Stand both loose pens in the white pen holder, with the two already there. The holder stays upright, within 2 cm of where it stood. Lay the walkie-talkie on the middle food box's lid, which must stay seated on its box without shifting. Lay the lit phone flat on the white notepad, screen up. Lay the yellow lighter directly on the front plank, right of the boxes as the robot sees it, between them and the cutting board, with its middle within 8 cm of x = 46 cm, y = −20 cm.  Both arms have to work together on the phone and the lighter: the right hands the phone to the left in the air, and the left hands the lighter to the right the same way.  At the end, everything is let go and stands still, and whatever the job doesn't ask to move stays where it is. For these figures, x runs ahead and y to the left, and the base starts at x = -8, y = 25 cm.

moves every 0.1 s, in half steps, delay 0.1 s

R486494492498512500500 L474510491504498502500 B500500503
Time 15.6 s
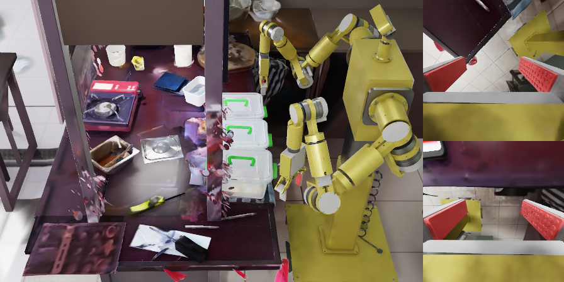C540 R561875791501600500500500600085e604845802 L568832572505600500567496574084e590805536 E500541

R472486481496522500500 L451522477508496502500
R455476471494532500500 L427532466514494504500e533498455
R445472465492540500500e461464475 L407540456516492506500e537494451
R443470461492542500500e463460477 L407542444514490508500
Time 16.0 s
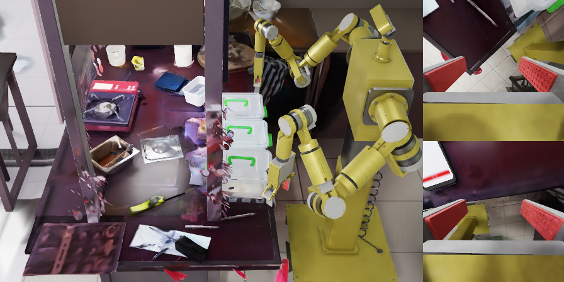C540 R552872787501600496526503596085e599841798 L551837566499599512564491576084e594806531 E500541

R441470463492542500500 L405544452516492510500
R441470463492542500500 L405544452516494514500
R443470463492542500500 L407544452516496516500
R453474467494532500500 L407546450514496518500
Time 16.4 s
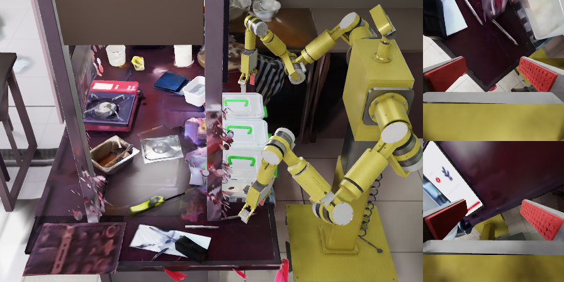C540 R539866779498600491557508581085e592833793 L528846556486596526563488577084e598808527 E500541

R465480475494524500500 L407546452514496522500
R484488484496512500500 L407548452515496526500
R498496492e496494510 L407550450513498528500
R500498496e498496516 L409550452513498528500
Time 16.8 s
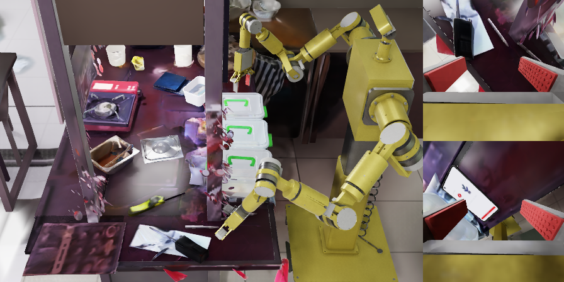C540 R534864776497599489566510574085e590829790 L505854545465587535563494577084e601812526 E500541

L409548454513498528500
R502498496 L429542463508500522500
R502498496 L449534475508500516500
L476518490504500508500
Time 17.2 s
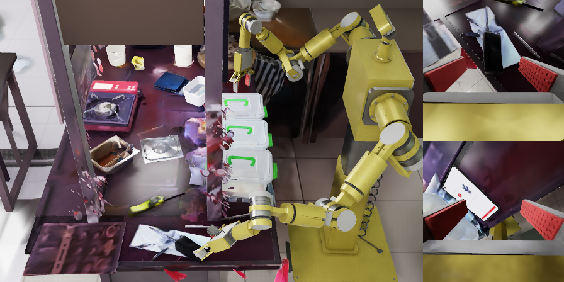C540 R534864776497599490566510574085e589829791 L488862536448575541562500578084e601814528 E500541

L502510500
L506508502
L506508502
L506508502
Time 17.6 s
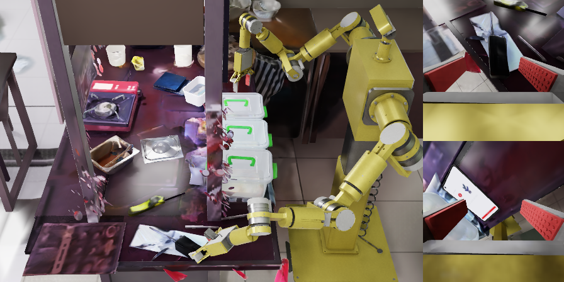C540 R534864776497599489566510574085e589829791 L487862536447574541562500579084e600814528 E500541

L506508502
L504504500
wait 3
R502496498504518498500 L498514514500498500500
R506494496508534496500 L497528526500494500500
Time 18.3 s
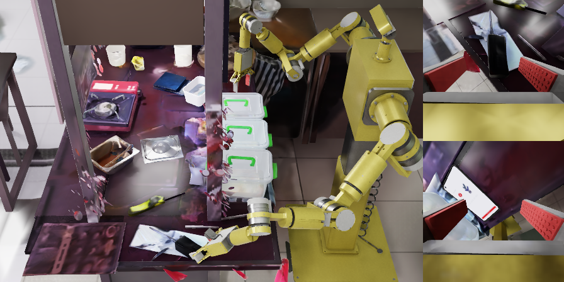C540 R534863776497600491571508570085e589829789 L487864537448575541562500579084e601816529 E500541

R510490490510548496500 L487544532
R512488488512562494500 L477554532500498500500
R510490488510564494500e495490470 L477546528
R508492488508564496500e496492478 L478536520
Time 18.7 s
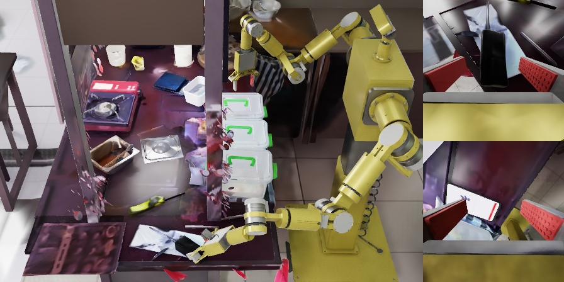C540 R536861774499600500595501532085e589828781 L483874543446575539559500580084e600821532 E500541

R506494494506562498500 L482526514
R506498492502562500500 L486518512
R504502492500564502500 L494508506500500498460
R502504494498564502500 L500500502500500498460
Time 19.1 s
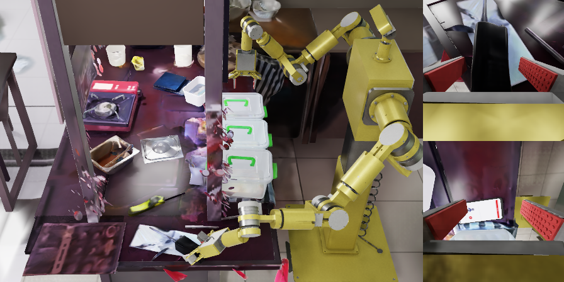C540 R537860774500600503598501481085e589828776 L480878546447575539559500580075e598821535 E500541

R500508496496564504500e508512496 L498498500500500500460
R500510496494564506500e510518502 L500500498500500500460
R496512502492562510500 L500500498500500500460
R494516500490562512500 L500500500500500500460
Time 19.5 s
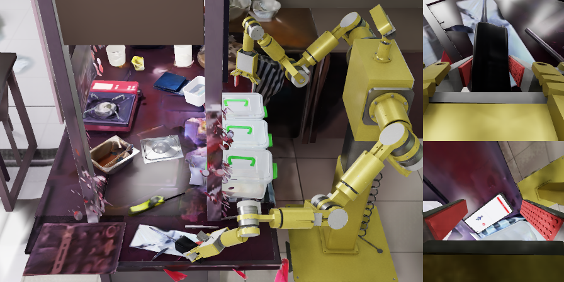C540 R536862774495600499576504435085e591831773 L480878546447575540559500580051e598820535 E500541

R494520500490560514500 L506472496500500500460
R492522500488558516500e530542497 L512444490
R490524502486560516500e534546505 L528420483
R488526508488560518500 L544408483500502498490
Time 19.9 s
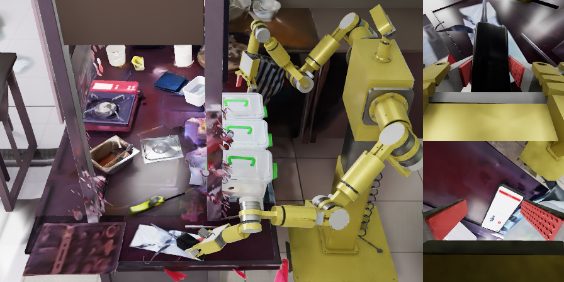C540 R534867775481598496536503407085e598839769 L484867545448575540560499580051e599818532 E500541

R492522504490548516500 L574430482498506492490
R496518500492534510500 L598452484496510486490
R500510500496516504500e513522528 L608466486496512484490
Re501514546 L612468485496512484490
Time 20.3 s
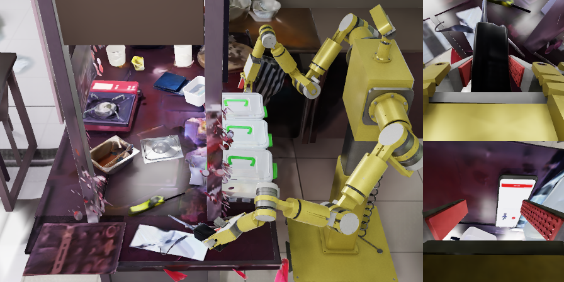C540 R533870774471596496509499400085e604845767 L503855542458581542565495575051e605816524 E500541

R500500508 L616472485496510484490
L616472487496510484490
Re499504528 L612472491496514486490
Re499506534 L608470496498514486490
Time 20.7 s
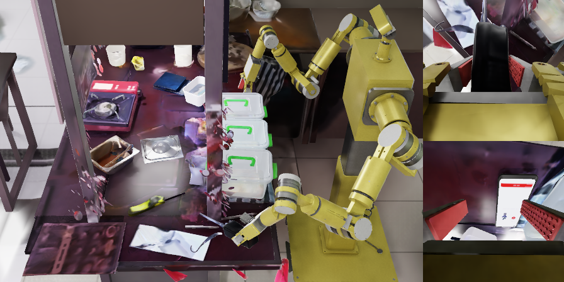C540 R533870775471596497509499400085e604846772 L529849540473586543571488569051e613815518 E500541

R500500504 L596472514498518492490
L583472532500524498490
L567474559504530502490
Re499504538 L554472577506534508490
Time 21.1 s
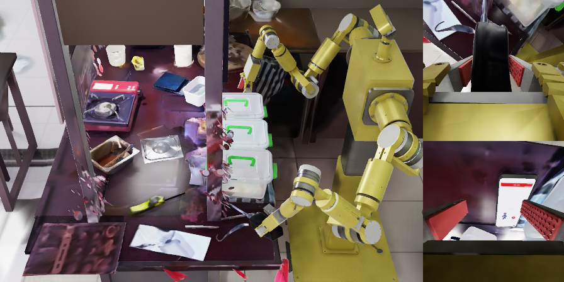C540 R533870775471596497510500400085e603847776 L549843547484587546582486555051e618815515 E500541

Re499504540 L538474595508538512490
R500500504 L526476609508540516490
L514482614508534514490
L504484616508528512490
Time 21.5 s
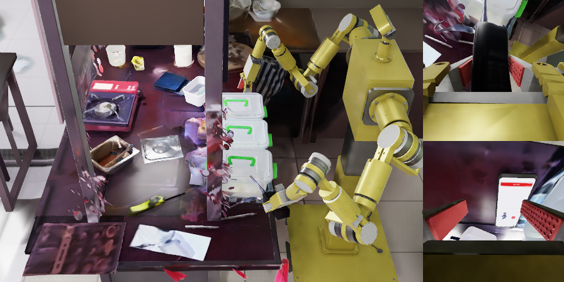C540 R533870775471596497510500401085e603847779 L555838569490583555595492530051e614820520 E500541

Re499502530 L494488616506522510490
Re499502532 L486494616506516506490
L476498616504510504490
L468500617502504504490
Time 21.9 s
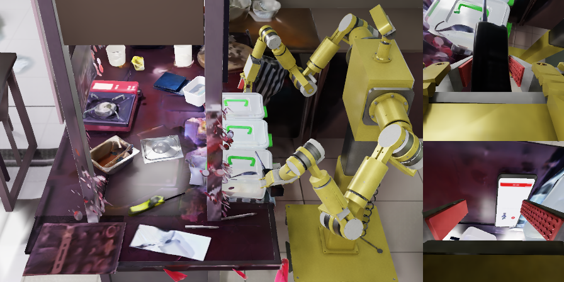C540 R533870775471596497510500401085e602847782 L552837595493580560598496518051e605823529 E500541

L468500617504504502490
L468502617504506502490
L468502619
Re500500522 L468500619502504502490
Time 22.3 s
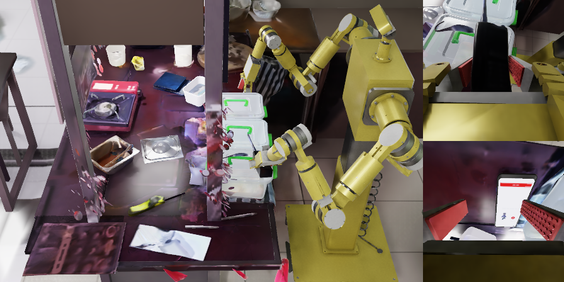C540 R533870775472596497510500401085e602847783 L545838620493579561599497516051e595824543 E500541

Re500500522 L468500619504504502490
L468502619504504502490
L468502617
L470500617502504502490
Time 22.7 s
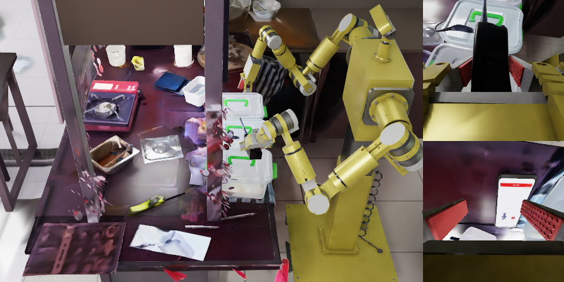C540 R533870775472596497510500401085e602847785 L537838646493577563599498513051e586823559 E500541

L470500619504504502490
L468502617504504502490
L476502594
Re500500514 L483500572
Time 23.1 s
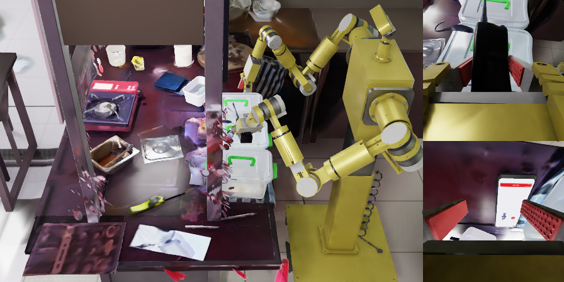C540 R533870775472596497510500400085e602847785 L530839670494576565599499511051e581820573 E500541

Re500500514 L491498536
L498498508
hold
hold
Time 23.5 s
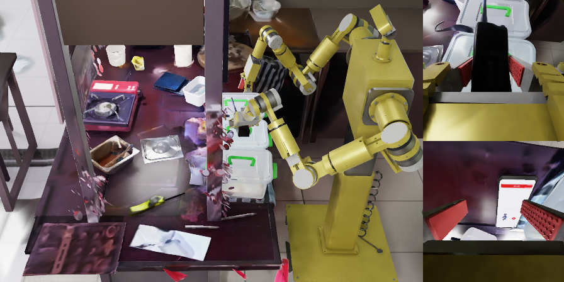C540 R533870775472596497510500400085e602846787 L529839675494575565599499510051e579818579 E500541

hold
R488506500
R476514501
R464522501
R452524499502502502500
R464524499
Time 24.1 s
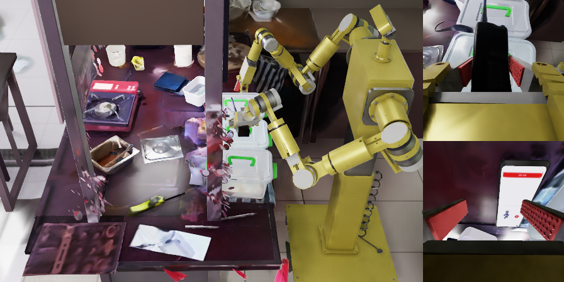C540 R525875775471596497509500400085e602846788 L529839675494575565599499510051e579818579 E500541

R478526500
R488524502
R498522500
R502514500
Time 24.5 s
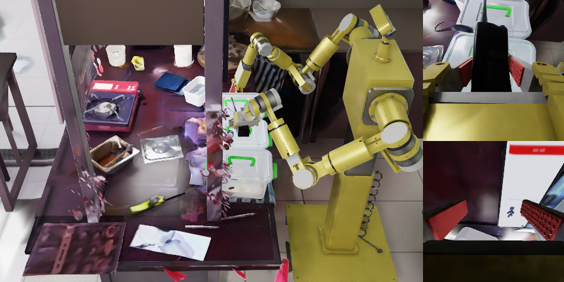C540 R522879775470595498509500400085e602846788 L529839675494575565599499510051e579818579 E500541

R502504500
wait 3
R500502500
R500502504
R500502510
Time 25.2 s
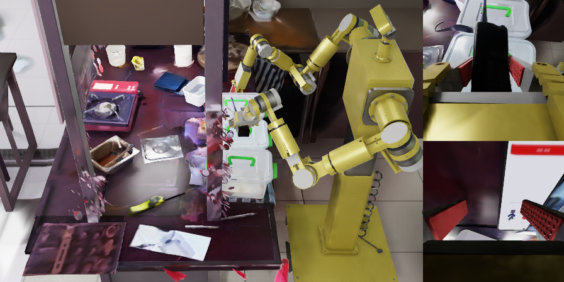C540 R522880775470595498509501400085e603847789 L529839675494575565599499510051e579818579 E500541

R498502518
R500502522
R500500522
R498500520
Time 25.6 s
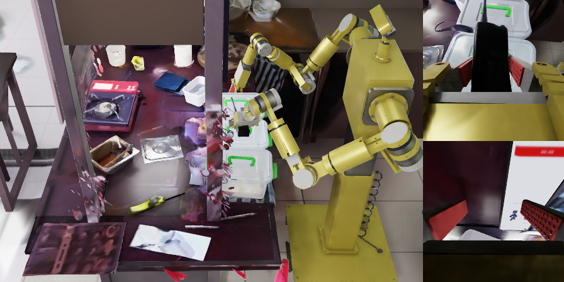C540 R522880779470595498509501400085e603847791 L529839675494575565599499510051e579818579 E500541

R500502518
R500502516
R500502512
R500502510
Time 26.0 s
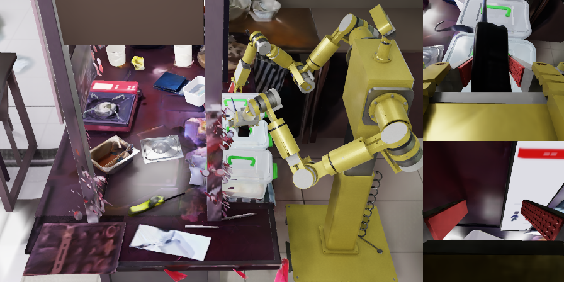C540 R521880782470595498509501400086e604847793 L529839675494575565599499510051e579818579 E500541

R500500512
R500500512
R500500510
R500500510
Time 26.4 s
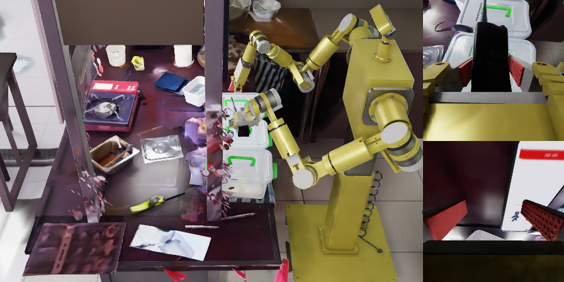C540 R521880784470595498509500400086e604847794 L529839675494575565599499510051e579818579 E500541

R500500508
R500500508
R500502508
R500500506
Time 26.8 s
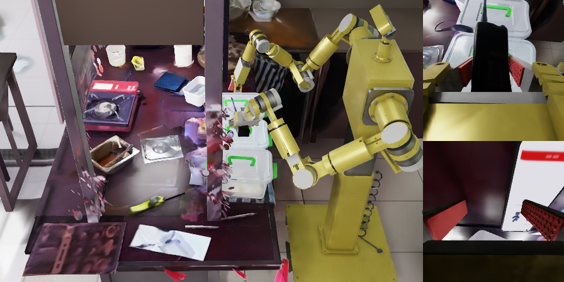C540 R521880786470595498509501400086e604847795 L529839675494575565599499510051e579818579 E500541

R500500506
R500500506
R500500504
R500502504
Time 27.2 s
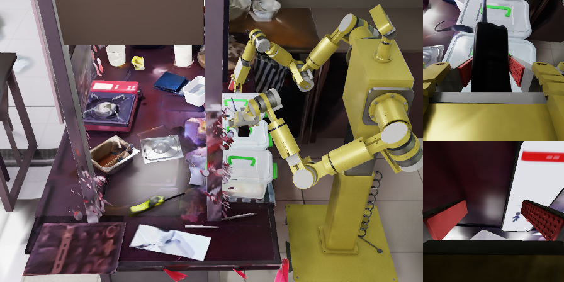C540 R521880787470595498509501400086e604847796 L529839675494575565599499510051e579818579 E500541

R500502506
R500500506
R502500504
R502500504
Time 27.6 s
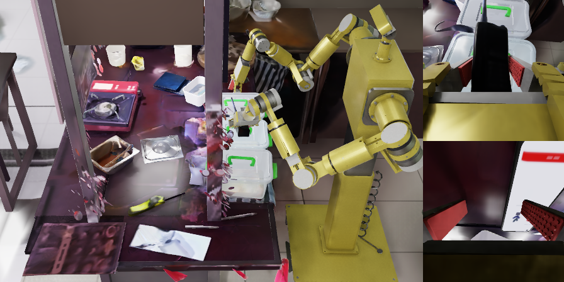C540 R521880788470595498509500400086e604847796 L529839675494575565599499510051e579818579 E500541

R500500506
R500502506
hold
hold
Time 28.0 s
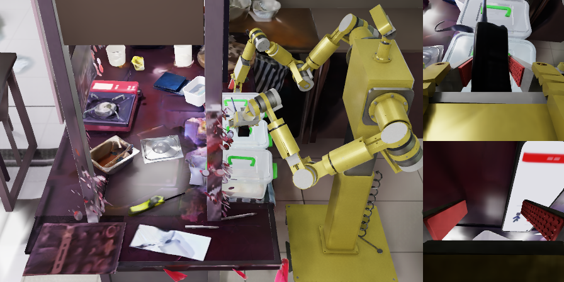C540 R521880789470595498509501400086e604847797 L529839675494575565599499510051e579818579 E500541

hold
hold
hold
hold
hold
R500498500
R500496500
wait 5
R502482498
R502464496498498500500
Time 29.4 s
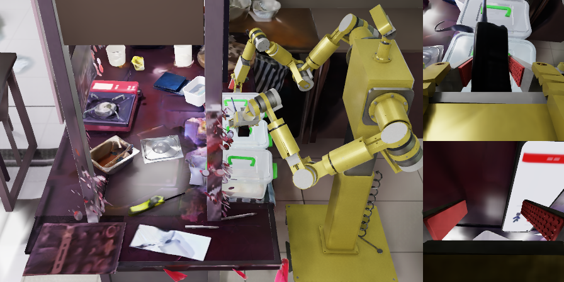C540 R522880790471596498509501400086e604846796 L529839675494575565599499510051e579818579 E500541

R514464478
R527468461
R533474451
R537478447
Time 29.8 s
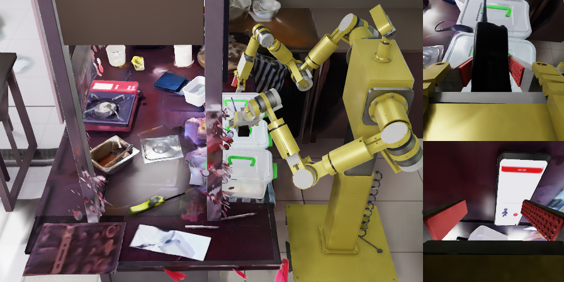C540 R527872783470596497510500400086e602845793 L529839675494575565599499510051e579818579 E500541

R529484455
R521488466
R512494484
R502498496
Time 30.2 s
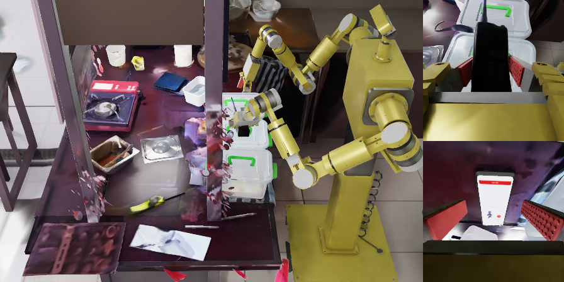C540 R532870775470595497510500401086e602846788 L529839675494575565599499510051e579819578 E500541

hold
hold
R498510500 L500510500500500502490
R498522500500502498500 L500520500
R498534502502504498500 L500528498
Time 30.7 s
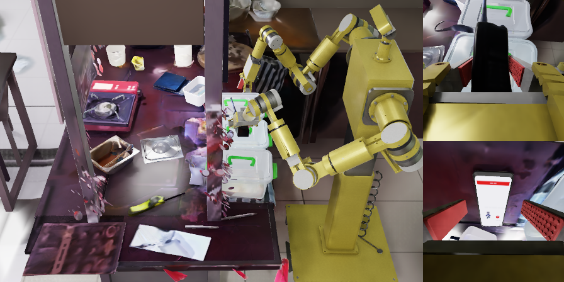C540 R532872775471596497509500400086e603848788 L529840675493575566599500511051e580820578 E500541

R496542502 L498530498
R500534502 L500524500
R502524502500502500500 L500518500
R500518500 L500508500
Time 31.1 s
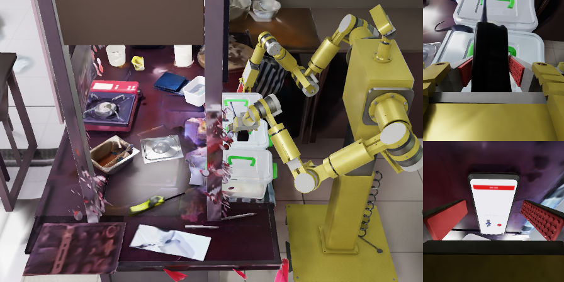C540 R531879775471596498508500400086e607850788 L528845675493575566599500510051e581823578 E500541

R500516500
R500508500
hold
hold
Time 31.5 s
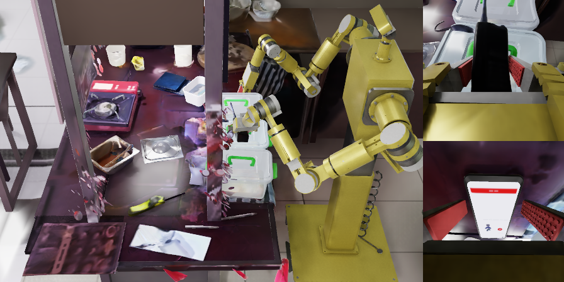C540 R531881775471596498508500400086e608852789 L528846675493575566599500510051e581823577 E500541

hold
R500502500500500498460 L500500500502500500532
R500502500500500500460 L500500500502500500532
R500470500500500500460 L502474490500500500530
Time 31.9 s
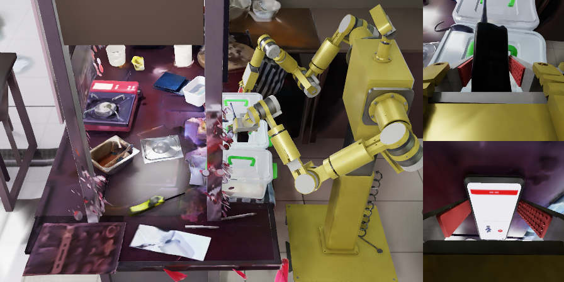C540 R531881775471596498508500400076e606850788 L528846675493575566599500511070e581822577 E500541

R500440500500500498460 L504444480500500502512
R492404492496496506460 L512420492498506508500
R492382484494490510460 L522408508494514512500
R485380466490478516490 L539416541490524522500
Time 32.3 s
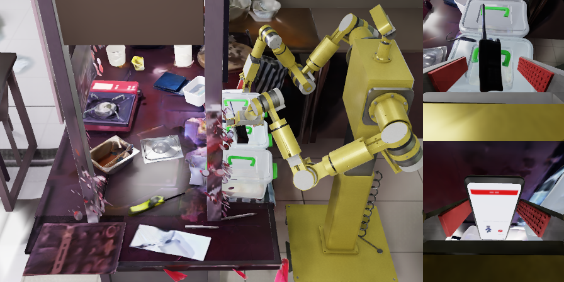C540 R531863774469595496511499401076e599843787 L531831673493576564600505506082e578814579 E500541

R481384452486470520490 L552426573487532532500
R491402436492460518490 L539444567490526522500
R500418422500450516490 L521454554496518512500
R514442404508444512490 L509476528498510506500
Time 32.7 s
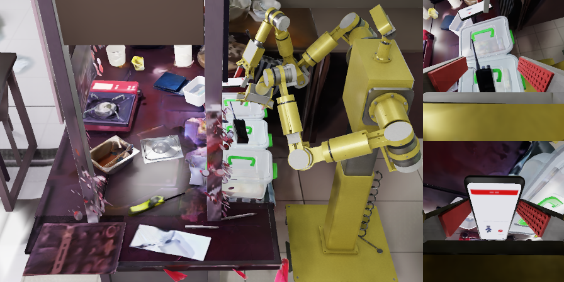C540 R529842761461590479542497409076e591833783 L539818686491579560597521486082e574803587 E500541

R524458389518438508490 L504492508
R527464383522434506490
R527464381522434505490e470440487
R529464383522434507490e468430493
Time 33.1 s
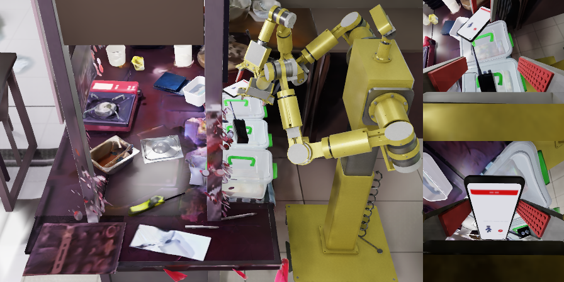C540 R535833734469591474580511442076e586822776 L540817688492579560596522484082e574800589 E500541

R528466389522434508490
R522472407518448504490
R518478430514460504490
R509490464506480502490e488464506
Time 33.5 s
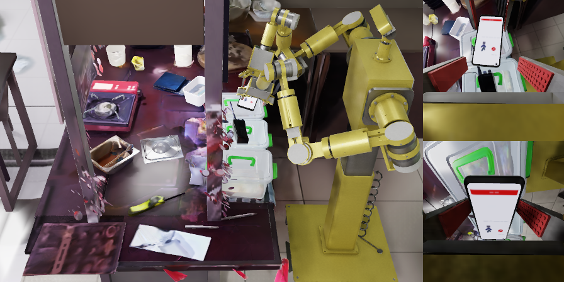C540 R540828714475594476596521482076e581810773 L540817688492579560596522484082e574800589 E500541

R502496492e492482520
R498500506
hold
hold
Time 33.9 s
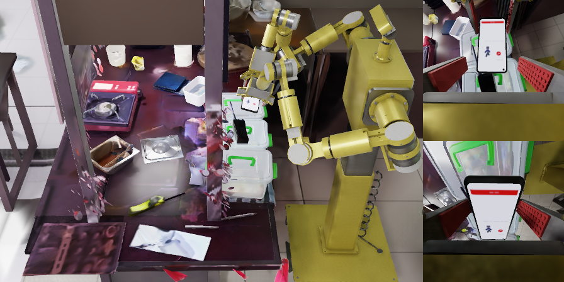C540 R541827713476594476596520483076e580807773 L540817687492579560596522484082e574800590 E500541

L496518510498500500500
L492536522496500498500
L495540526
L495536526496500500500
L496532522
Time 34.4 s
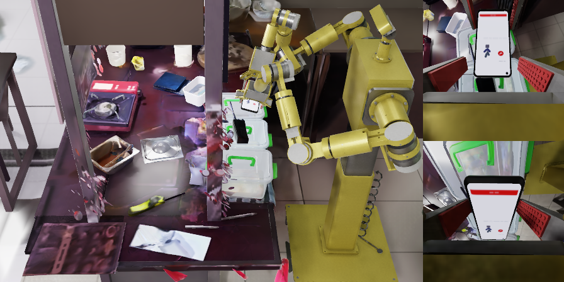C540 R541827713476594476596520483076e580807773 L538825692492581558596521484082e575802592 E500541

L498528520
L500516510500500500460
L502504502500500500460
L500500500500500500460
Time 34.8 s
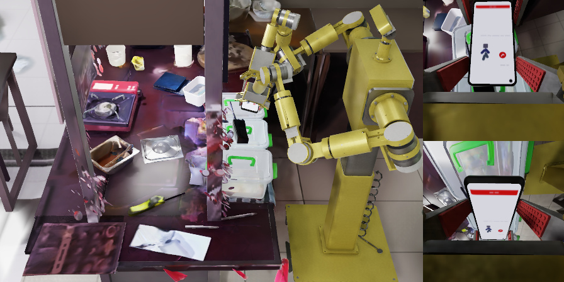C540 R541827713476594476596520483076e580807773 L538828695492581557596521484075e575804594 E500541

L500498500500500500460
L500500500500500500460
hold
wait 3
R500500500500500500514
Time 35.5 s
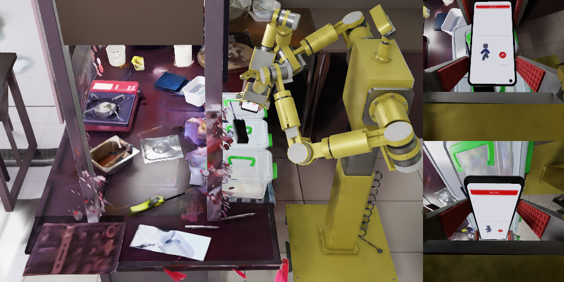C540 R541827713476594476596520483076e580807773 L538828695492581557596521484075e575804594 E500541

R500500500500500500509
R500500500500500500508
R500500500500498500506
hold
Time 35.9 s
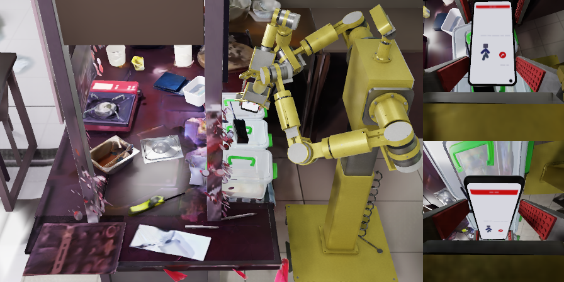C540 R541827713476594476596520483081e580807773 L538828695492581557596521484075e575804594 E500541

hold
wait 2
R531486531
R563472565
R539482539 L501498468500492494490
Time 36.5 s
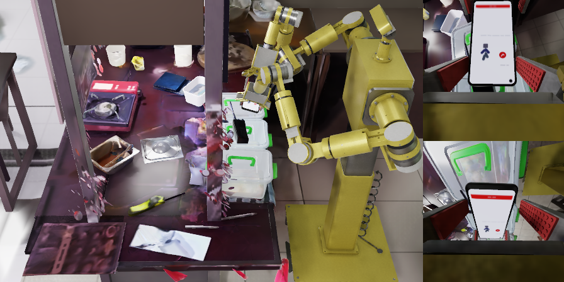C540 R548824720476594476597520484082e580807776 L539828695492581558596521483075e575804592 E500541

R506496506e491480542 L505498440498488492490
Re489474550 L506500408498484488490
R496500508 L509500382498480484490
L509500374496478484490
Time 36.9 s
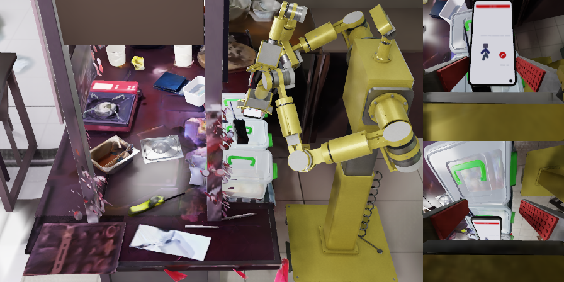C540 R549824721476594476596520483082e579805782 L540828676493583555599511495075e575807583 E500541

L509498376496478484490
Re495482528 L509498378496478484490
Re495480532 L509498376496478484490
R498500504 L509498376496476484490e519514442
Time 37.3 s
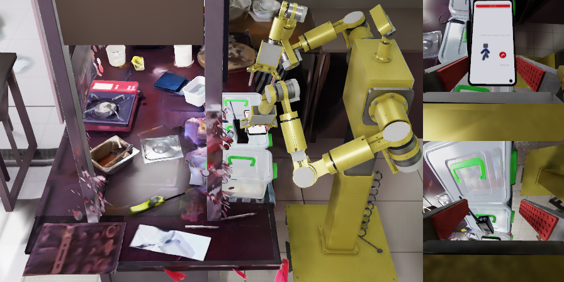C540 R548824721476594476596520483082e579804783 L543828648495586551599499511075e578809567 E500541

L509498376496476484490e521514444
L511498378498478484490
L509498376498478484490
Re496484522 L509500376496478484490
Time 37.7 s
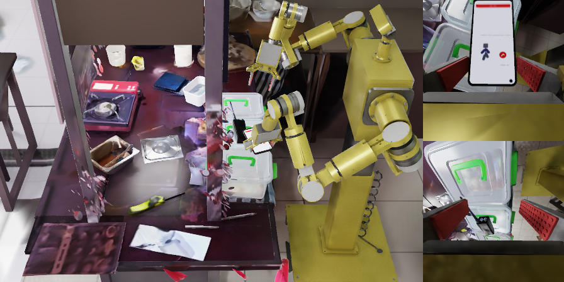C540 R549824721476594476597520484082e579803785 L546828621498588548595487528075e583810553 E500541

Re496484522 L509500376496476484490
R500500504 L507504376496474488490
L503508376496472490490
L499518378496468492490
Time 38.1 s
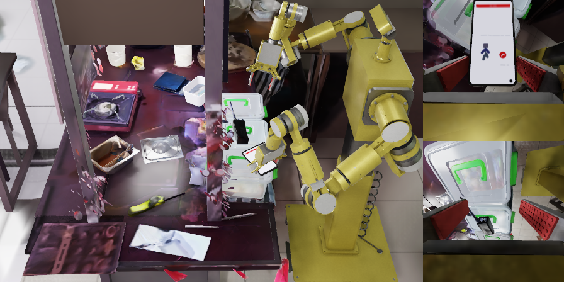C540 R549824721476594476597520484082e578802787 L547829594498590544586479547075e591810539 E500541

L495524380494464496490
L491534380492460500490
Re498488514 L487540382492458504490
Re498488514 L480544394492458506490
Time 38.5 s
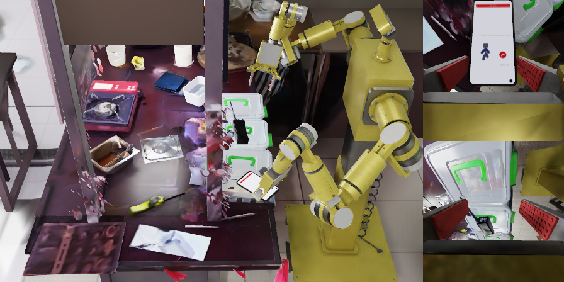C540 R549824721476594475597520484082e578801787 L545835568485591538568482571075e602814527 E500541

L470548405494460508490
L454550425494466508490
L443550443494470508490
L425548467496476510490
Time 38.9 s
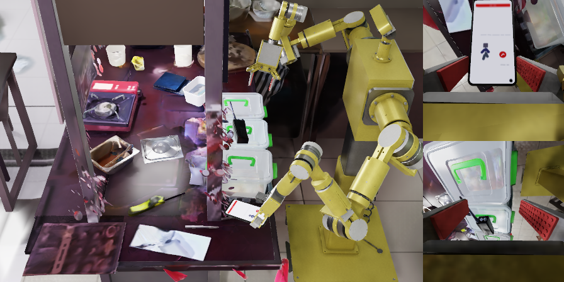C540 R549824721476594475597520484082e578800788 L535845550469591527546490588075e610821523 E500541

L412550486498482510490
L400552502498486512490
L392552512498486512490
L390552516500488510490
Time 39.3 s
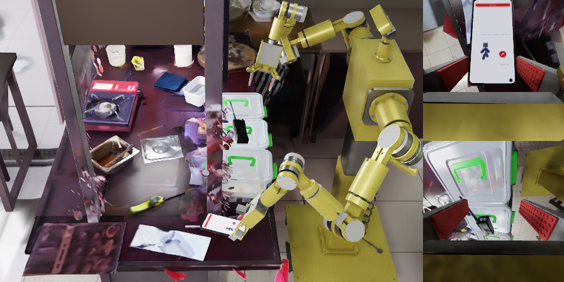C540 R549824721476594475597520484082e578800789 L513857549458588521535495594075e608826528 E500541

L390552516500488512490
L388550514498488512490
Re498492508 L390550516498488510490
Re498490510 L416550514500492508490
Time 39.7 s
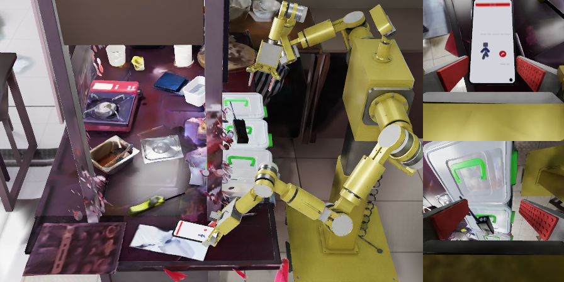C540 R549824720476594475597520484082e578800789 L488868552448584515526499597075e602829537 E500541

L444552511500494506490
L474548505
L496544504
L500534500
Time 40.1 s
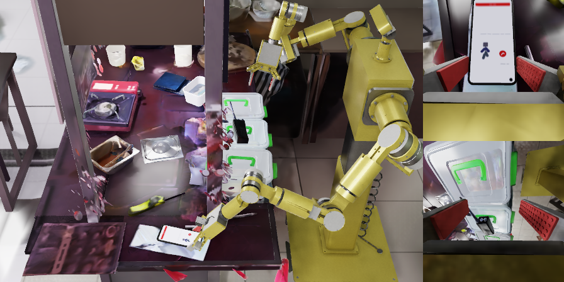C540 R549824721476594476597520484082e578799790 L480878554445582514524499597075e599831542 E500541

L502522500
L500510500
hold
hold
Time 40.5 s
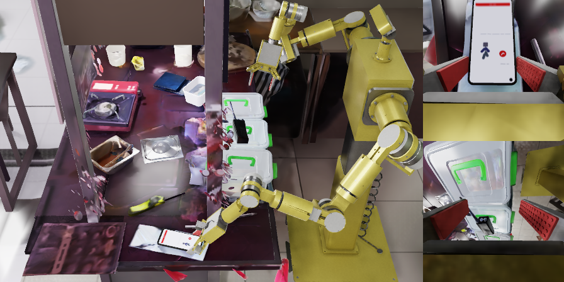C540 R549824721476594476597520484082e578799790 L480881554445582514524499597075e600832542 E500541

hold
L500500500500500500514
L502500500500500500508
L500500500500500500508
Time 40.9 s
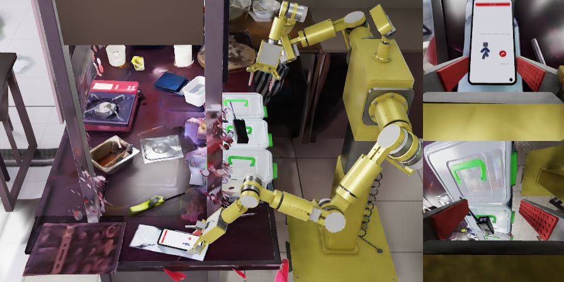C540 R549824721476594476597520484082e578799790 L480881554445582514524499597077e600832542 E500541

L500500500500500500506
hold
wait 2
L506474498
L512448496
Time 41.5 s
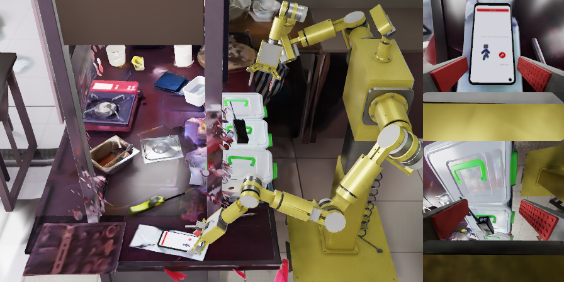C540 R549824721476594475597520484082e578799790 L481880555446583514524499597081e600832541 E500541

L529442473506502500500
L549444451514502500500
L562456431518500502500
L570472420522502501500
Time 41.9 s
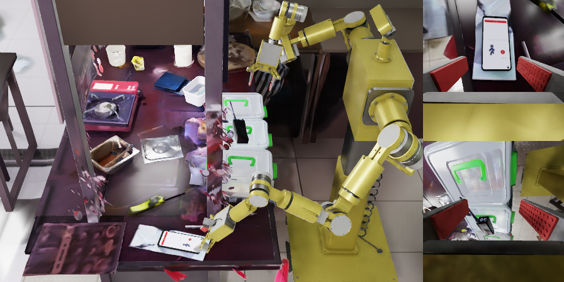C540 R549824721476594476596520483082e578799790 L490867546445580523526490596081e605829534 E500541

L572482412518502502500
L570484410514500504500
L568490408508498510460
L566494406500496514460
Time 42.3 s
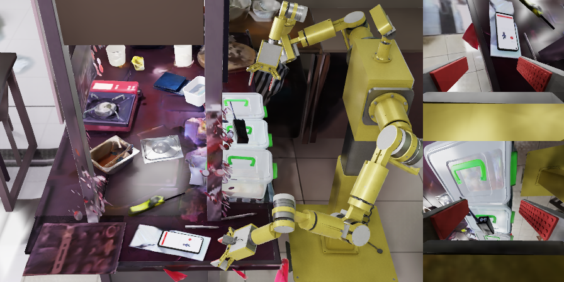C540 R549824721476594475597520484082e578799790 L505864526442575532528481594072e619831525 E500541

L566502406494496516460
L564506405490494518473
L564506403488494520493
L562508405487494522500
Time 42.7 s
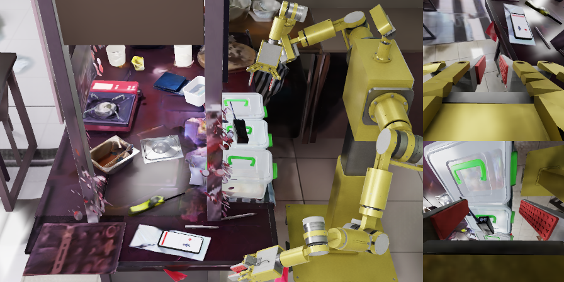C540 R549824721476594475597520484082e578799790 L519864505431567525527492596025e634838523 E500541

L550508425490494518500
L539506443494496512500
L519502470496498506500
L506502494
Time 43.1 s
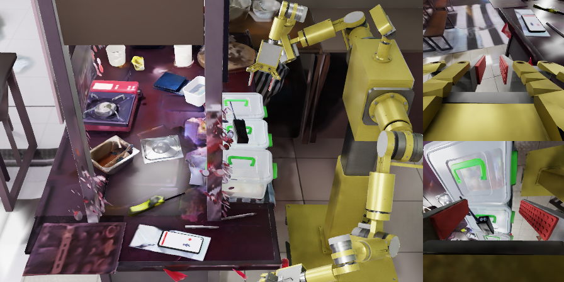C540 R549824721476594475597520484082e578799790 L528865492423561519524500597025e642843524 E500541

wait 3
B501495499
B501490499
B502485499
B503482498
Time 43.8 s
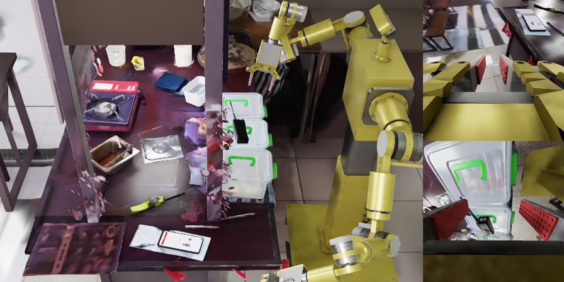C540 R549824722476594475597520484082e578799792 L528865494423561519524500597025e643843526 E500541

B503482498
B504482498
B503482499
B504482499
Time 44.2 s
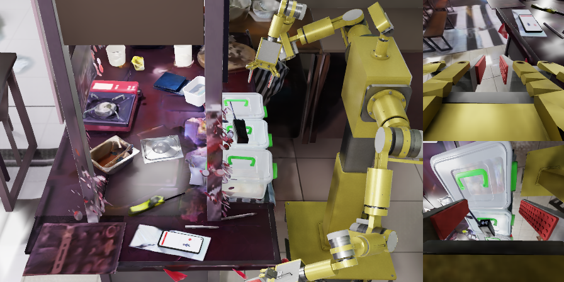C540 R548824727476594475597520484082e578799797 L527865499423561519524500597025e642843531 E500541

B503481499
B504481499
B503481499
B504482498
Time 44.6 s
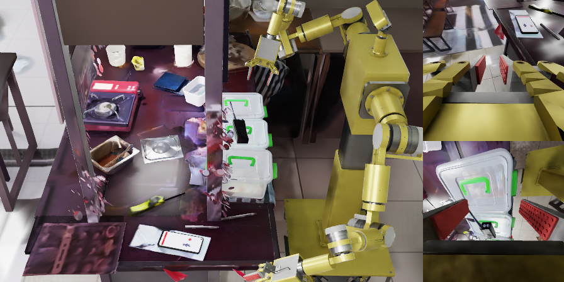C540 R548824733476594476596520483082e577799802 L526865504423561519524500597025e641843536 E500541

B503482498
B504482498
B503482499
B503482499
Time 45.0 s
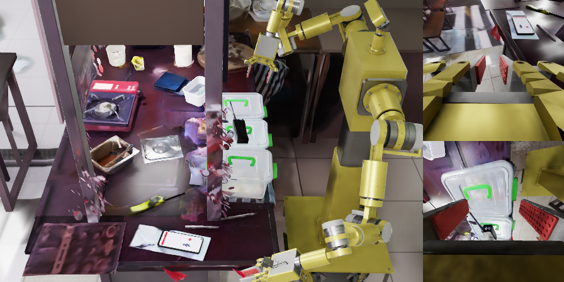C540 R547824738476594476596520483082e577799807 L525865509423561519525500597025e640843541 E500541

B503482499
B504482499
B504481498
B504481498
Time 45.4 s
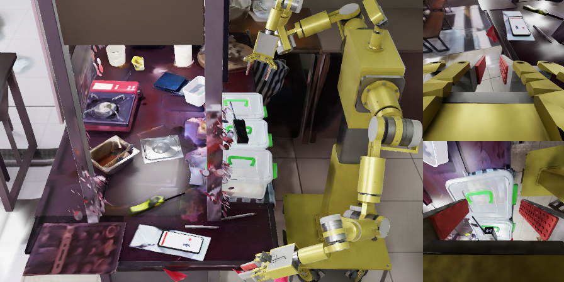C540 R547824743476594476596520483082e577799812 L524865514423561519525500597025e639843546 E500541

B503481498
B503481499
B503482499
B504482499
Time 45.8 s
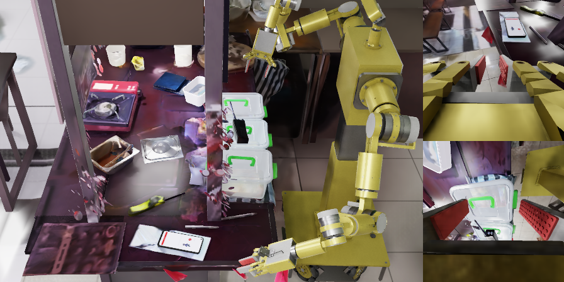C540 R546824748476594476596520483082e576799817 L523865520423561520525500597025e638843551 E500541

B504482499
B504482499
B504482498
B503482498
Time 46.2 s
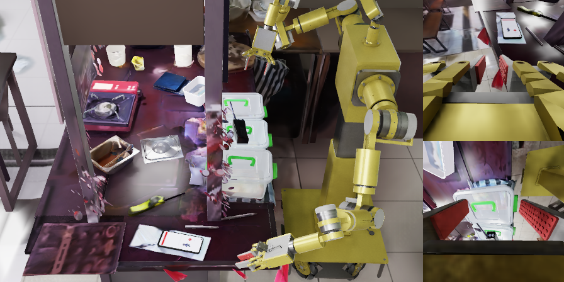C540 R546824753476594476596520483082e576799822 L522865525423561520525500597025e637843556 E500541

B503482498
B503481499
B503481499
B504481499
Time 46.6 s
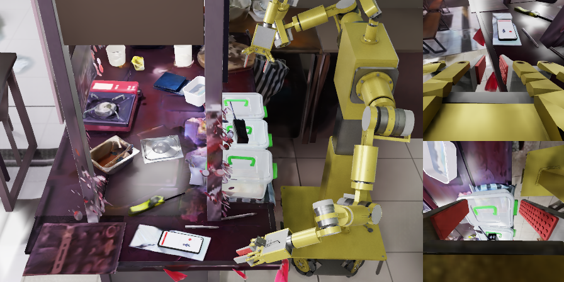C540 R545824758476594476596520482082e576799827 L521865530423561520525500597025e636843561 E500541

B504482499
B504482498
B504482498
B503482498
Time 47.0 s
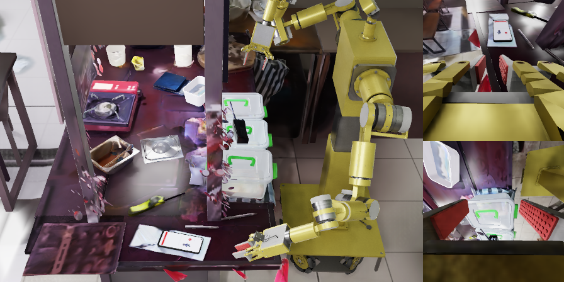C540 R545824764476594476596520482082e575799832 L520865536424561520526500597025e635843566 E500541

B503482499
B503482499
B503482499
B504481499
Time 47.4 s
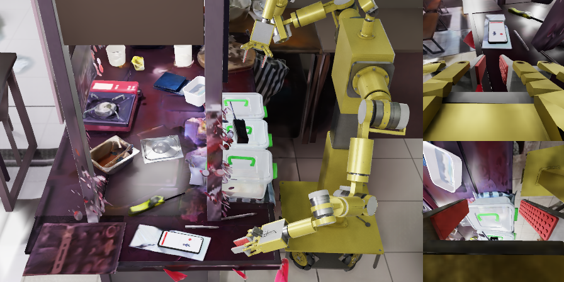C540 R544824769476594476596520482082e575799838 L519865541424561520526500597025e634843571 E500541

B504481498
B504481498
B504481498
B503482499
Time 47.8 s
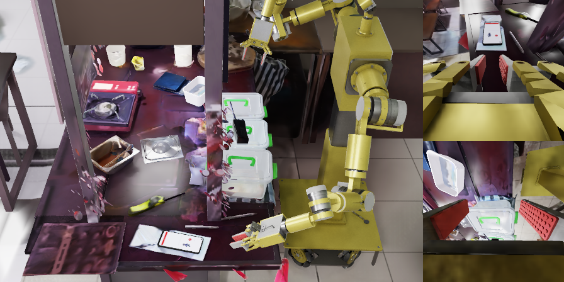C540 R544824774476594476596520482082e575799843 L518865546424561520526500597025e633843576 E500541

B503482499
B503482499
B504482498
B504482499
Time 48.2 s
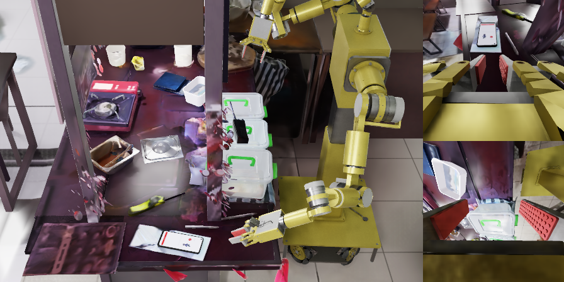C540 R543824779475594476596520481082e574799848 L517865551424561521526500596025e633843581 E500541

B504482499
B503482499
B503482498
B503481498
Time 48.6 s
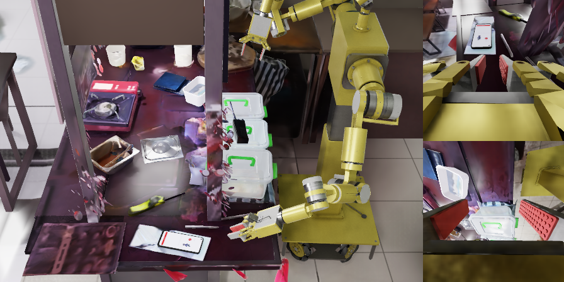C540 R543824784475594476596520481082e574799853 L516865556424561521527500596025e632843586 E500541

B504481499
B504481499
B504482498
B503482498
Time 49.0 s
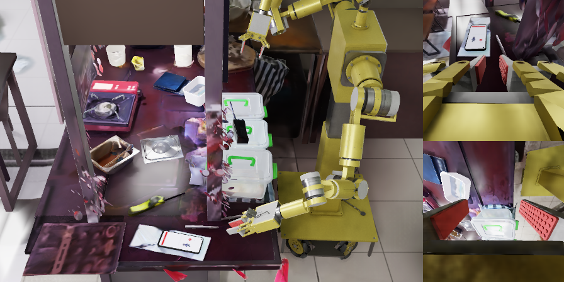C540 R542824790475594476596520481082e574799858 L515865562424561521527500596025e631843591 E500541

B503482499
B503482499
B504482499
B503486499
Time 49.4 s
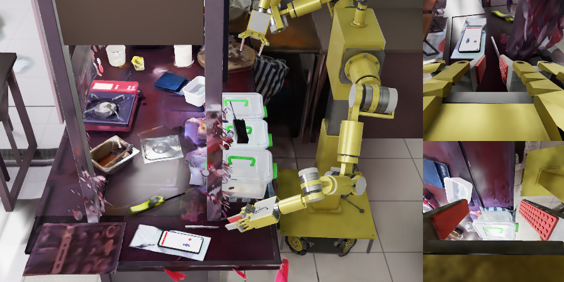C540 R542824795475594476596520481082e574799863 L514865567424561521527500596025e630843595 E500541

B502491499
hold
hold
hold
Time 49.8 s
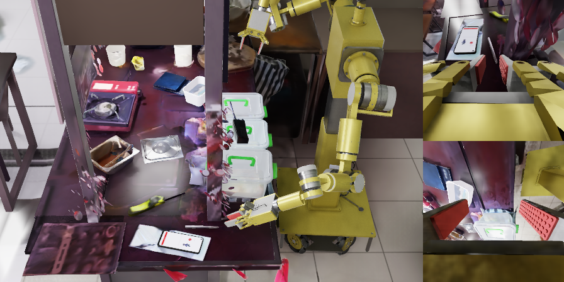C540 R542824797475594476596520481082e574799865 L514865569424561521527500596025e629843598 E500541

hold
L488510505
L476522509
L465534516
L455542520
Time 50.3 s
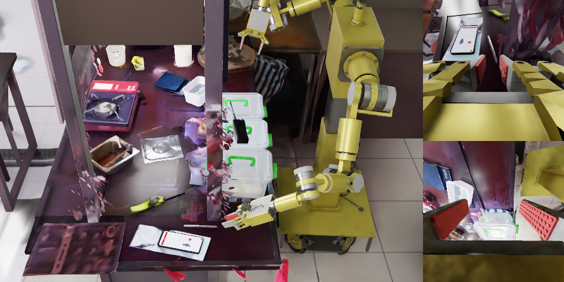C540 R542824797475594476596520481082e574799865 L509869571424561521527501596025e628844599 E500541

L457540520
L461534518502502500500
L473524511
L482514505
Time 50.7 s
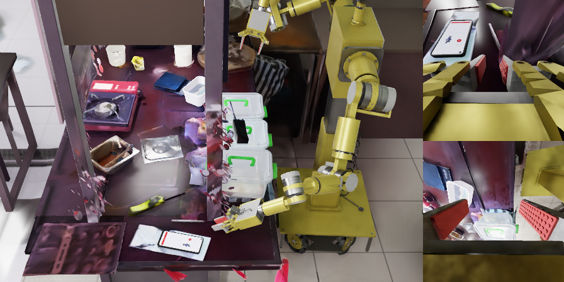C540 R542824797475594476596520481082e574799865 L501877575424561522528500596025e624845601 E500541

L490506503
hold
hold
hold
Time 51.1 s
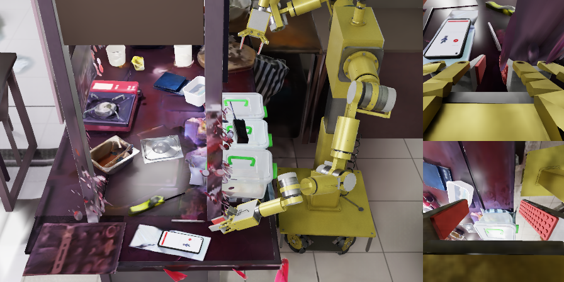C540 R542824797475594476596520481082e574799865 L500878575424561522528500596025e622845601 E500541

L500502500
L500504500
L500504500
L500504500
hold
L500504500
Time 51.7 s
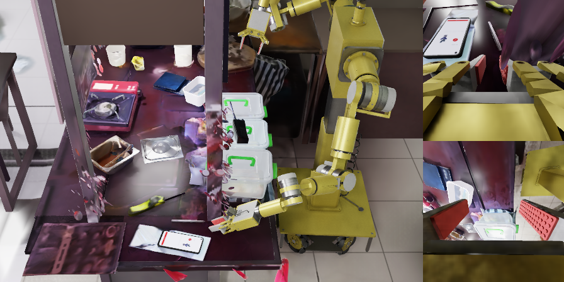C540 R542824797475594476596520481082e574799865 L499878575424561522528500596025e622845602 E500541

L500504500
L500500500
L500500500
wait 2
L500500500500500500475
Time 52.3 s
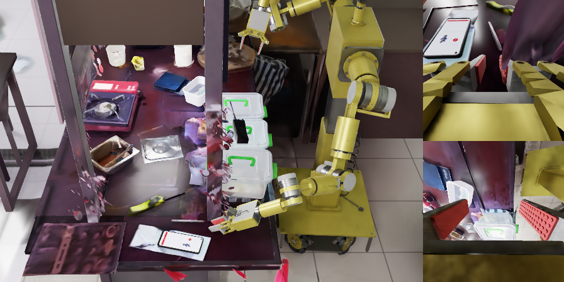C540 R542824797475594476596520481082e574799865 L499879575424561522528500596025e622845602 E500541

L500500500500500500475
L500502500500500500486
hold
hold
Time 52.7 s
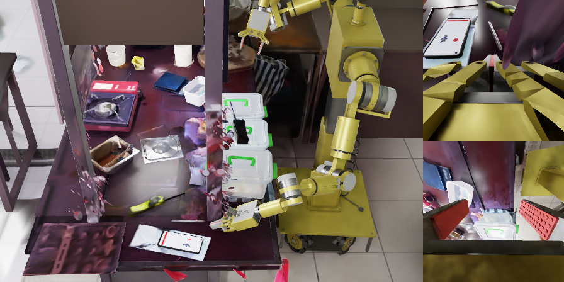C540 R542824797475594476596520481082e574799865 L499879575424561522528500596000e623845601 E500541

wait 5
L516476495500500500527
L529452488500500500527
L548450461494496492523
L565456438489492487506
L574472460491492490500
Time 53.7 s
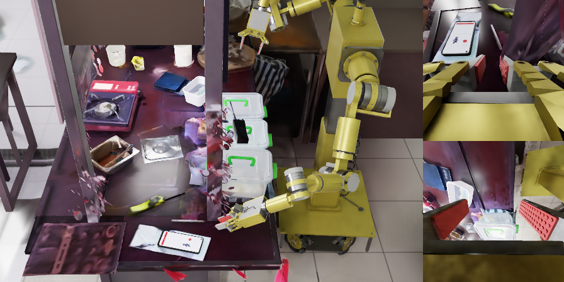C540 R542824797475594476596520480082e574799865 L509870568427566518525501597026e627844599 E500541

L579488488494492492500
L582496533500494500500
L584496571504496508500
L587500581504496508500
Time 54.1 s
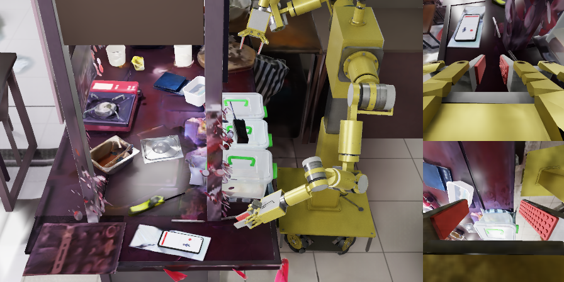C540 R542824797475594476596520480082e574799865 L527867574426566514521503598026e637850604 E500541

L587500581504496508500
L570500564504496508500
L553502547504498506500
L528502527
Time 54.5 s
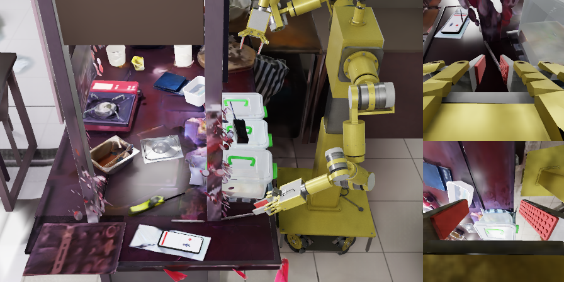C540 R542824797475594476596520480082e574799865 L543867588422561514519501598026e648860617 E500541

L506500506
hold
hold
L490516503
L480530505
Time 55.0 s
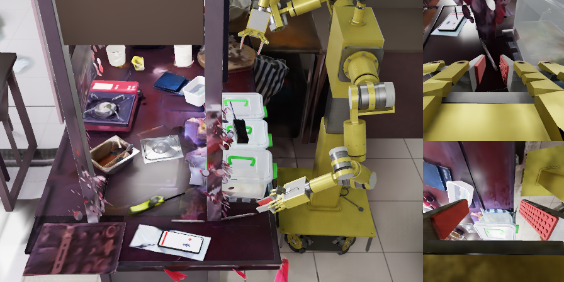C540 R542824797475594476596520481082e574799865 L543868589422561514519501598026e650862621 E500541

L474542509
L468550510
L472536507
L480520507e477508517
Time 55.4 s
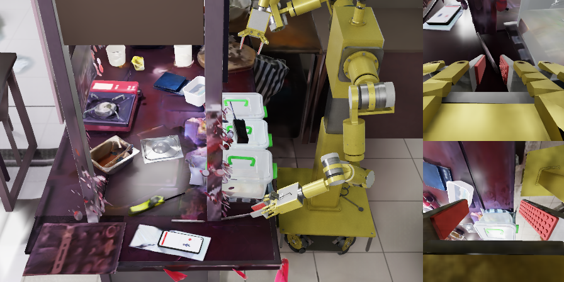C540 R542824797475594476596520481082e574799865 L537878591422561515519500598026e649863624 E500541

L490508503e481506513
L496498502
hold
hold
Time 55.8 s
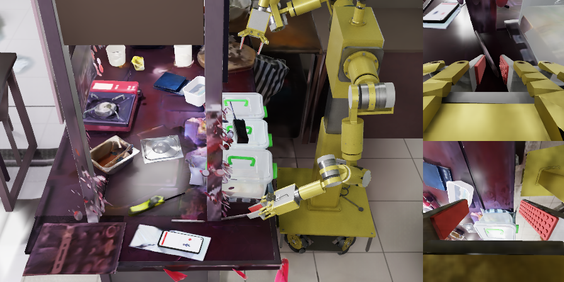C540 R542824797475594476596520481082e574799865 L536879591422561515519500598026e646864626 E500541

L500502498
L500504498
L500504500
L500500500
L500500500
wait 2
L500500500500500500474
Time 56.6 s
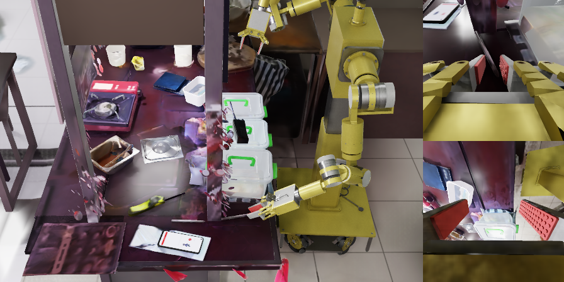C540 R542824797475594476596520481082e574799865 L536879591422561514518500598026e646864626 E500541

L500500500500500500474
L500502498500500500485
L500502500500500500492
L500500500500500500492
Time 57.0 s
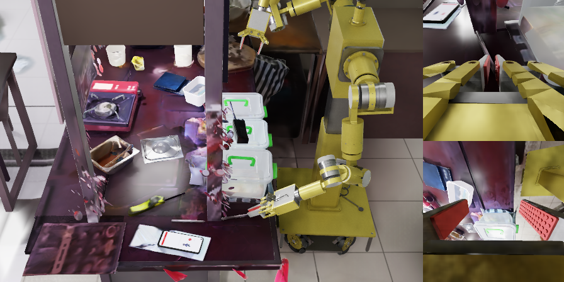C540 R542824797475594476596520481082e574799865 L536878591422561515518500598009e646864626 E500541

L500500500500500500492
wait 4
L504496496
L508490496
L513474489
L517460483
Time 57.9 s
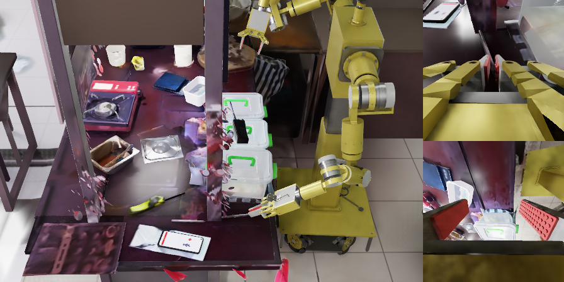C540 R542824797475594476596520481082e574799865 L537876590422561515519499598008e646864625 E500541

L515464483
L513470485e483494489
L508484492e484498497
L498494498
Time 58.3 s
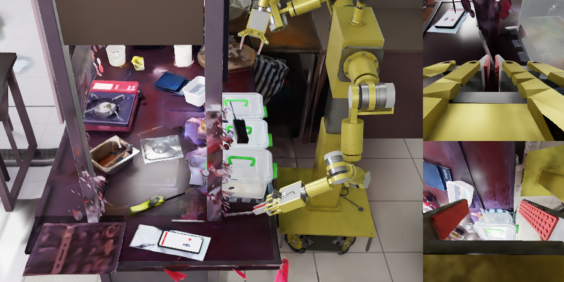C540 R542824797475594476596520481082e574799865 L540871587422561515518500598008e645862622 E500541

hold
hold
L493504482500504500492
L488508465500510500492
L483510447500514500492
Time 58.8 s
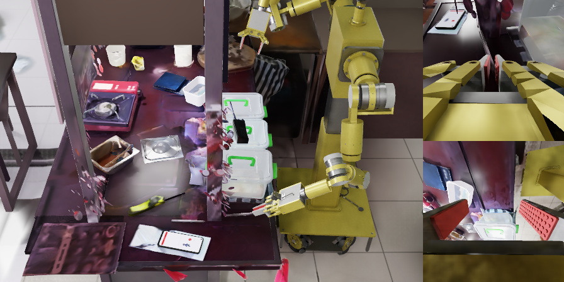C540 R542824797475594476596520481082e574799865 L539872584423561518523500597008e643860617 E500541

L478514433500516500492
L475518443500512500492
L474522457500506500492
L481522477
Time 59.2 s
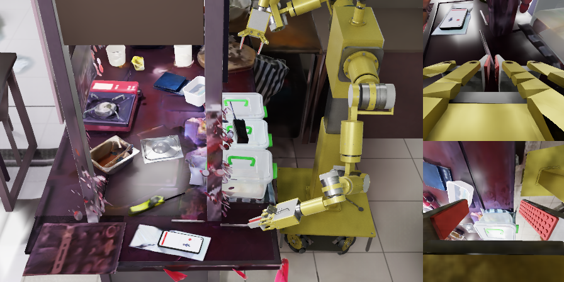C540 R542824797475594476596520481082e574799865 L534876572425561525531500595008e639854608 E500541

L488522493
L494512498500500500516
L500502500500500500516
L500500500500500500514
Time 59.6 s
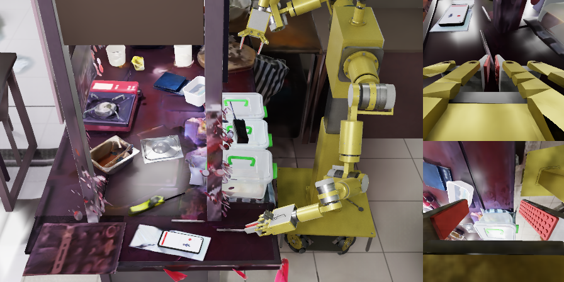C540 R542824797475594476596520481082e574799865 L532878571425561525532501595018e638853606 E500541

L500500500500500500505
hold
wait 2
L500498500500488500500
L500498500500478500500
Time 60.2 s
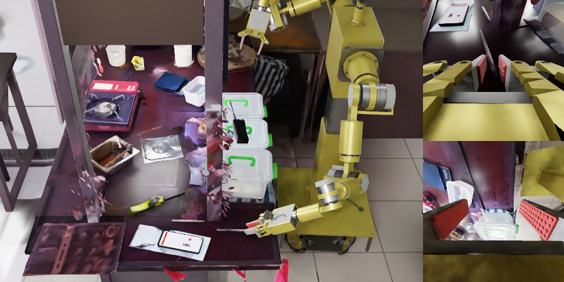C540 R542824797475594476596520481082e574799865 L532878571424561522528500596022e639855610 E500541

L502500504500466500500
L502498504500454500500
L502500506500476500500
L500502506
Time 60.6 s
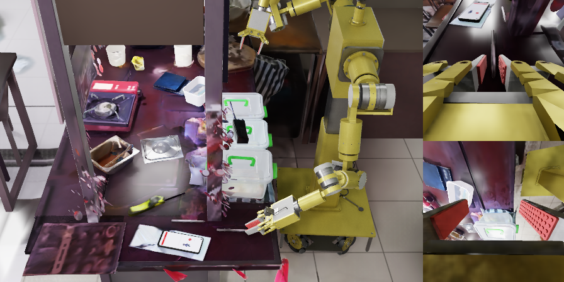C540 R542824797475594476596520481082e574799865 L532878572421561503504500600022e640861620 E500541

Le490502505
Le492502506
L498496500
hold
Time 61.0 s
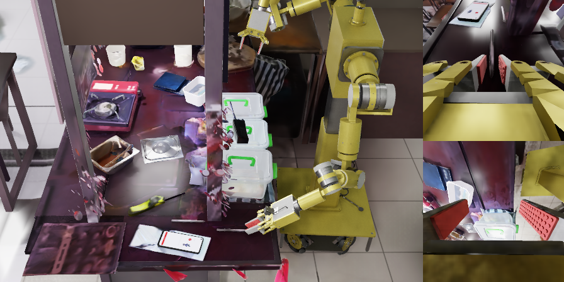C540 R542824797475594476596520481082e574799865 L532878571421561503504500600022e640862622 E500541

hold
L500502500
L500504500
L500504500
L500504500
L500504500
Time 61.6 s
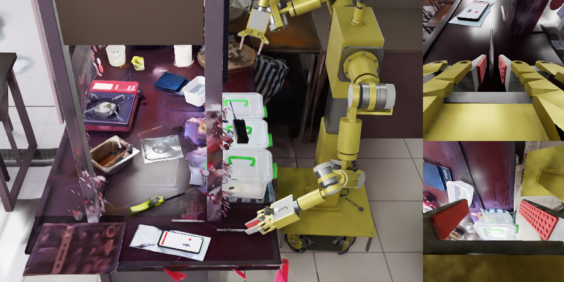C540 R542824797475594476596520481082e574799865 L532878571421561503504500600022e640862622 E500541

L500500500
L500500500
hold
hold
L500500500500500500478
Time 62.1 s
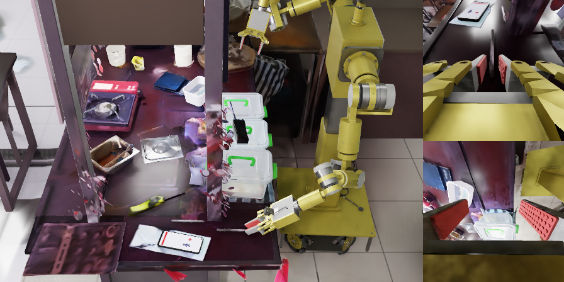C540 R542824797475594476596520481082e574799865 L532878571421561503504500600022e640862622 E500541

L500500500500500500478
L502502500500500500488
L500500500500500500494
L500500500500500500494
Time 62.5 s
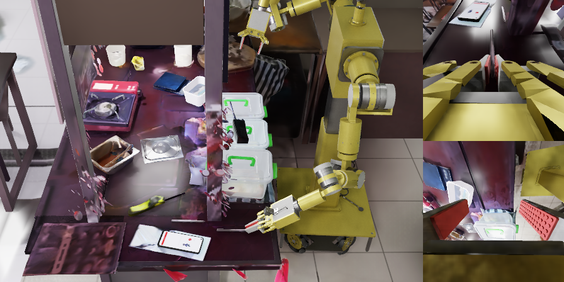C540 R542824797475594476596520481082e574799866 L532879571421561503503500600007e640862622 E500541

L500500500500500500494
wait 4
L516474501
L530450500
L540420508489516511494
L549398519479530519494
L542398528473538522494
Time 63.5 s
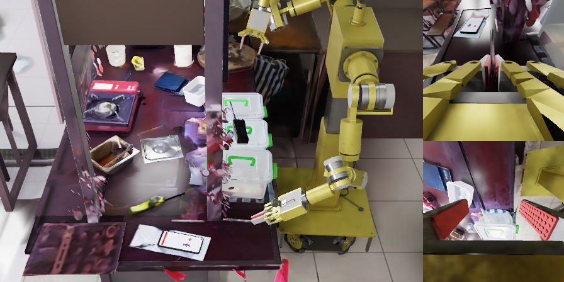C540 R542824798475594476596520480082e574799866 L540863575417556509516508598007e642860618 E500541

L530400536467546524494
L497418550461546522494e486482471
L465436560455546519494e471482476
L438448571451546517494
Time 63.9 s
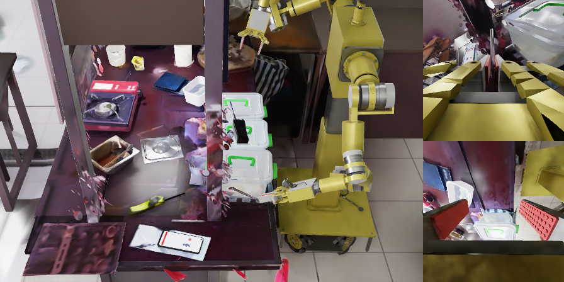C540 R542824797475594476596520481082e574799865 L541845585415547524545541579007e643855610 E500541

L422458578447546515493
L418462582445546513494
L416462583445546513494
L416462583445546513493
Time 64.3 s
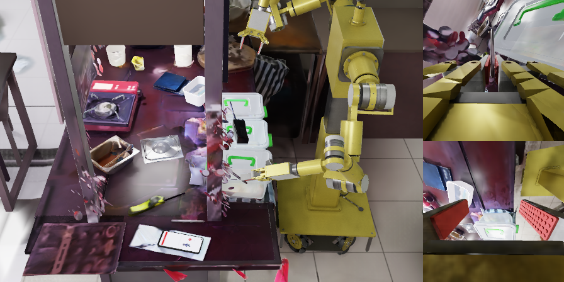C540 R542824797475594476596520481082e574799865 L523837602420550533559573535007e634848602 E500541

L416462581445546513493
L422464576445544511493e430428456
L426466572445544511493e426420460
L433466564445544511493
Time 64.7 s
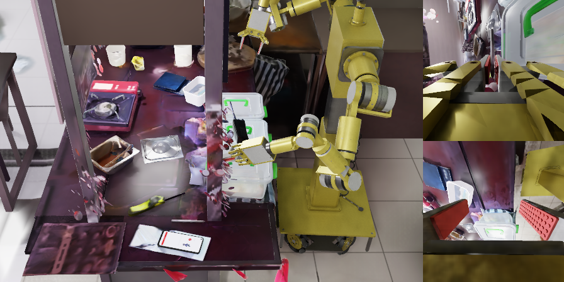C540 R542824797475594476596520481082e574799865 L505829620427558536554582479007e621832592 E500541

L443470555444542509493
L450476545444542507493
L458478536442540505494
L465480528442538503493
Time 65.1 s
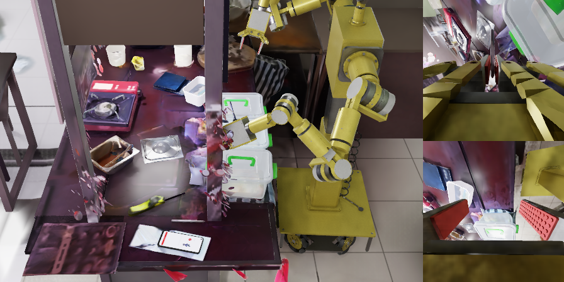C540 R542824797475594476596520481082e574799865 L493824630435569531535564431007e607812587 E500541

L473482521444538503493
L481484513444534503494
L488490509444532501493
L494494504454526500494
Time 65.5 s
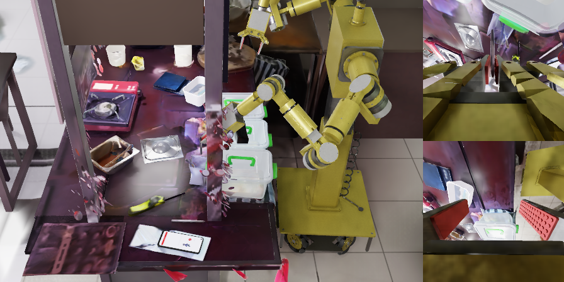C540 R542824797475594476596520481082e574799865 L489822633440579514511525404007e595799590 E500541

L496494502466520502494
L498496500484510501494
L500498500
hold
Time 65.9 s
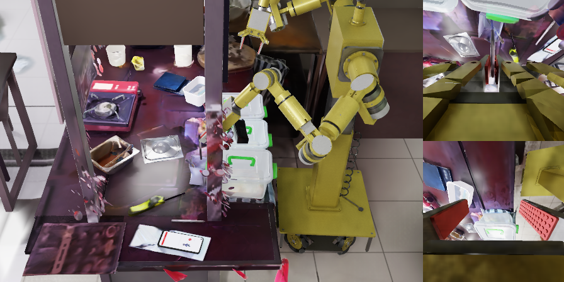C540 R542824797475594476596520480082e574799866 L488821633441580508502511401007e591795592 E500541

hold
L500512500
L500522498
L500540498500502500494
L500554498
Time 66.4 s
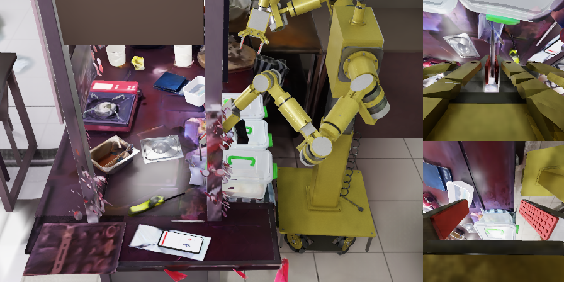C540 R542824797475594476596520480082e574799866 L488826634440580508501511401007e592798592 E500541

L502558498
L502558500
L502556500
L502556498
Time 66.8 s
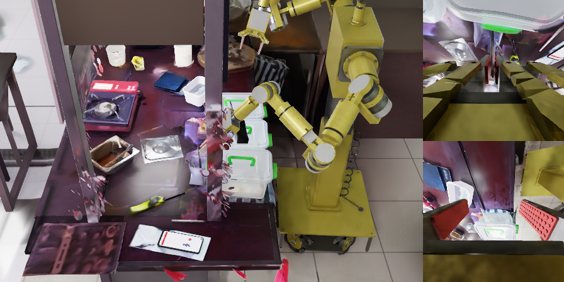C540 R542824797475594476596520480082e574799866 L488838634441580508501511401007e595804590 E500541

L502546498
L504538500
L502534500
L502534500
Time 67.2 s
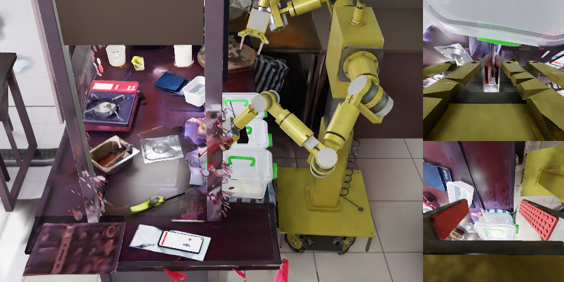C540 R542824797475594476596520480082e574799866 L488846633441580508501511401007e598808589 E500541

L502520500
L502506500
hold
hold
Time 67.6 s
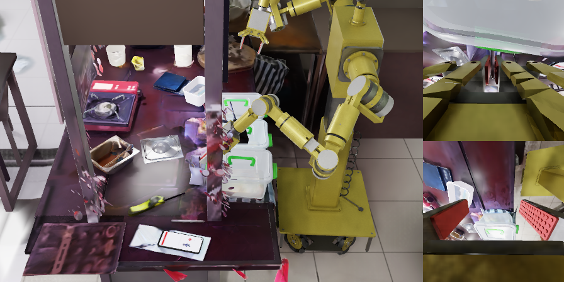C540 R542824797475594476596520480082e574799866 L488849634441580508501511401007e599809589 E500541

L500500500500500500523
L500500500500500500523
L500500500500500500520
L500500500500500500505
hold
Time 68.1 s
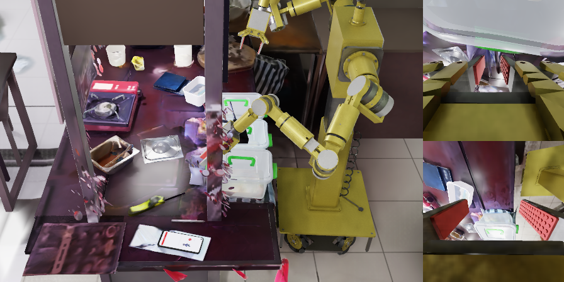C540 R542824797475594476596520480082e574799866 L488849634441580508501511401028e599809589 E500541

hold
hold
L510472497
L522442497
L541426480512486497500
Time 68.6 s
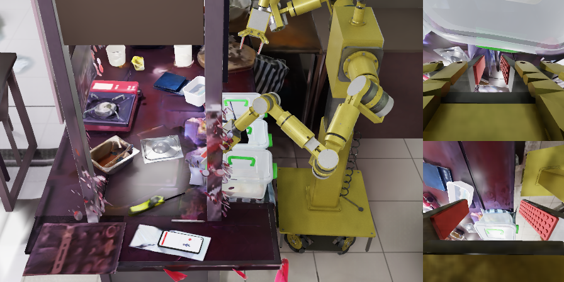C540 R542824797475594476596520480082e574799866 L491843633441580508501511401028e600807588 E500541

L556422463522472493500
L567438440533458490500
L574454428543444487500
L573472418545442485500
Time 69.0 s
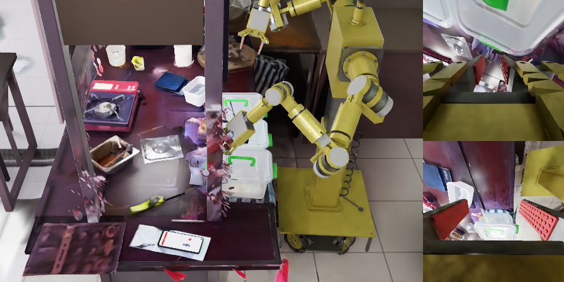C540 R542824798475594476596520480082e574799866 L505830621445583511535535413028e608801582 E500541

L567478418547442485500
L555498411547442483500
L545512409547444485500e542534496
L535530406547444485500
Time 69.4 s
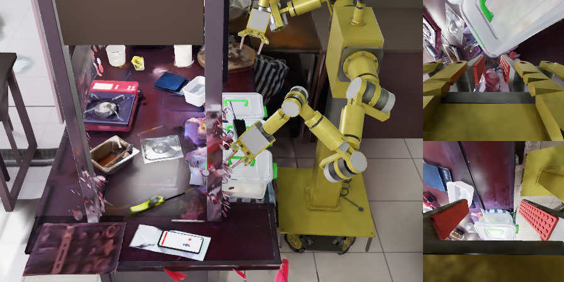C540 R542824798475594476596520480082e574799866 L518828602448583519571554455028e620804578 E500541

L522544401547444483500
L509556407549442485500
L497560414549442485500
L480564429549444487500
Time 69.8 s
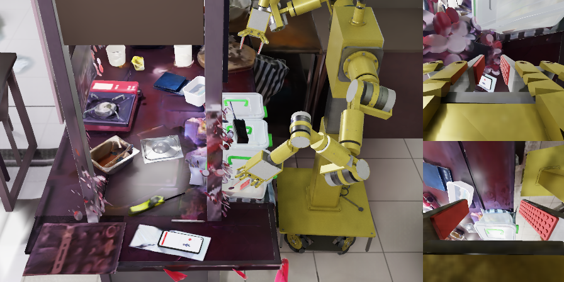C540 R542824797475594476596520480082e574799866 L521840581448581527585551511028e623813580 E500541

L465562440549444489500e479524515
L446568457549444489500
L426568472549444489500
L415570485549446489500
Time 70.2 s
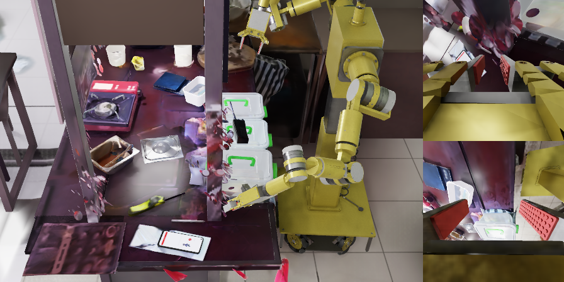C540 R542824797475594476596520481082e574799866 L510855570441574533571529564028e617817584 E500541

L405570491548446491500
L422558496538456494500
L442542501530468496500
L470520502516484499500
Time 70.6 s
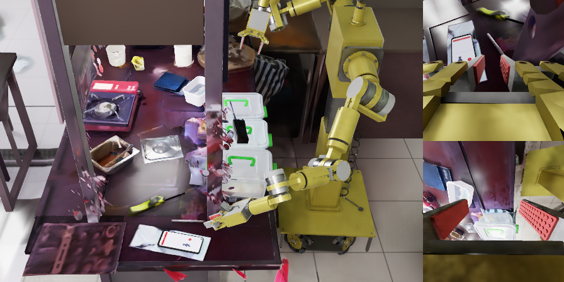C540 R542824797475594476596520480082e574799866 L493868569433567532545501589028e609819589 E500541

L494504502
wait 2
B503505496
B505509493
B507513490
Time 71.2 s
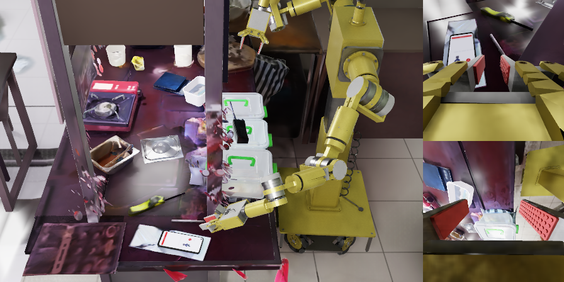C540 R542824797475594476596520480082e574799865 L491869569433567533544500590028e606819589 E500541

B509516489
B509516487
B509517486
B509516486
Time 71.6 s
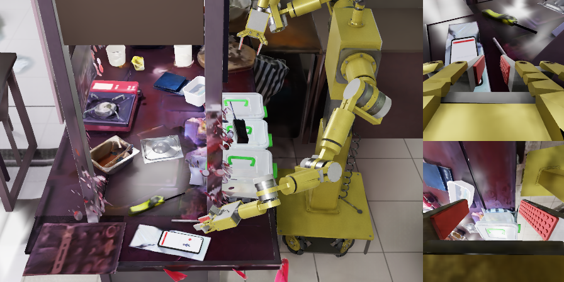C540 R540824796475594477595520478082e574799863 L485869569434567534546500589028e600819586 E500541

B509516486
B509516487
B509517487
B509517486
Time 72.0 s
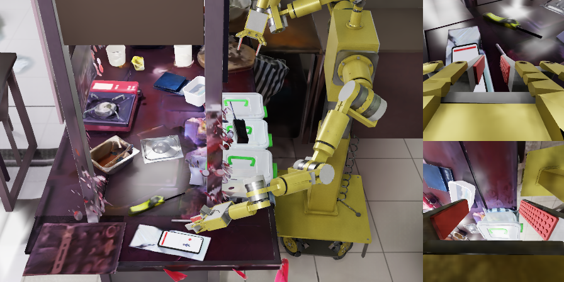C540 R539824794474594478595520476082e574799861 L477869569435567536548500588028e593819584 E500541

B509517486
B507512490
B504508494
hold
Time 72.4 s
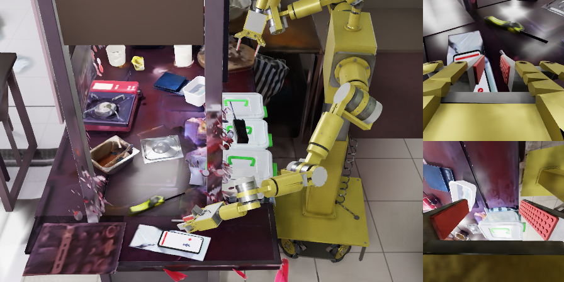C540 R538824793474594478594520473082e574799859 L471869570436567538550500586028e588819582 E500541

hold
hold
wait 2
L497498521500500498500
L493498539497502496500
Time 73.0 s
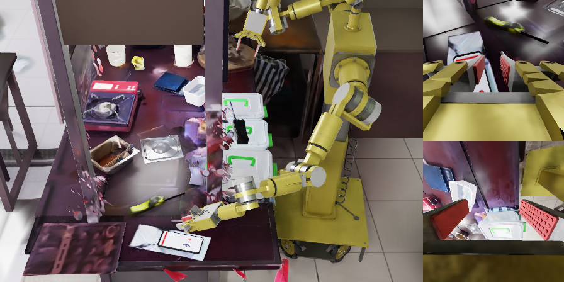C540 R538824793474594478594520473082e574799859 L470868571435567537550500587028e587821582 E500541

L490514548
L484524550
L483534539
L481540527
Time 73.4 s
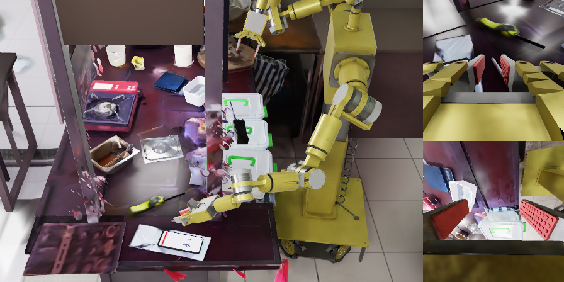C540 R538824793473594478594520473082e574799859 L467872580437568537551500586028e587825584 E500541

L482532518
L485524512
L491510505
hold
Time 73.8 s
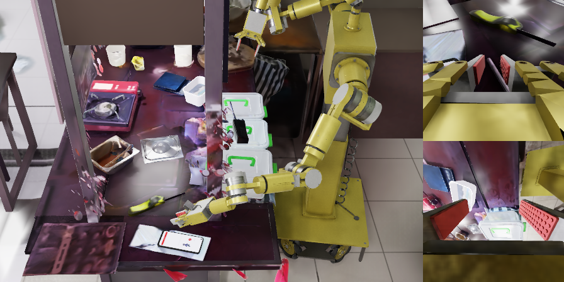C540 R538824793473594478594520473082e574799859 L464878583437568537551500586028e585826587 E500541

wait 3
L500502500
L502504500
L502506500
L500504502
L500504502
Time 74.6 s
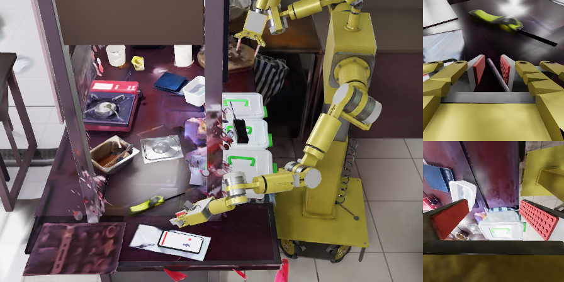C540 R538824793473594478594520473082e574799859 L464879583437568537551500586028e585826587 E500541

L500506500
L500506500
L500500500
hold
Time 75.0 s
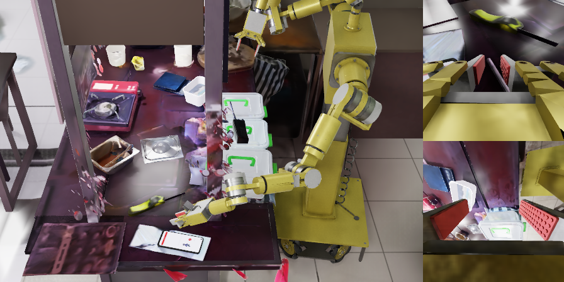C540 R538824793474594478594520473082e574799859 L464879583437568537551500586028e585827587 E500541

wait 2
L500502500500500500471
L500502500500500500471
L500502500500500500483
L502502500500500500492
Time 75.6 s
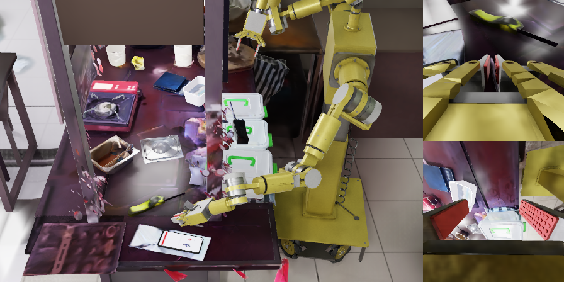C540 R538824793474594478594520473082e574799859 L464879583436567538551500586008e585827587 E500541

L502500500500500500492
L500500500500500500492
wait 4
L499494496
L501488494
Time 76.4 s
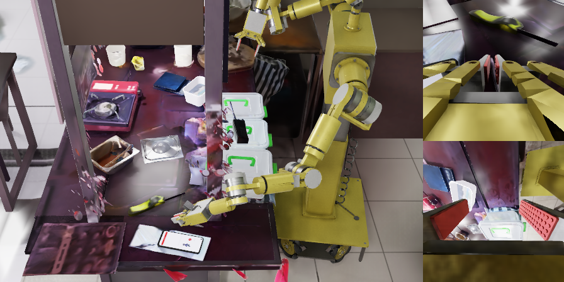C540 R538824793474594478594520473082e574799859 L464879583436567538551500586008e585826587 E500541

L512482480
L520478465
L553484459504510497492
L584492461506518497492
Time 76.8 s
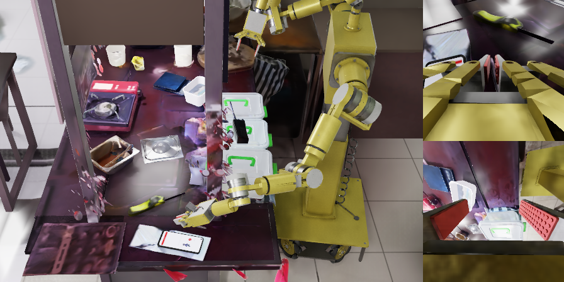C540 R538824793473594478594520473082e575799859 L470876578440568541555499583008e587823584 E500541

L596494463506518497492
L605500468504520497492
L606498480500520500492
L608496493498518502492
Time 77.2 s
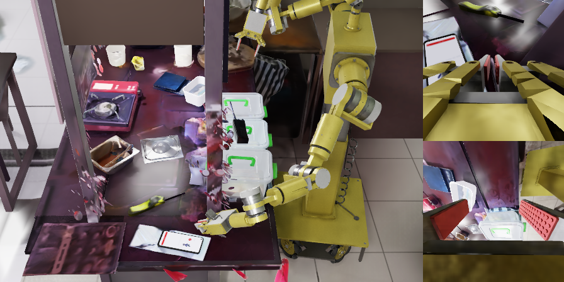C540 R538824794473594478594520473082e575799859 L492875572447567552568497573008e594821578 E500541

L599506503496516503492
L590512506494514503492
L549520503496508503492
L512530500
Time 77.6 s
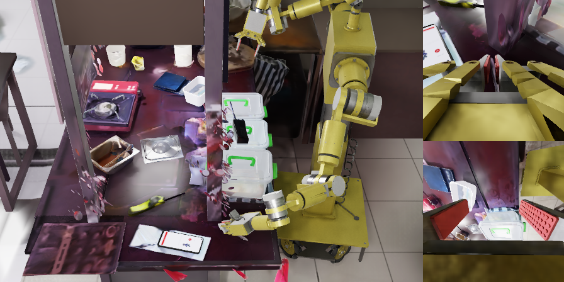C540 R538824793473594478594520473082e575799859 L510877572451568554575501566008e605827576 E500541

L502516500500498500519
L500504500502498500519
L500502502502500500517
L500500500500500500505
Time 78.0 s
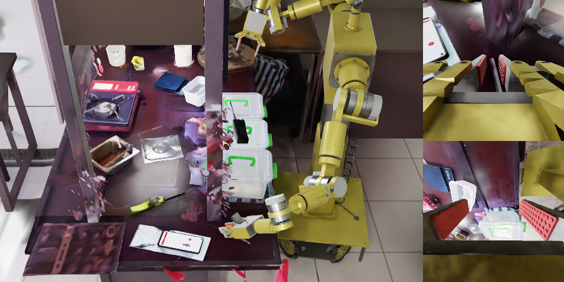C540 R538824793473594478594520473082e574799859 L510879572450568554574501567025e606829577 E500541

hold
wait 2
L507494495500498500500
L515490490500496500500
L524490481500490500500
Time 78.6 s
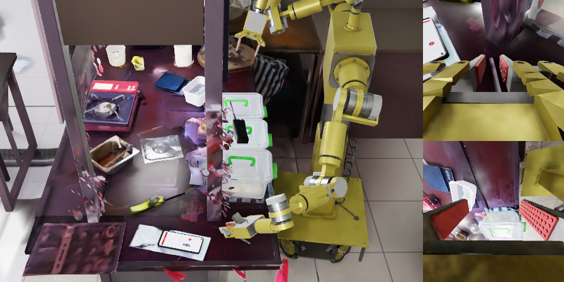C540 R538824793473594478594520473082e574799859 L511878571450568554573501568025e608830577 E500541

L533488475500488500500
L539494473500488500500
L540498468500484500500
L544502468500484502500
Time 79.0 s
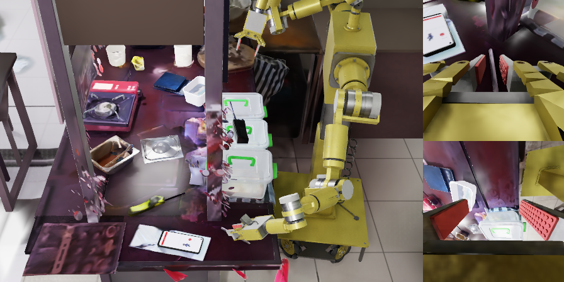C540 R538824793473594478594520473082e575799859 L519876565444567548566501575025e615834578 E500541

L544504468500484502500
L535502473502488500500
L528502480502492500500
L515500490
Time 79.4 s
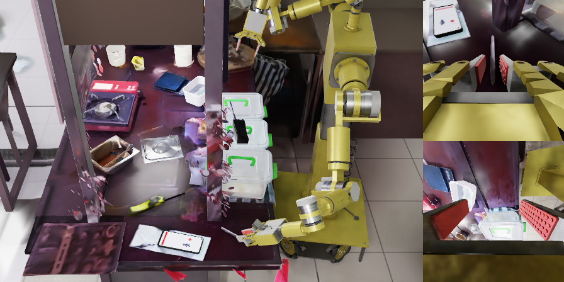C540 R538824793473594478594520473082e574799859 L527876559439566544559500581025e621838580 E500541

hold
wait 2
L500502500
L502504500
L502504498
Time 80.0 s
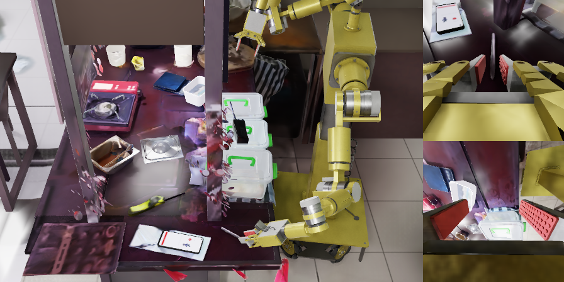C540 R538824793473594478594520473082e574799859 L528877559439566543558500581025e622838580 E500541

L502504498
L504504499
L504504499
L502504498
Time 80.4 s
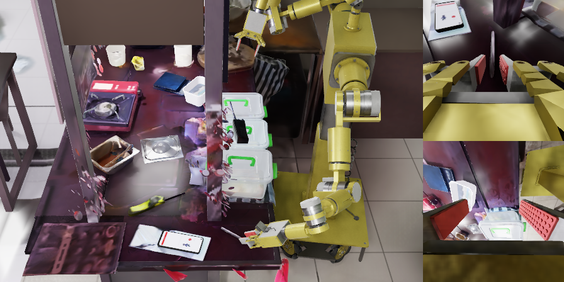C540 R538824793473594478594520473082e574799859 L529877559439567543558500581025e622839581 E500541

L502504498
L502504500
hold
L500502500
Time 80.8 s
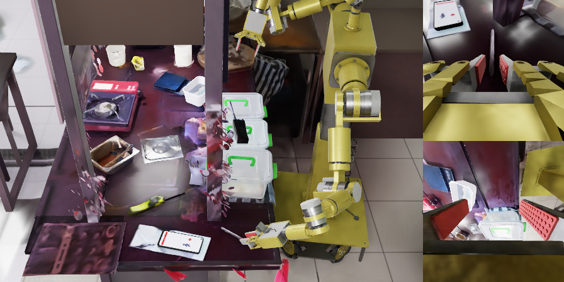C540 R538824793473594478594520473082e574799859 L529878559439567544558500581025e623839581 E500541

L500504500
L500504500
L500504500
L502506500
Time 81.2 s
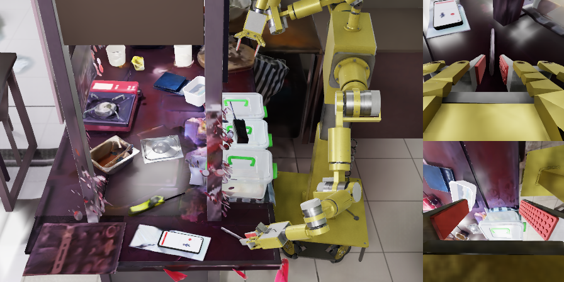C540 R538824793473594478594520473082e574799859 L529879559439566543558500581025e623839581 E500541

L500500500
L500500500
hold
L500500500
L502498500
hold
L500500500500500500474
L500500500500500500474
L500500500500500500485
L500500500500500500493
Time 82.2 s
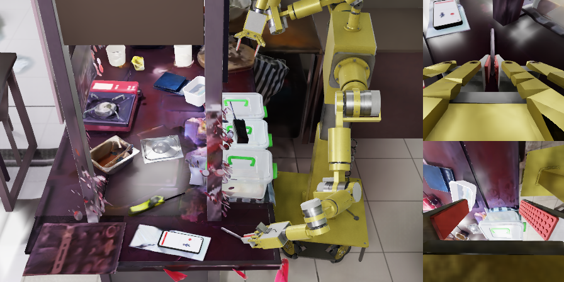C540 R538824793473594478594520473082e574799859 L529879559439566543558500581007e623839580 E500541

L500500500500500500493
L500500500500500500493
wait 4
L511476492
L520450485498504502493
L515424506496520513493
L508406531492532519493
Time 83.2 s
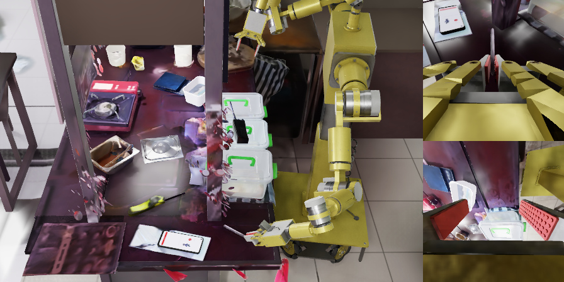C540 R538824793473594478594520473082e574799859 L532870559440565547564504577007e622835578 E500541

L497404553491542525493
L487404568490552532493
L484406575488554532493
L484410577486552532493
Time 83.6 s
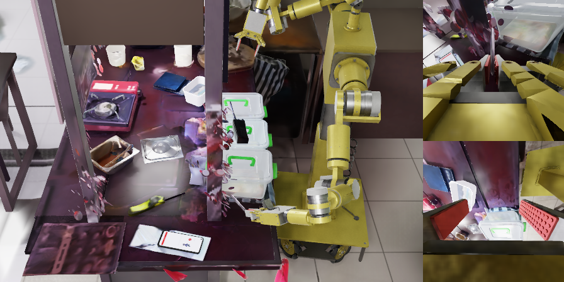C540 R538824793473594478594520473082e574799859 L531849573447557563585526547007e617828574 E500541

L480416579482550535493
L477420582478550535493
L473428588475548538493
L470434593473546540493e458482504
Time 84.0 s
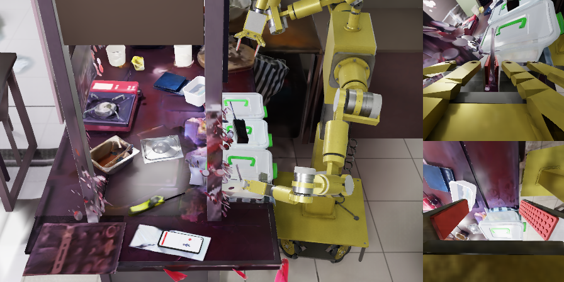C540 R538824793473594478594520473082e574799859 L526832591459555572584555506007e609820572 E500541

L466440595469542540493e458486505
L463442600465540543493
L463450600463540543493
L462454598464540545493
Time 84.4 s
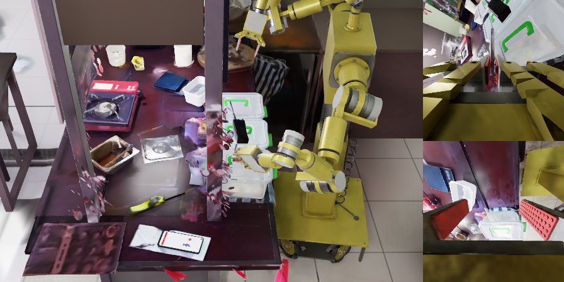C540 R538824793473594478594520473082e574799859 L517819613463561570557574465007e601815572 E500541

L461462590461540543493
L458472582459538540493
L455482571459536538493e452456506
L452488563458536536493e446462515
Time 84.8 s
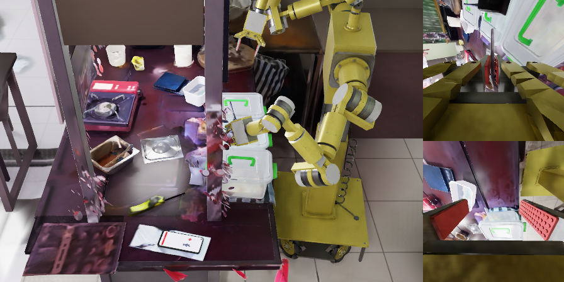C540 R538824793473594478594520473082e574799859 L507813631461570560517569430007e593806572 E500541

L449496555456536534493
L449506545454534534493
L446518535454532532493
L443526530454530530493
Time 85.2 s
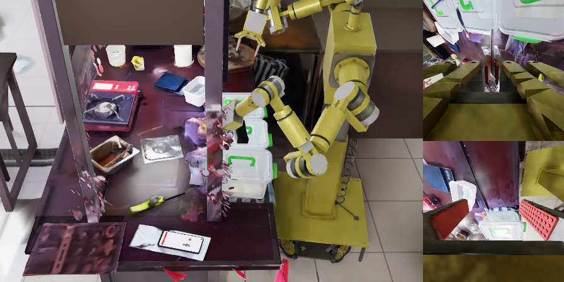C540 R538824793473594478594520473082e574799859 L495815641455578544481540410007e582800577 E500541

L443532524451530529493
L442538518449528527493
L454532516460522521493
L465524513472518516493
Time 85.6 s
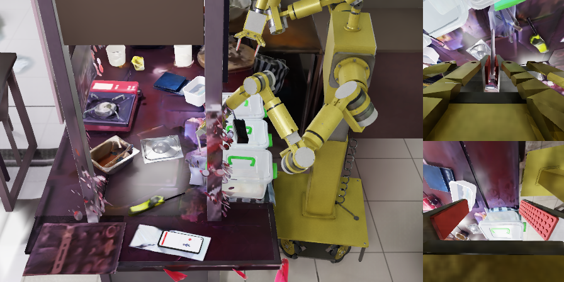C540 R538824793473594478594520473082e574799859 L483822645446580526458501409007e574799582 E500541

L482512504485508508493
L498504502e503488494
Le505488491
hold
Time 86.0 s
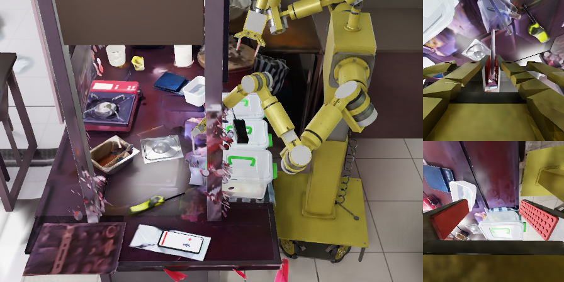C540 R538824793473594478594520473082e575799859 L480824646444580523454493411007e573799583 E500541

hold
hold
L502510502
L504520503500502500493
L504538503
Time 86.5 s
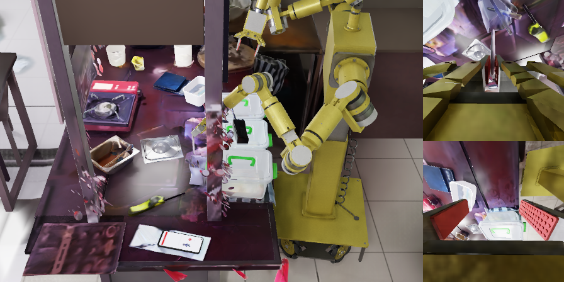C540 R538824793473594478594520473082e575799859 L481825647444580523453493412007e574799582 E500541

L504550501e527500476
L504556499e530496472
L503556494
L502554498
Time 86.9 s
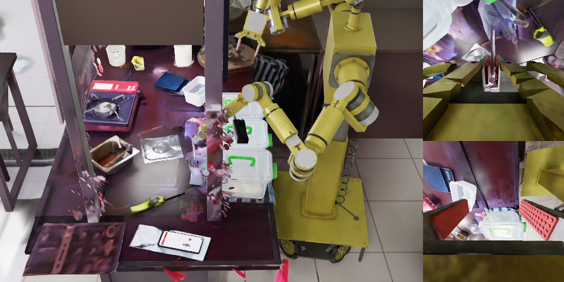C540 R538824793473594478594520473082e575799859 L481836647444579524453493412007e578800579 E500541

L502552500
L502544500e520490483
L502536500e518480481
L501532494
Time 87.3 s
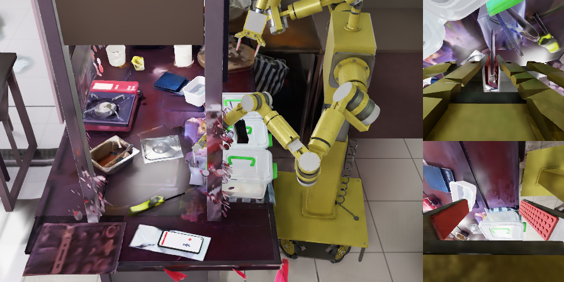C540 R538824793473594478594520473082e575799859 L481845647444579524453493412007e581802577 E500541

L502532498
L502520500
L500506500e505490493
Le505488493
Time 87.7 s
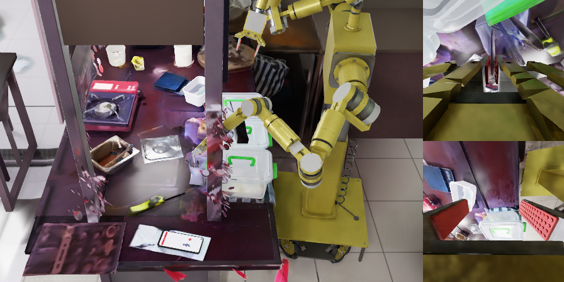C540 R538824793473594478594520473082e575799859 L481850648444580524453493412007e582802576 E500541

hold
hold
hold
L500500500500502500523
L500500500500502500523
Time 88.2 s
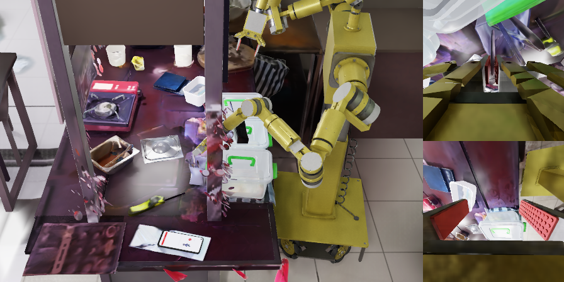C540 R538824793473594478594520473082e575799859 L481850647444580524453493412009e582801575 E500541

L500500500500500500519
L500498500500500500505
hold
hold
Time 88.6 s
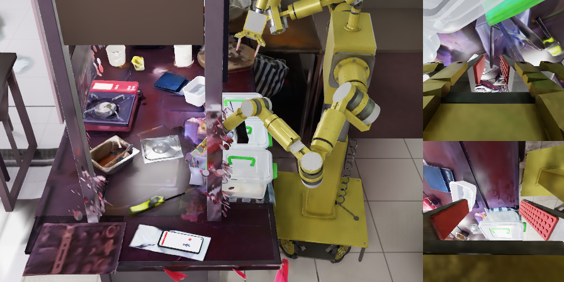C540 R538824793473594478594520473082e575799859 L481849647444580524453493412028e583800575 E500541

hold
L510474497
L519450491
L506436487508488499500
L496430482514478498500e501460494
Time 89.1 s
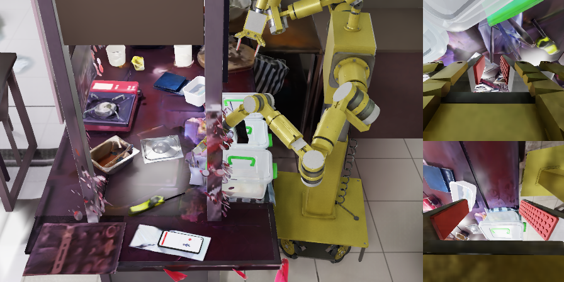C540 R538824793473594478594520473082e575799859 L484841646444580524456496410028e583797575 E500541

L467450480524462495500e489478506
L440472476533446491500
L443476477535444491500
L452474472535444493500
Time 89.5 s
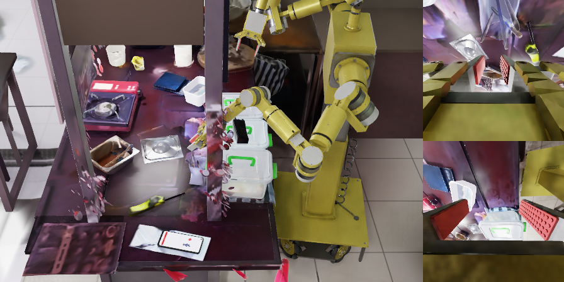C540 R538824793474594478594520473082e574799859 L474833639441578520493520402028e580794576 E500541

L461470465534444498530
L470468458534444498530
L474464457534444500521
L476464457532444500505
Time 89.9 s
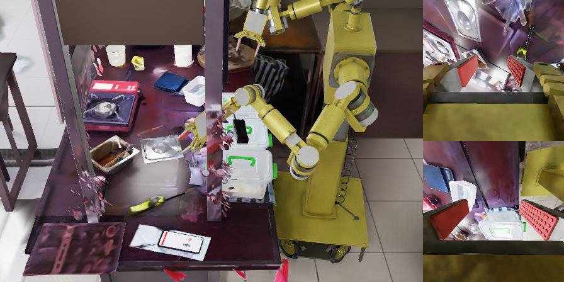C540 R538824793473594478594520473082e574799859 L467826630435575513535545418057e578796579 E500541

L476466455532444500500
L476464457534444500500
L481470466526456499500
L485476476520468499500
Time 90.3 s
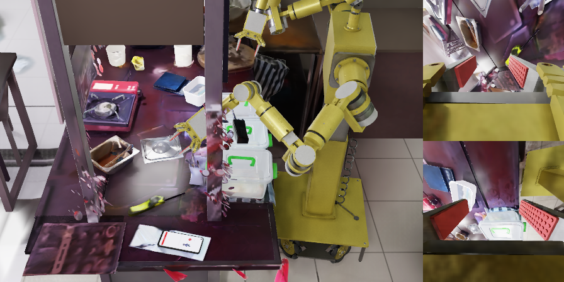C540 R538824793474594478594520473082e574799859 L463820620433574504563560452057e575796581 E500541

L492486489510484501500
L498496498
hold
hold
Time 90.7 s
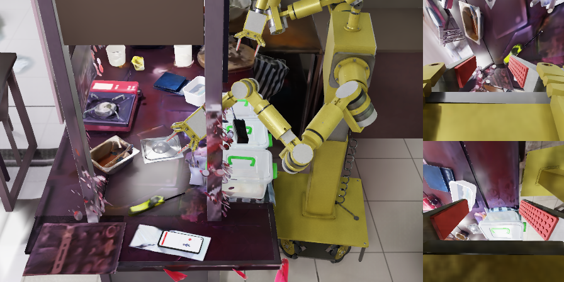C540 R538824793473594478594520473082e574799859 L462818619432573502566563459057e572796583 E500541

hold
B505500496
B510500492
B514500489
B517500486
B517500485
B518500485
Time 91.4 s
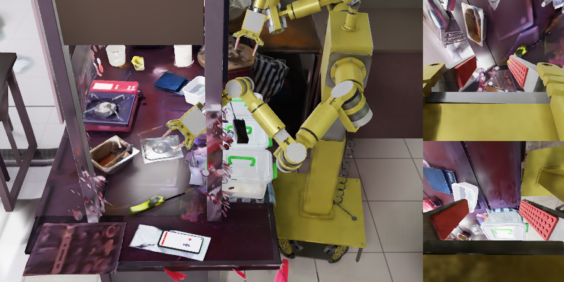C540 R535824796473594479593520471082e573799861 L455818623432573504565563458057e566796584 E500541

B518500485
B518500485
B517500485
B517500485
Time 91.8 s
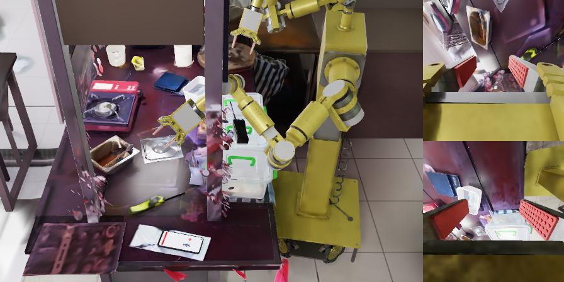C540 R532824800472594480593520468082e572799863 L447818629432573506564563456057e557796587 E500541

B517500485
B513500489
B508500493
hold
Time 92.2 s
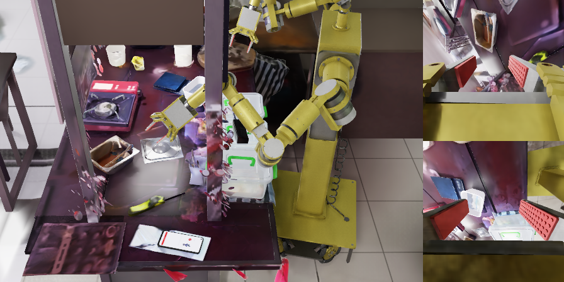C540 R529824803472594480592520466082e571799865 L441818635433573508563563454057e550796590 E500541

hold
hold
hold
L490508492510484498500
L479516486517468494500
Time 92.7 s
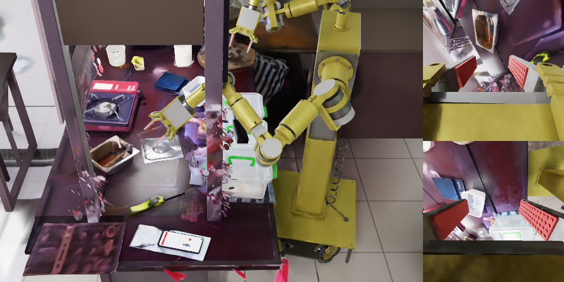C540 R529824803472594480592520466082e571799865 L439819634433574506566564460057e547797592 E500541

L470526482525454491500
L462530477531442491500
L466534477531440491500
L471536478533440493500
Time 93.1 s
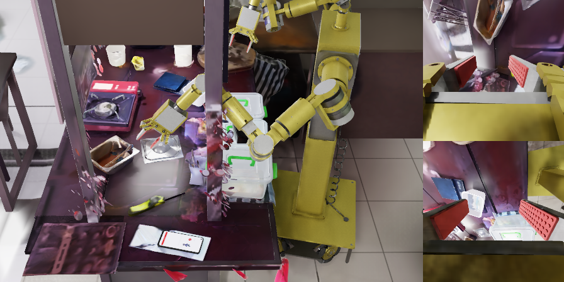C540 R529824803472594480592520466082e571799866 L432826629438578496578562506057e541799600 E500541

L477538476533438493500
L482540473531438493500
L488540472530438496500
L492542471532436495500
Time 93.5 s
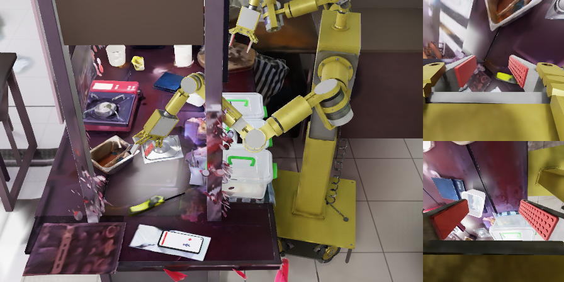C540 R529824803472594480592520466082e571799866 L428835623446583487564551557057e536801610 E500541

L498546472532436497500
L504546471530436498500e488514537
L511548467528436498500e491514533
L516552470528436498500
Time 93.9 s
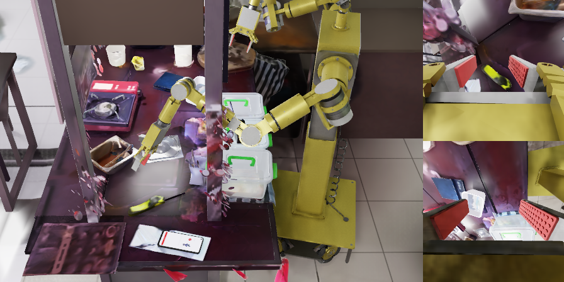C540 R529824803472594480592520466082e571799866 L429844616455588483525531592057e533803617 E500541

L520550467526436498500
L523552464526434498500
L525552464527434500500
L525552466527434500500
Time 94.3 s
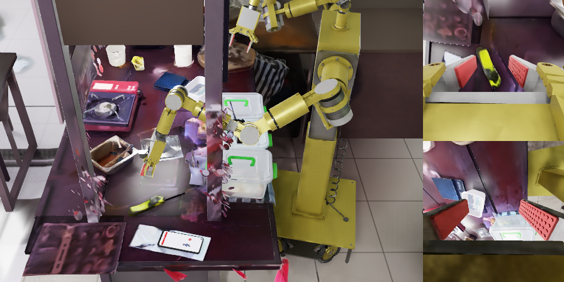C540 R529824803472594480592520466082e571799866 L433855608465592481474510596057e532805621 E500541

L521544473520448500500
L516532478516462499500
L508518488508480500500
hold
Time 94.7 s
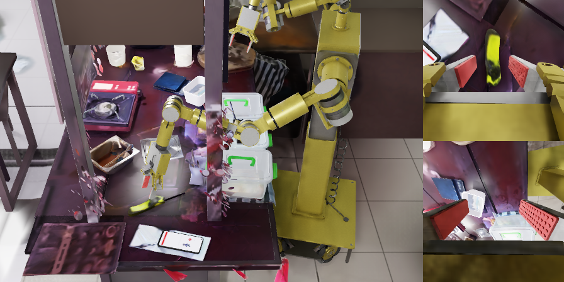C540 R529824803472594480592520466082e571799866 L437863603471594483447499585057e533806621 E500541

hold
hold
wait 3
L498522500
L496544501500502500500
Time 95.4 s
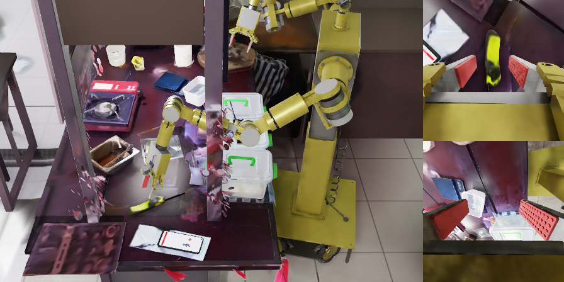C540 R529824803472594480592520466082e571799866 L436865604471594483447499585057e533808621 E500541

L496562499
L493570497
L493554497
L493536495
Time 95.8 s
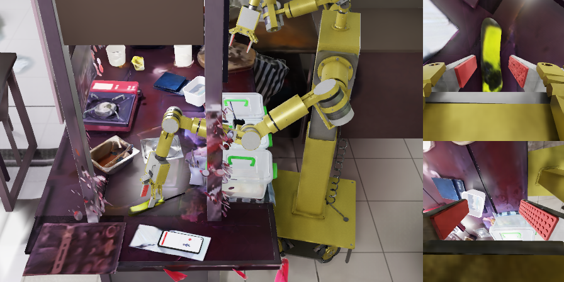C540 R529824803472594480592520466082e571799866 L435878603471594483447498585057e534811622 E500541

L497516497
hold
hold
hold
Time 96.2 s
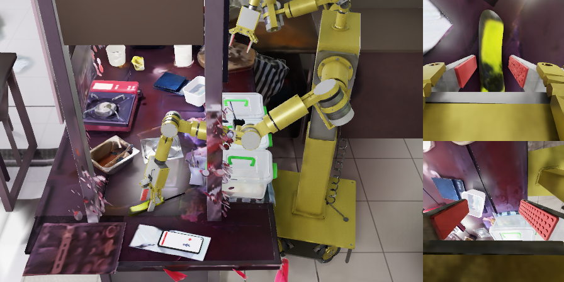C540 R529824803472594480592520466082e571799866 L434880603471594483447499585057e534812622 E500541

hold
L498500498500502500460
L498502498500502500460
L503478503500500500460
L508458509500502498463
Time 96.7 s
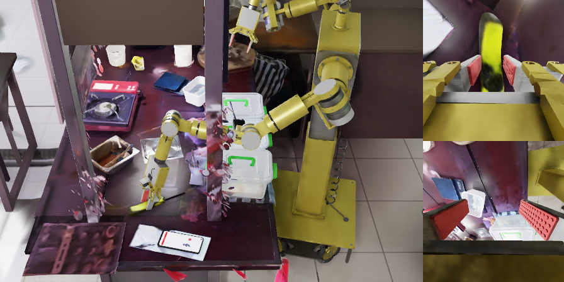C540 R529824803472594480592520466082e571799866 L435878603471594483448499585038e534811622 E500541

L515426521498512498463
L519408531496522499463
L523406548492544493490
L528404562488564490490
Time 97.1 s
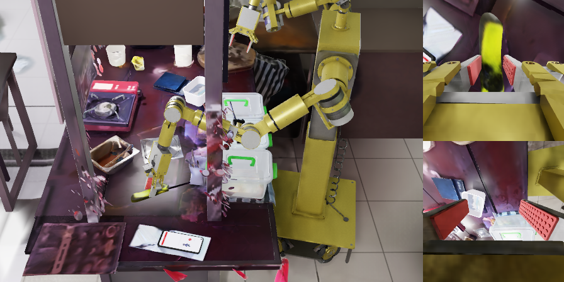C540 R529824803472594480592520466082e571799866 L440860610472595486467504594038e533808621 E500541

L528412572486566493490
L527422578486566493490
L525440589486562491490e488470511
L523454597484556493490
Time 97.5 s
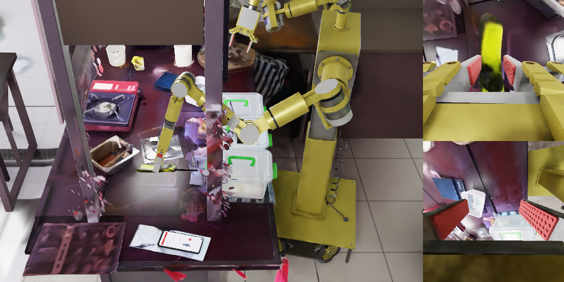C540 R529824803472594480592520466082e571799866 L447844627472595489518516597038e531803623 E500541

L523472608484554493490
L521486616484550493490
L523490618485550495490
L526490619487550497490
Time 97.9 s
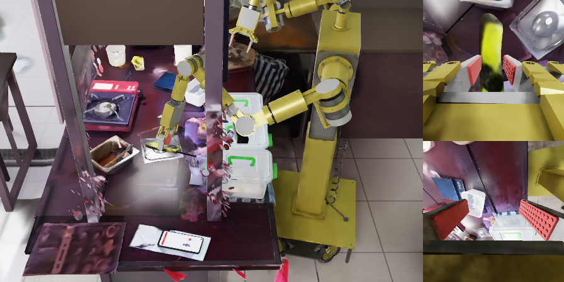C540 R529824803472594480592520466082e571799866 L452840651472595489555525579038e529800631 E500541

L527492619491548498490
L529492618493548497490
R481514488497496497500 L533494618496548499490
R464528475494492491500 L537496617498548500490
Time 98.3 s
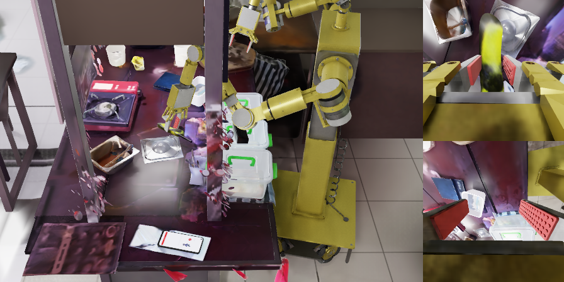C540 R528825802473594479592519467082e571799865 L458838677470595494581529551038e527800641 E500541

R448538460490490490500 L539498616502548500490
R433544445488488490500 L541498616506548499490e504518546
R431534437487492497479 L543498613506546501490e504520548
R432522431486498503479 L545500615506546501490
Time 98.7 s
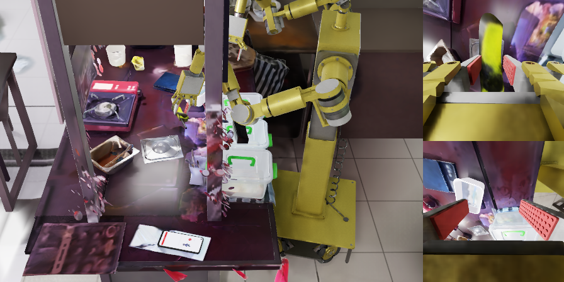C540 R514833791480593469596512473077e571801860 L467837702470595508594528519038e527802650 E500541

R433510425486500511484 L545500615506548501490
R434500420488502519500 L543498615506546501490
R435494418486506521506e497504478 L543498613506546501490
R435490416487506523500e498504482 L545500613506546501490
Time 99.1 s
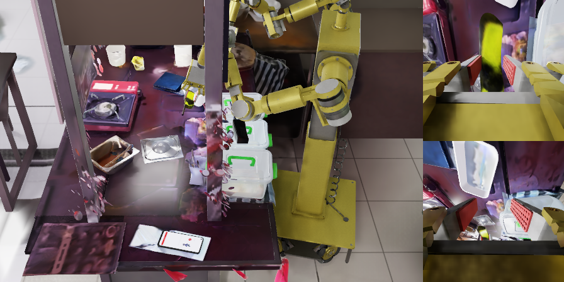C540 R498833773467585459593521469059e570803853 L476837727475594523595528485038e528803659 E500541

R447492436492504520500 L536498590506536501490e508500547
R464494448493504514500 L527498568504528499490e508498539
R482498475495502507500 L516498537502514500490
R499500494 L504498507
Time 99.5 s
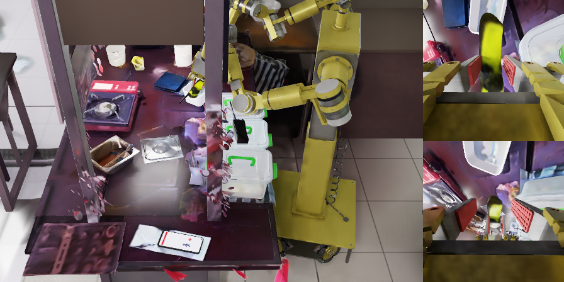C540 R490831762456578456589530465059e570804850 L483837743481593530589529466038e529803666 E500541

Re499492506
Re499492504
hold
hold
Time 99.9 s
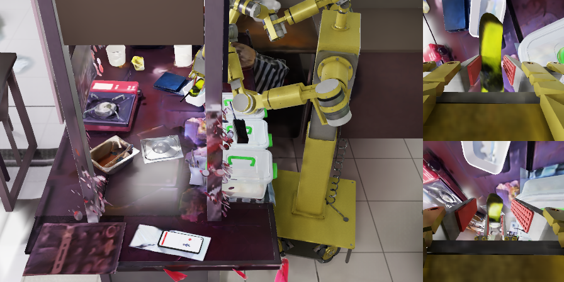C540 R490832763457579456589530465059e570805849 L483837743481593530589529466038e529803667 E500541

hold
R496512489500502498500
R491524477498506498500
R488530472
R488534472500502498500
R489528480e499496488
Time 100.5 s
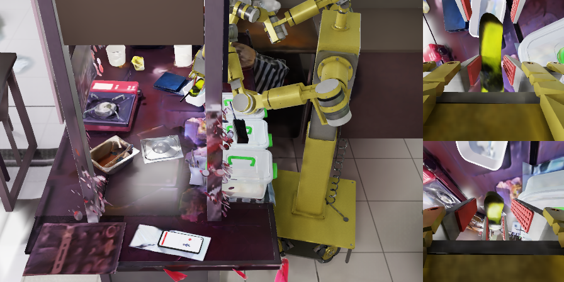C540 R487837758456579457588528462059e570806847 L483837743481593530589529466038e529803667 E500541

R488522484e499496496
R492512493500500500460
R500504500500500500460
R500500500500500500460
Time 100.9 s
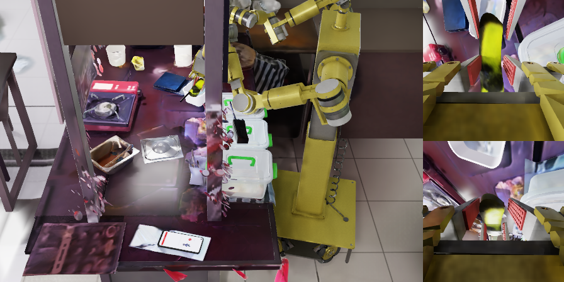C540 R486841756456579457588528461036e570806845 L483837743481593530589529465038e529803667 E500541

R500500500500500500466
R500500500500500500466
R500500500500500500466
hold
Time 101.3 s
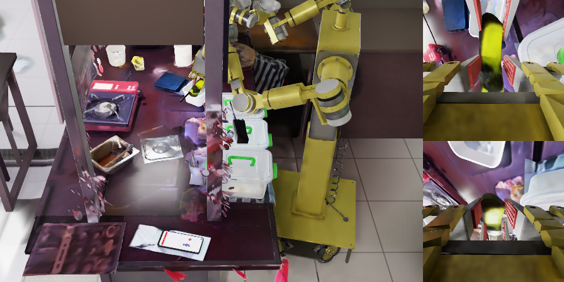C540 R486841756456579457588528461036e570806845 L483837743481593530589529465038e529803667 E500541

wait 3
L500500500500500500518
L500500500500500500518
L500500500500500500517
L500500500500500500508
hold
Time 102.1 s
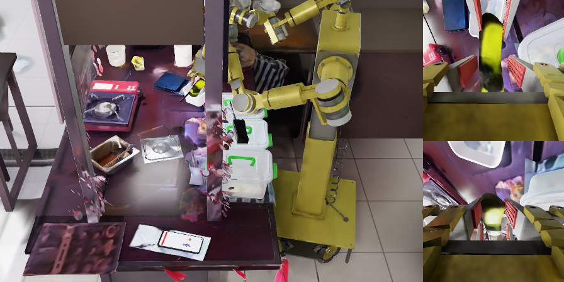C540 R486841756456579457588528461036e570806845 L483837743481593530589529466054e529802667 E500541

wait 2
L506472490
L512446479
R514508526497496497490 L505468466
R528514553494490493490 L500502455
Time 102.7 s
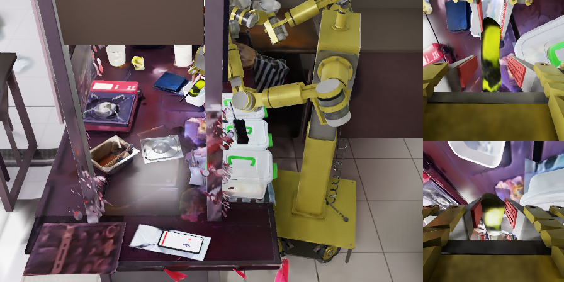C540 R487841757457578455589527463036e571807849 L484830738480593531589530466054e528800665 E500541

R541524585493486487490 L500508471
R554530607490482484490 L499502494
R555532613488482484490 Le505506513
R553532613488482484490 Le505508515
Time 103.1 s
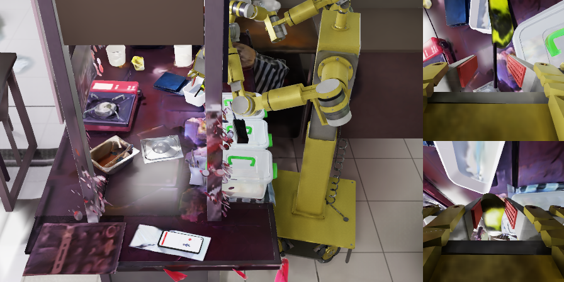C540 R498847777473579445596515475036e575814865 L483831734480593530589530466054e528802662 E500541

R553530613490482484490
R555530613490482484490
R556536611495480485490e530516545
R556540607501480487490e524510534
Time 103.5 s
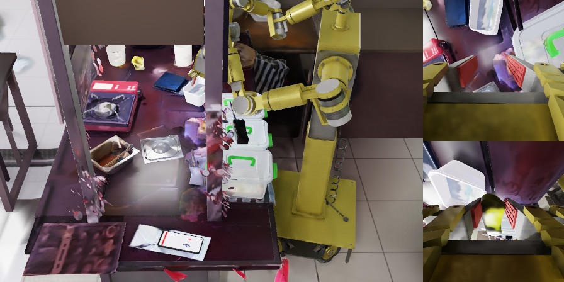C540 R511855802493578438600502491036e582817880 L484831734480593530589530466054e529803663 E500541

R561550593515476495490
R564564589529472500490
R553566566527476500490
R539564547523482501490
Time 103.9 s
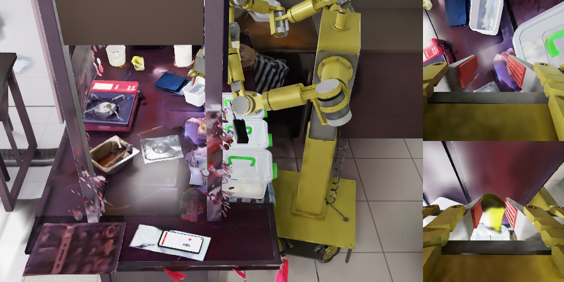C540 R524867820506587450599499510036e586819886 L484831734480593530589530466054e529803664 E500541

R521556522513492501490
R505548503 Le504506509
R502534500 Le504506511
R502522500
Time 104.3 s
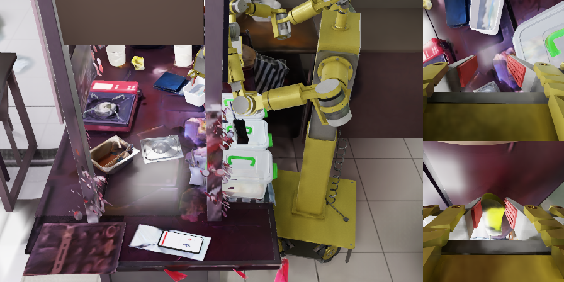C540 R527877822507589455599499514036e588822887 L484831734480593530589530466054e529803664 E500541

R500512500
hold
hold
hold
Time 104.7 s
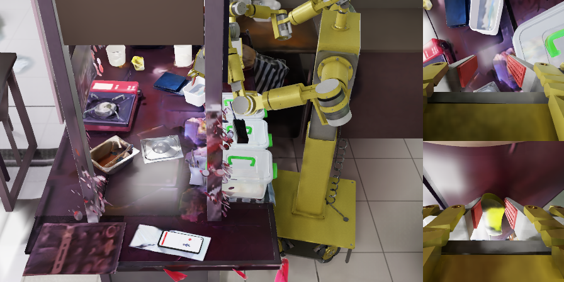C540 R527879823507589455599499514036e589823887 L484831734480593530589530466054e529803665 E500541

hold
hold
R500498500500500500521
R500498502500500500521
R500500500500500500520
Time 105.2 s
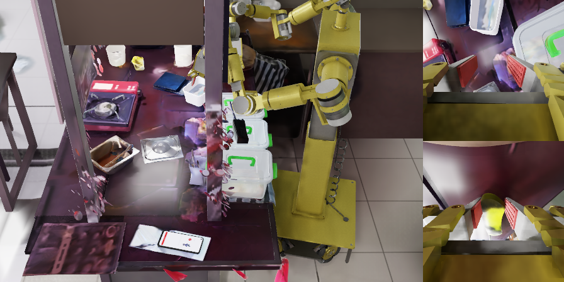C540 R527879823507589455599499514048e589823887 L484831734480593530589530466054e529804665 E500541

R500500500500500500508
hold
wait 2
R499472506
R499446513
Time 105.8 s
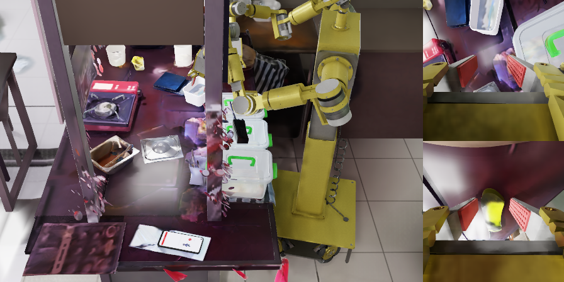C540 R528877823508589456599498514055e588821887 L484831734480593530589530466054e529804665 E500541

R494414518
R494390520
R495406513
R496428509
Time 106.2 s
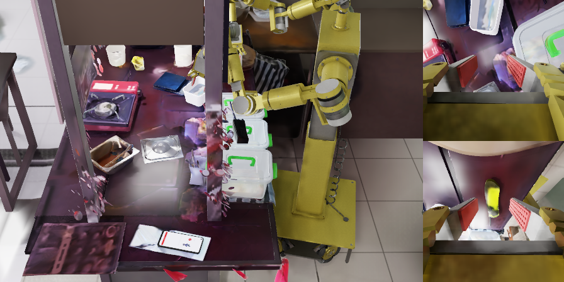C540 R526857827507589456599499514055e585812888 L484831734480593530589530466054e529804665 E500541

R497464505
R496490501e496502493
Re498506492
hold
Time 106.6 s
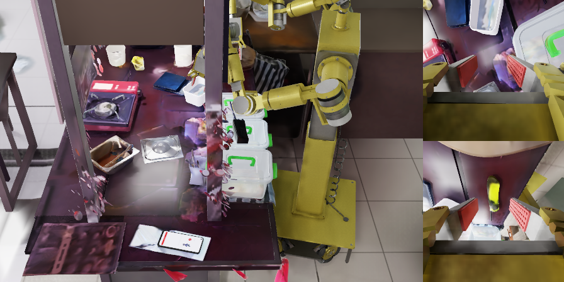C540 R526852827507589455599499514055e584809888 L484831734480593530589530466054e529804665 E500541

hold
hold
hold
hold
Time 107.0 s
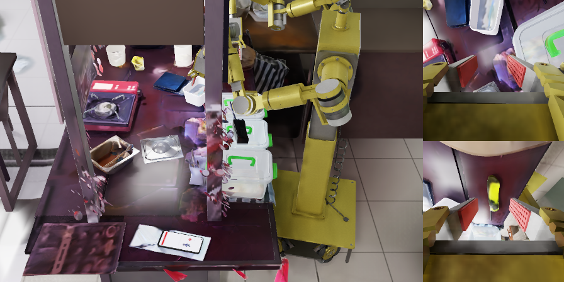C540 R526852827507589455599499514055e584809888 L484831734480593530589530466054e529804665 E500541

hold
hold
hold
hold
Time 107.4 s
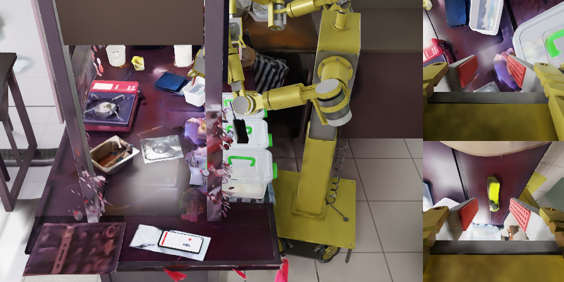C540 R526852827507589455599499514055e584809888 L484831734480593530589530466054e529804665 E500541

hold
hold
hold
hold
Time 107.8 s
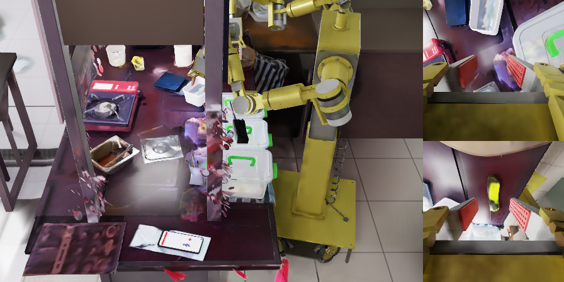C540 R526852827507589455599499514055e584809888 L484831734480593530589530466054e529804665 E500541

done
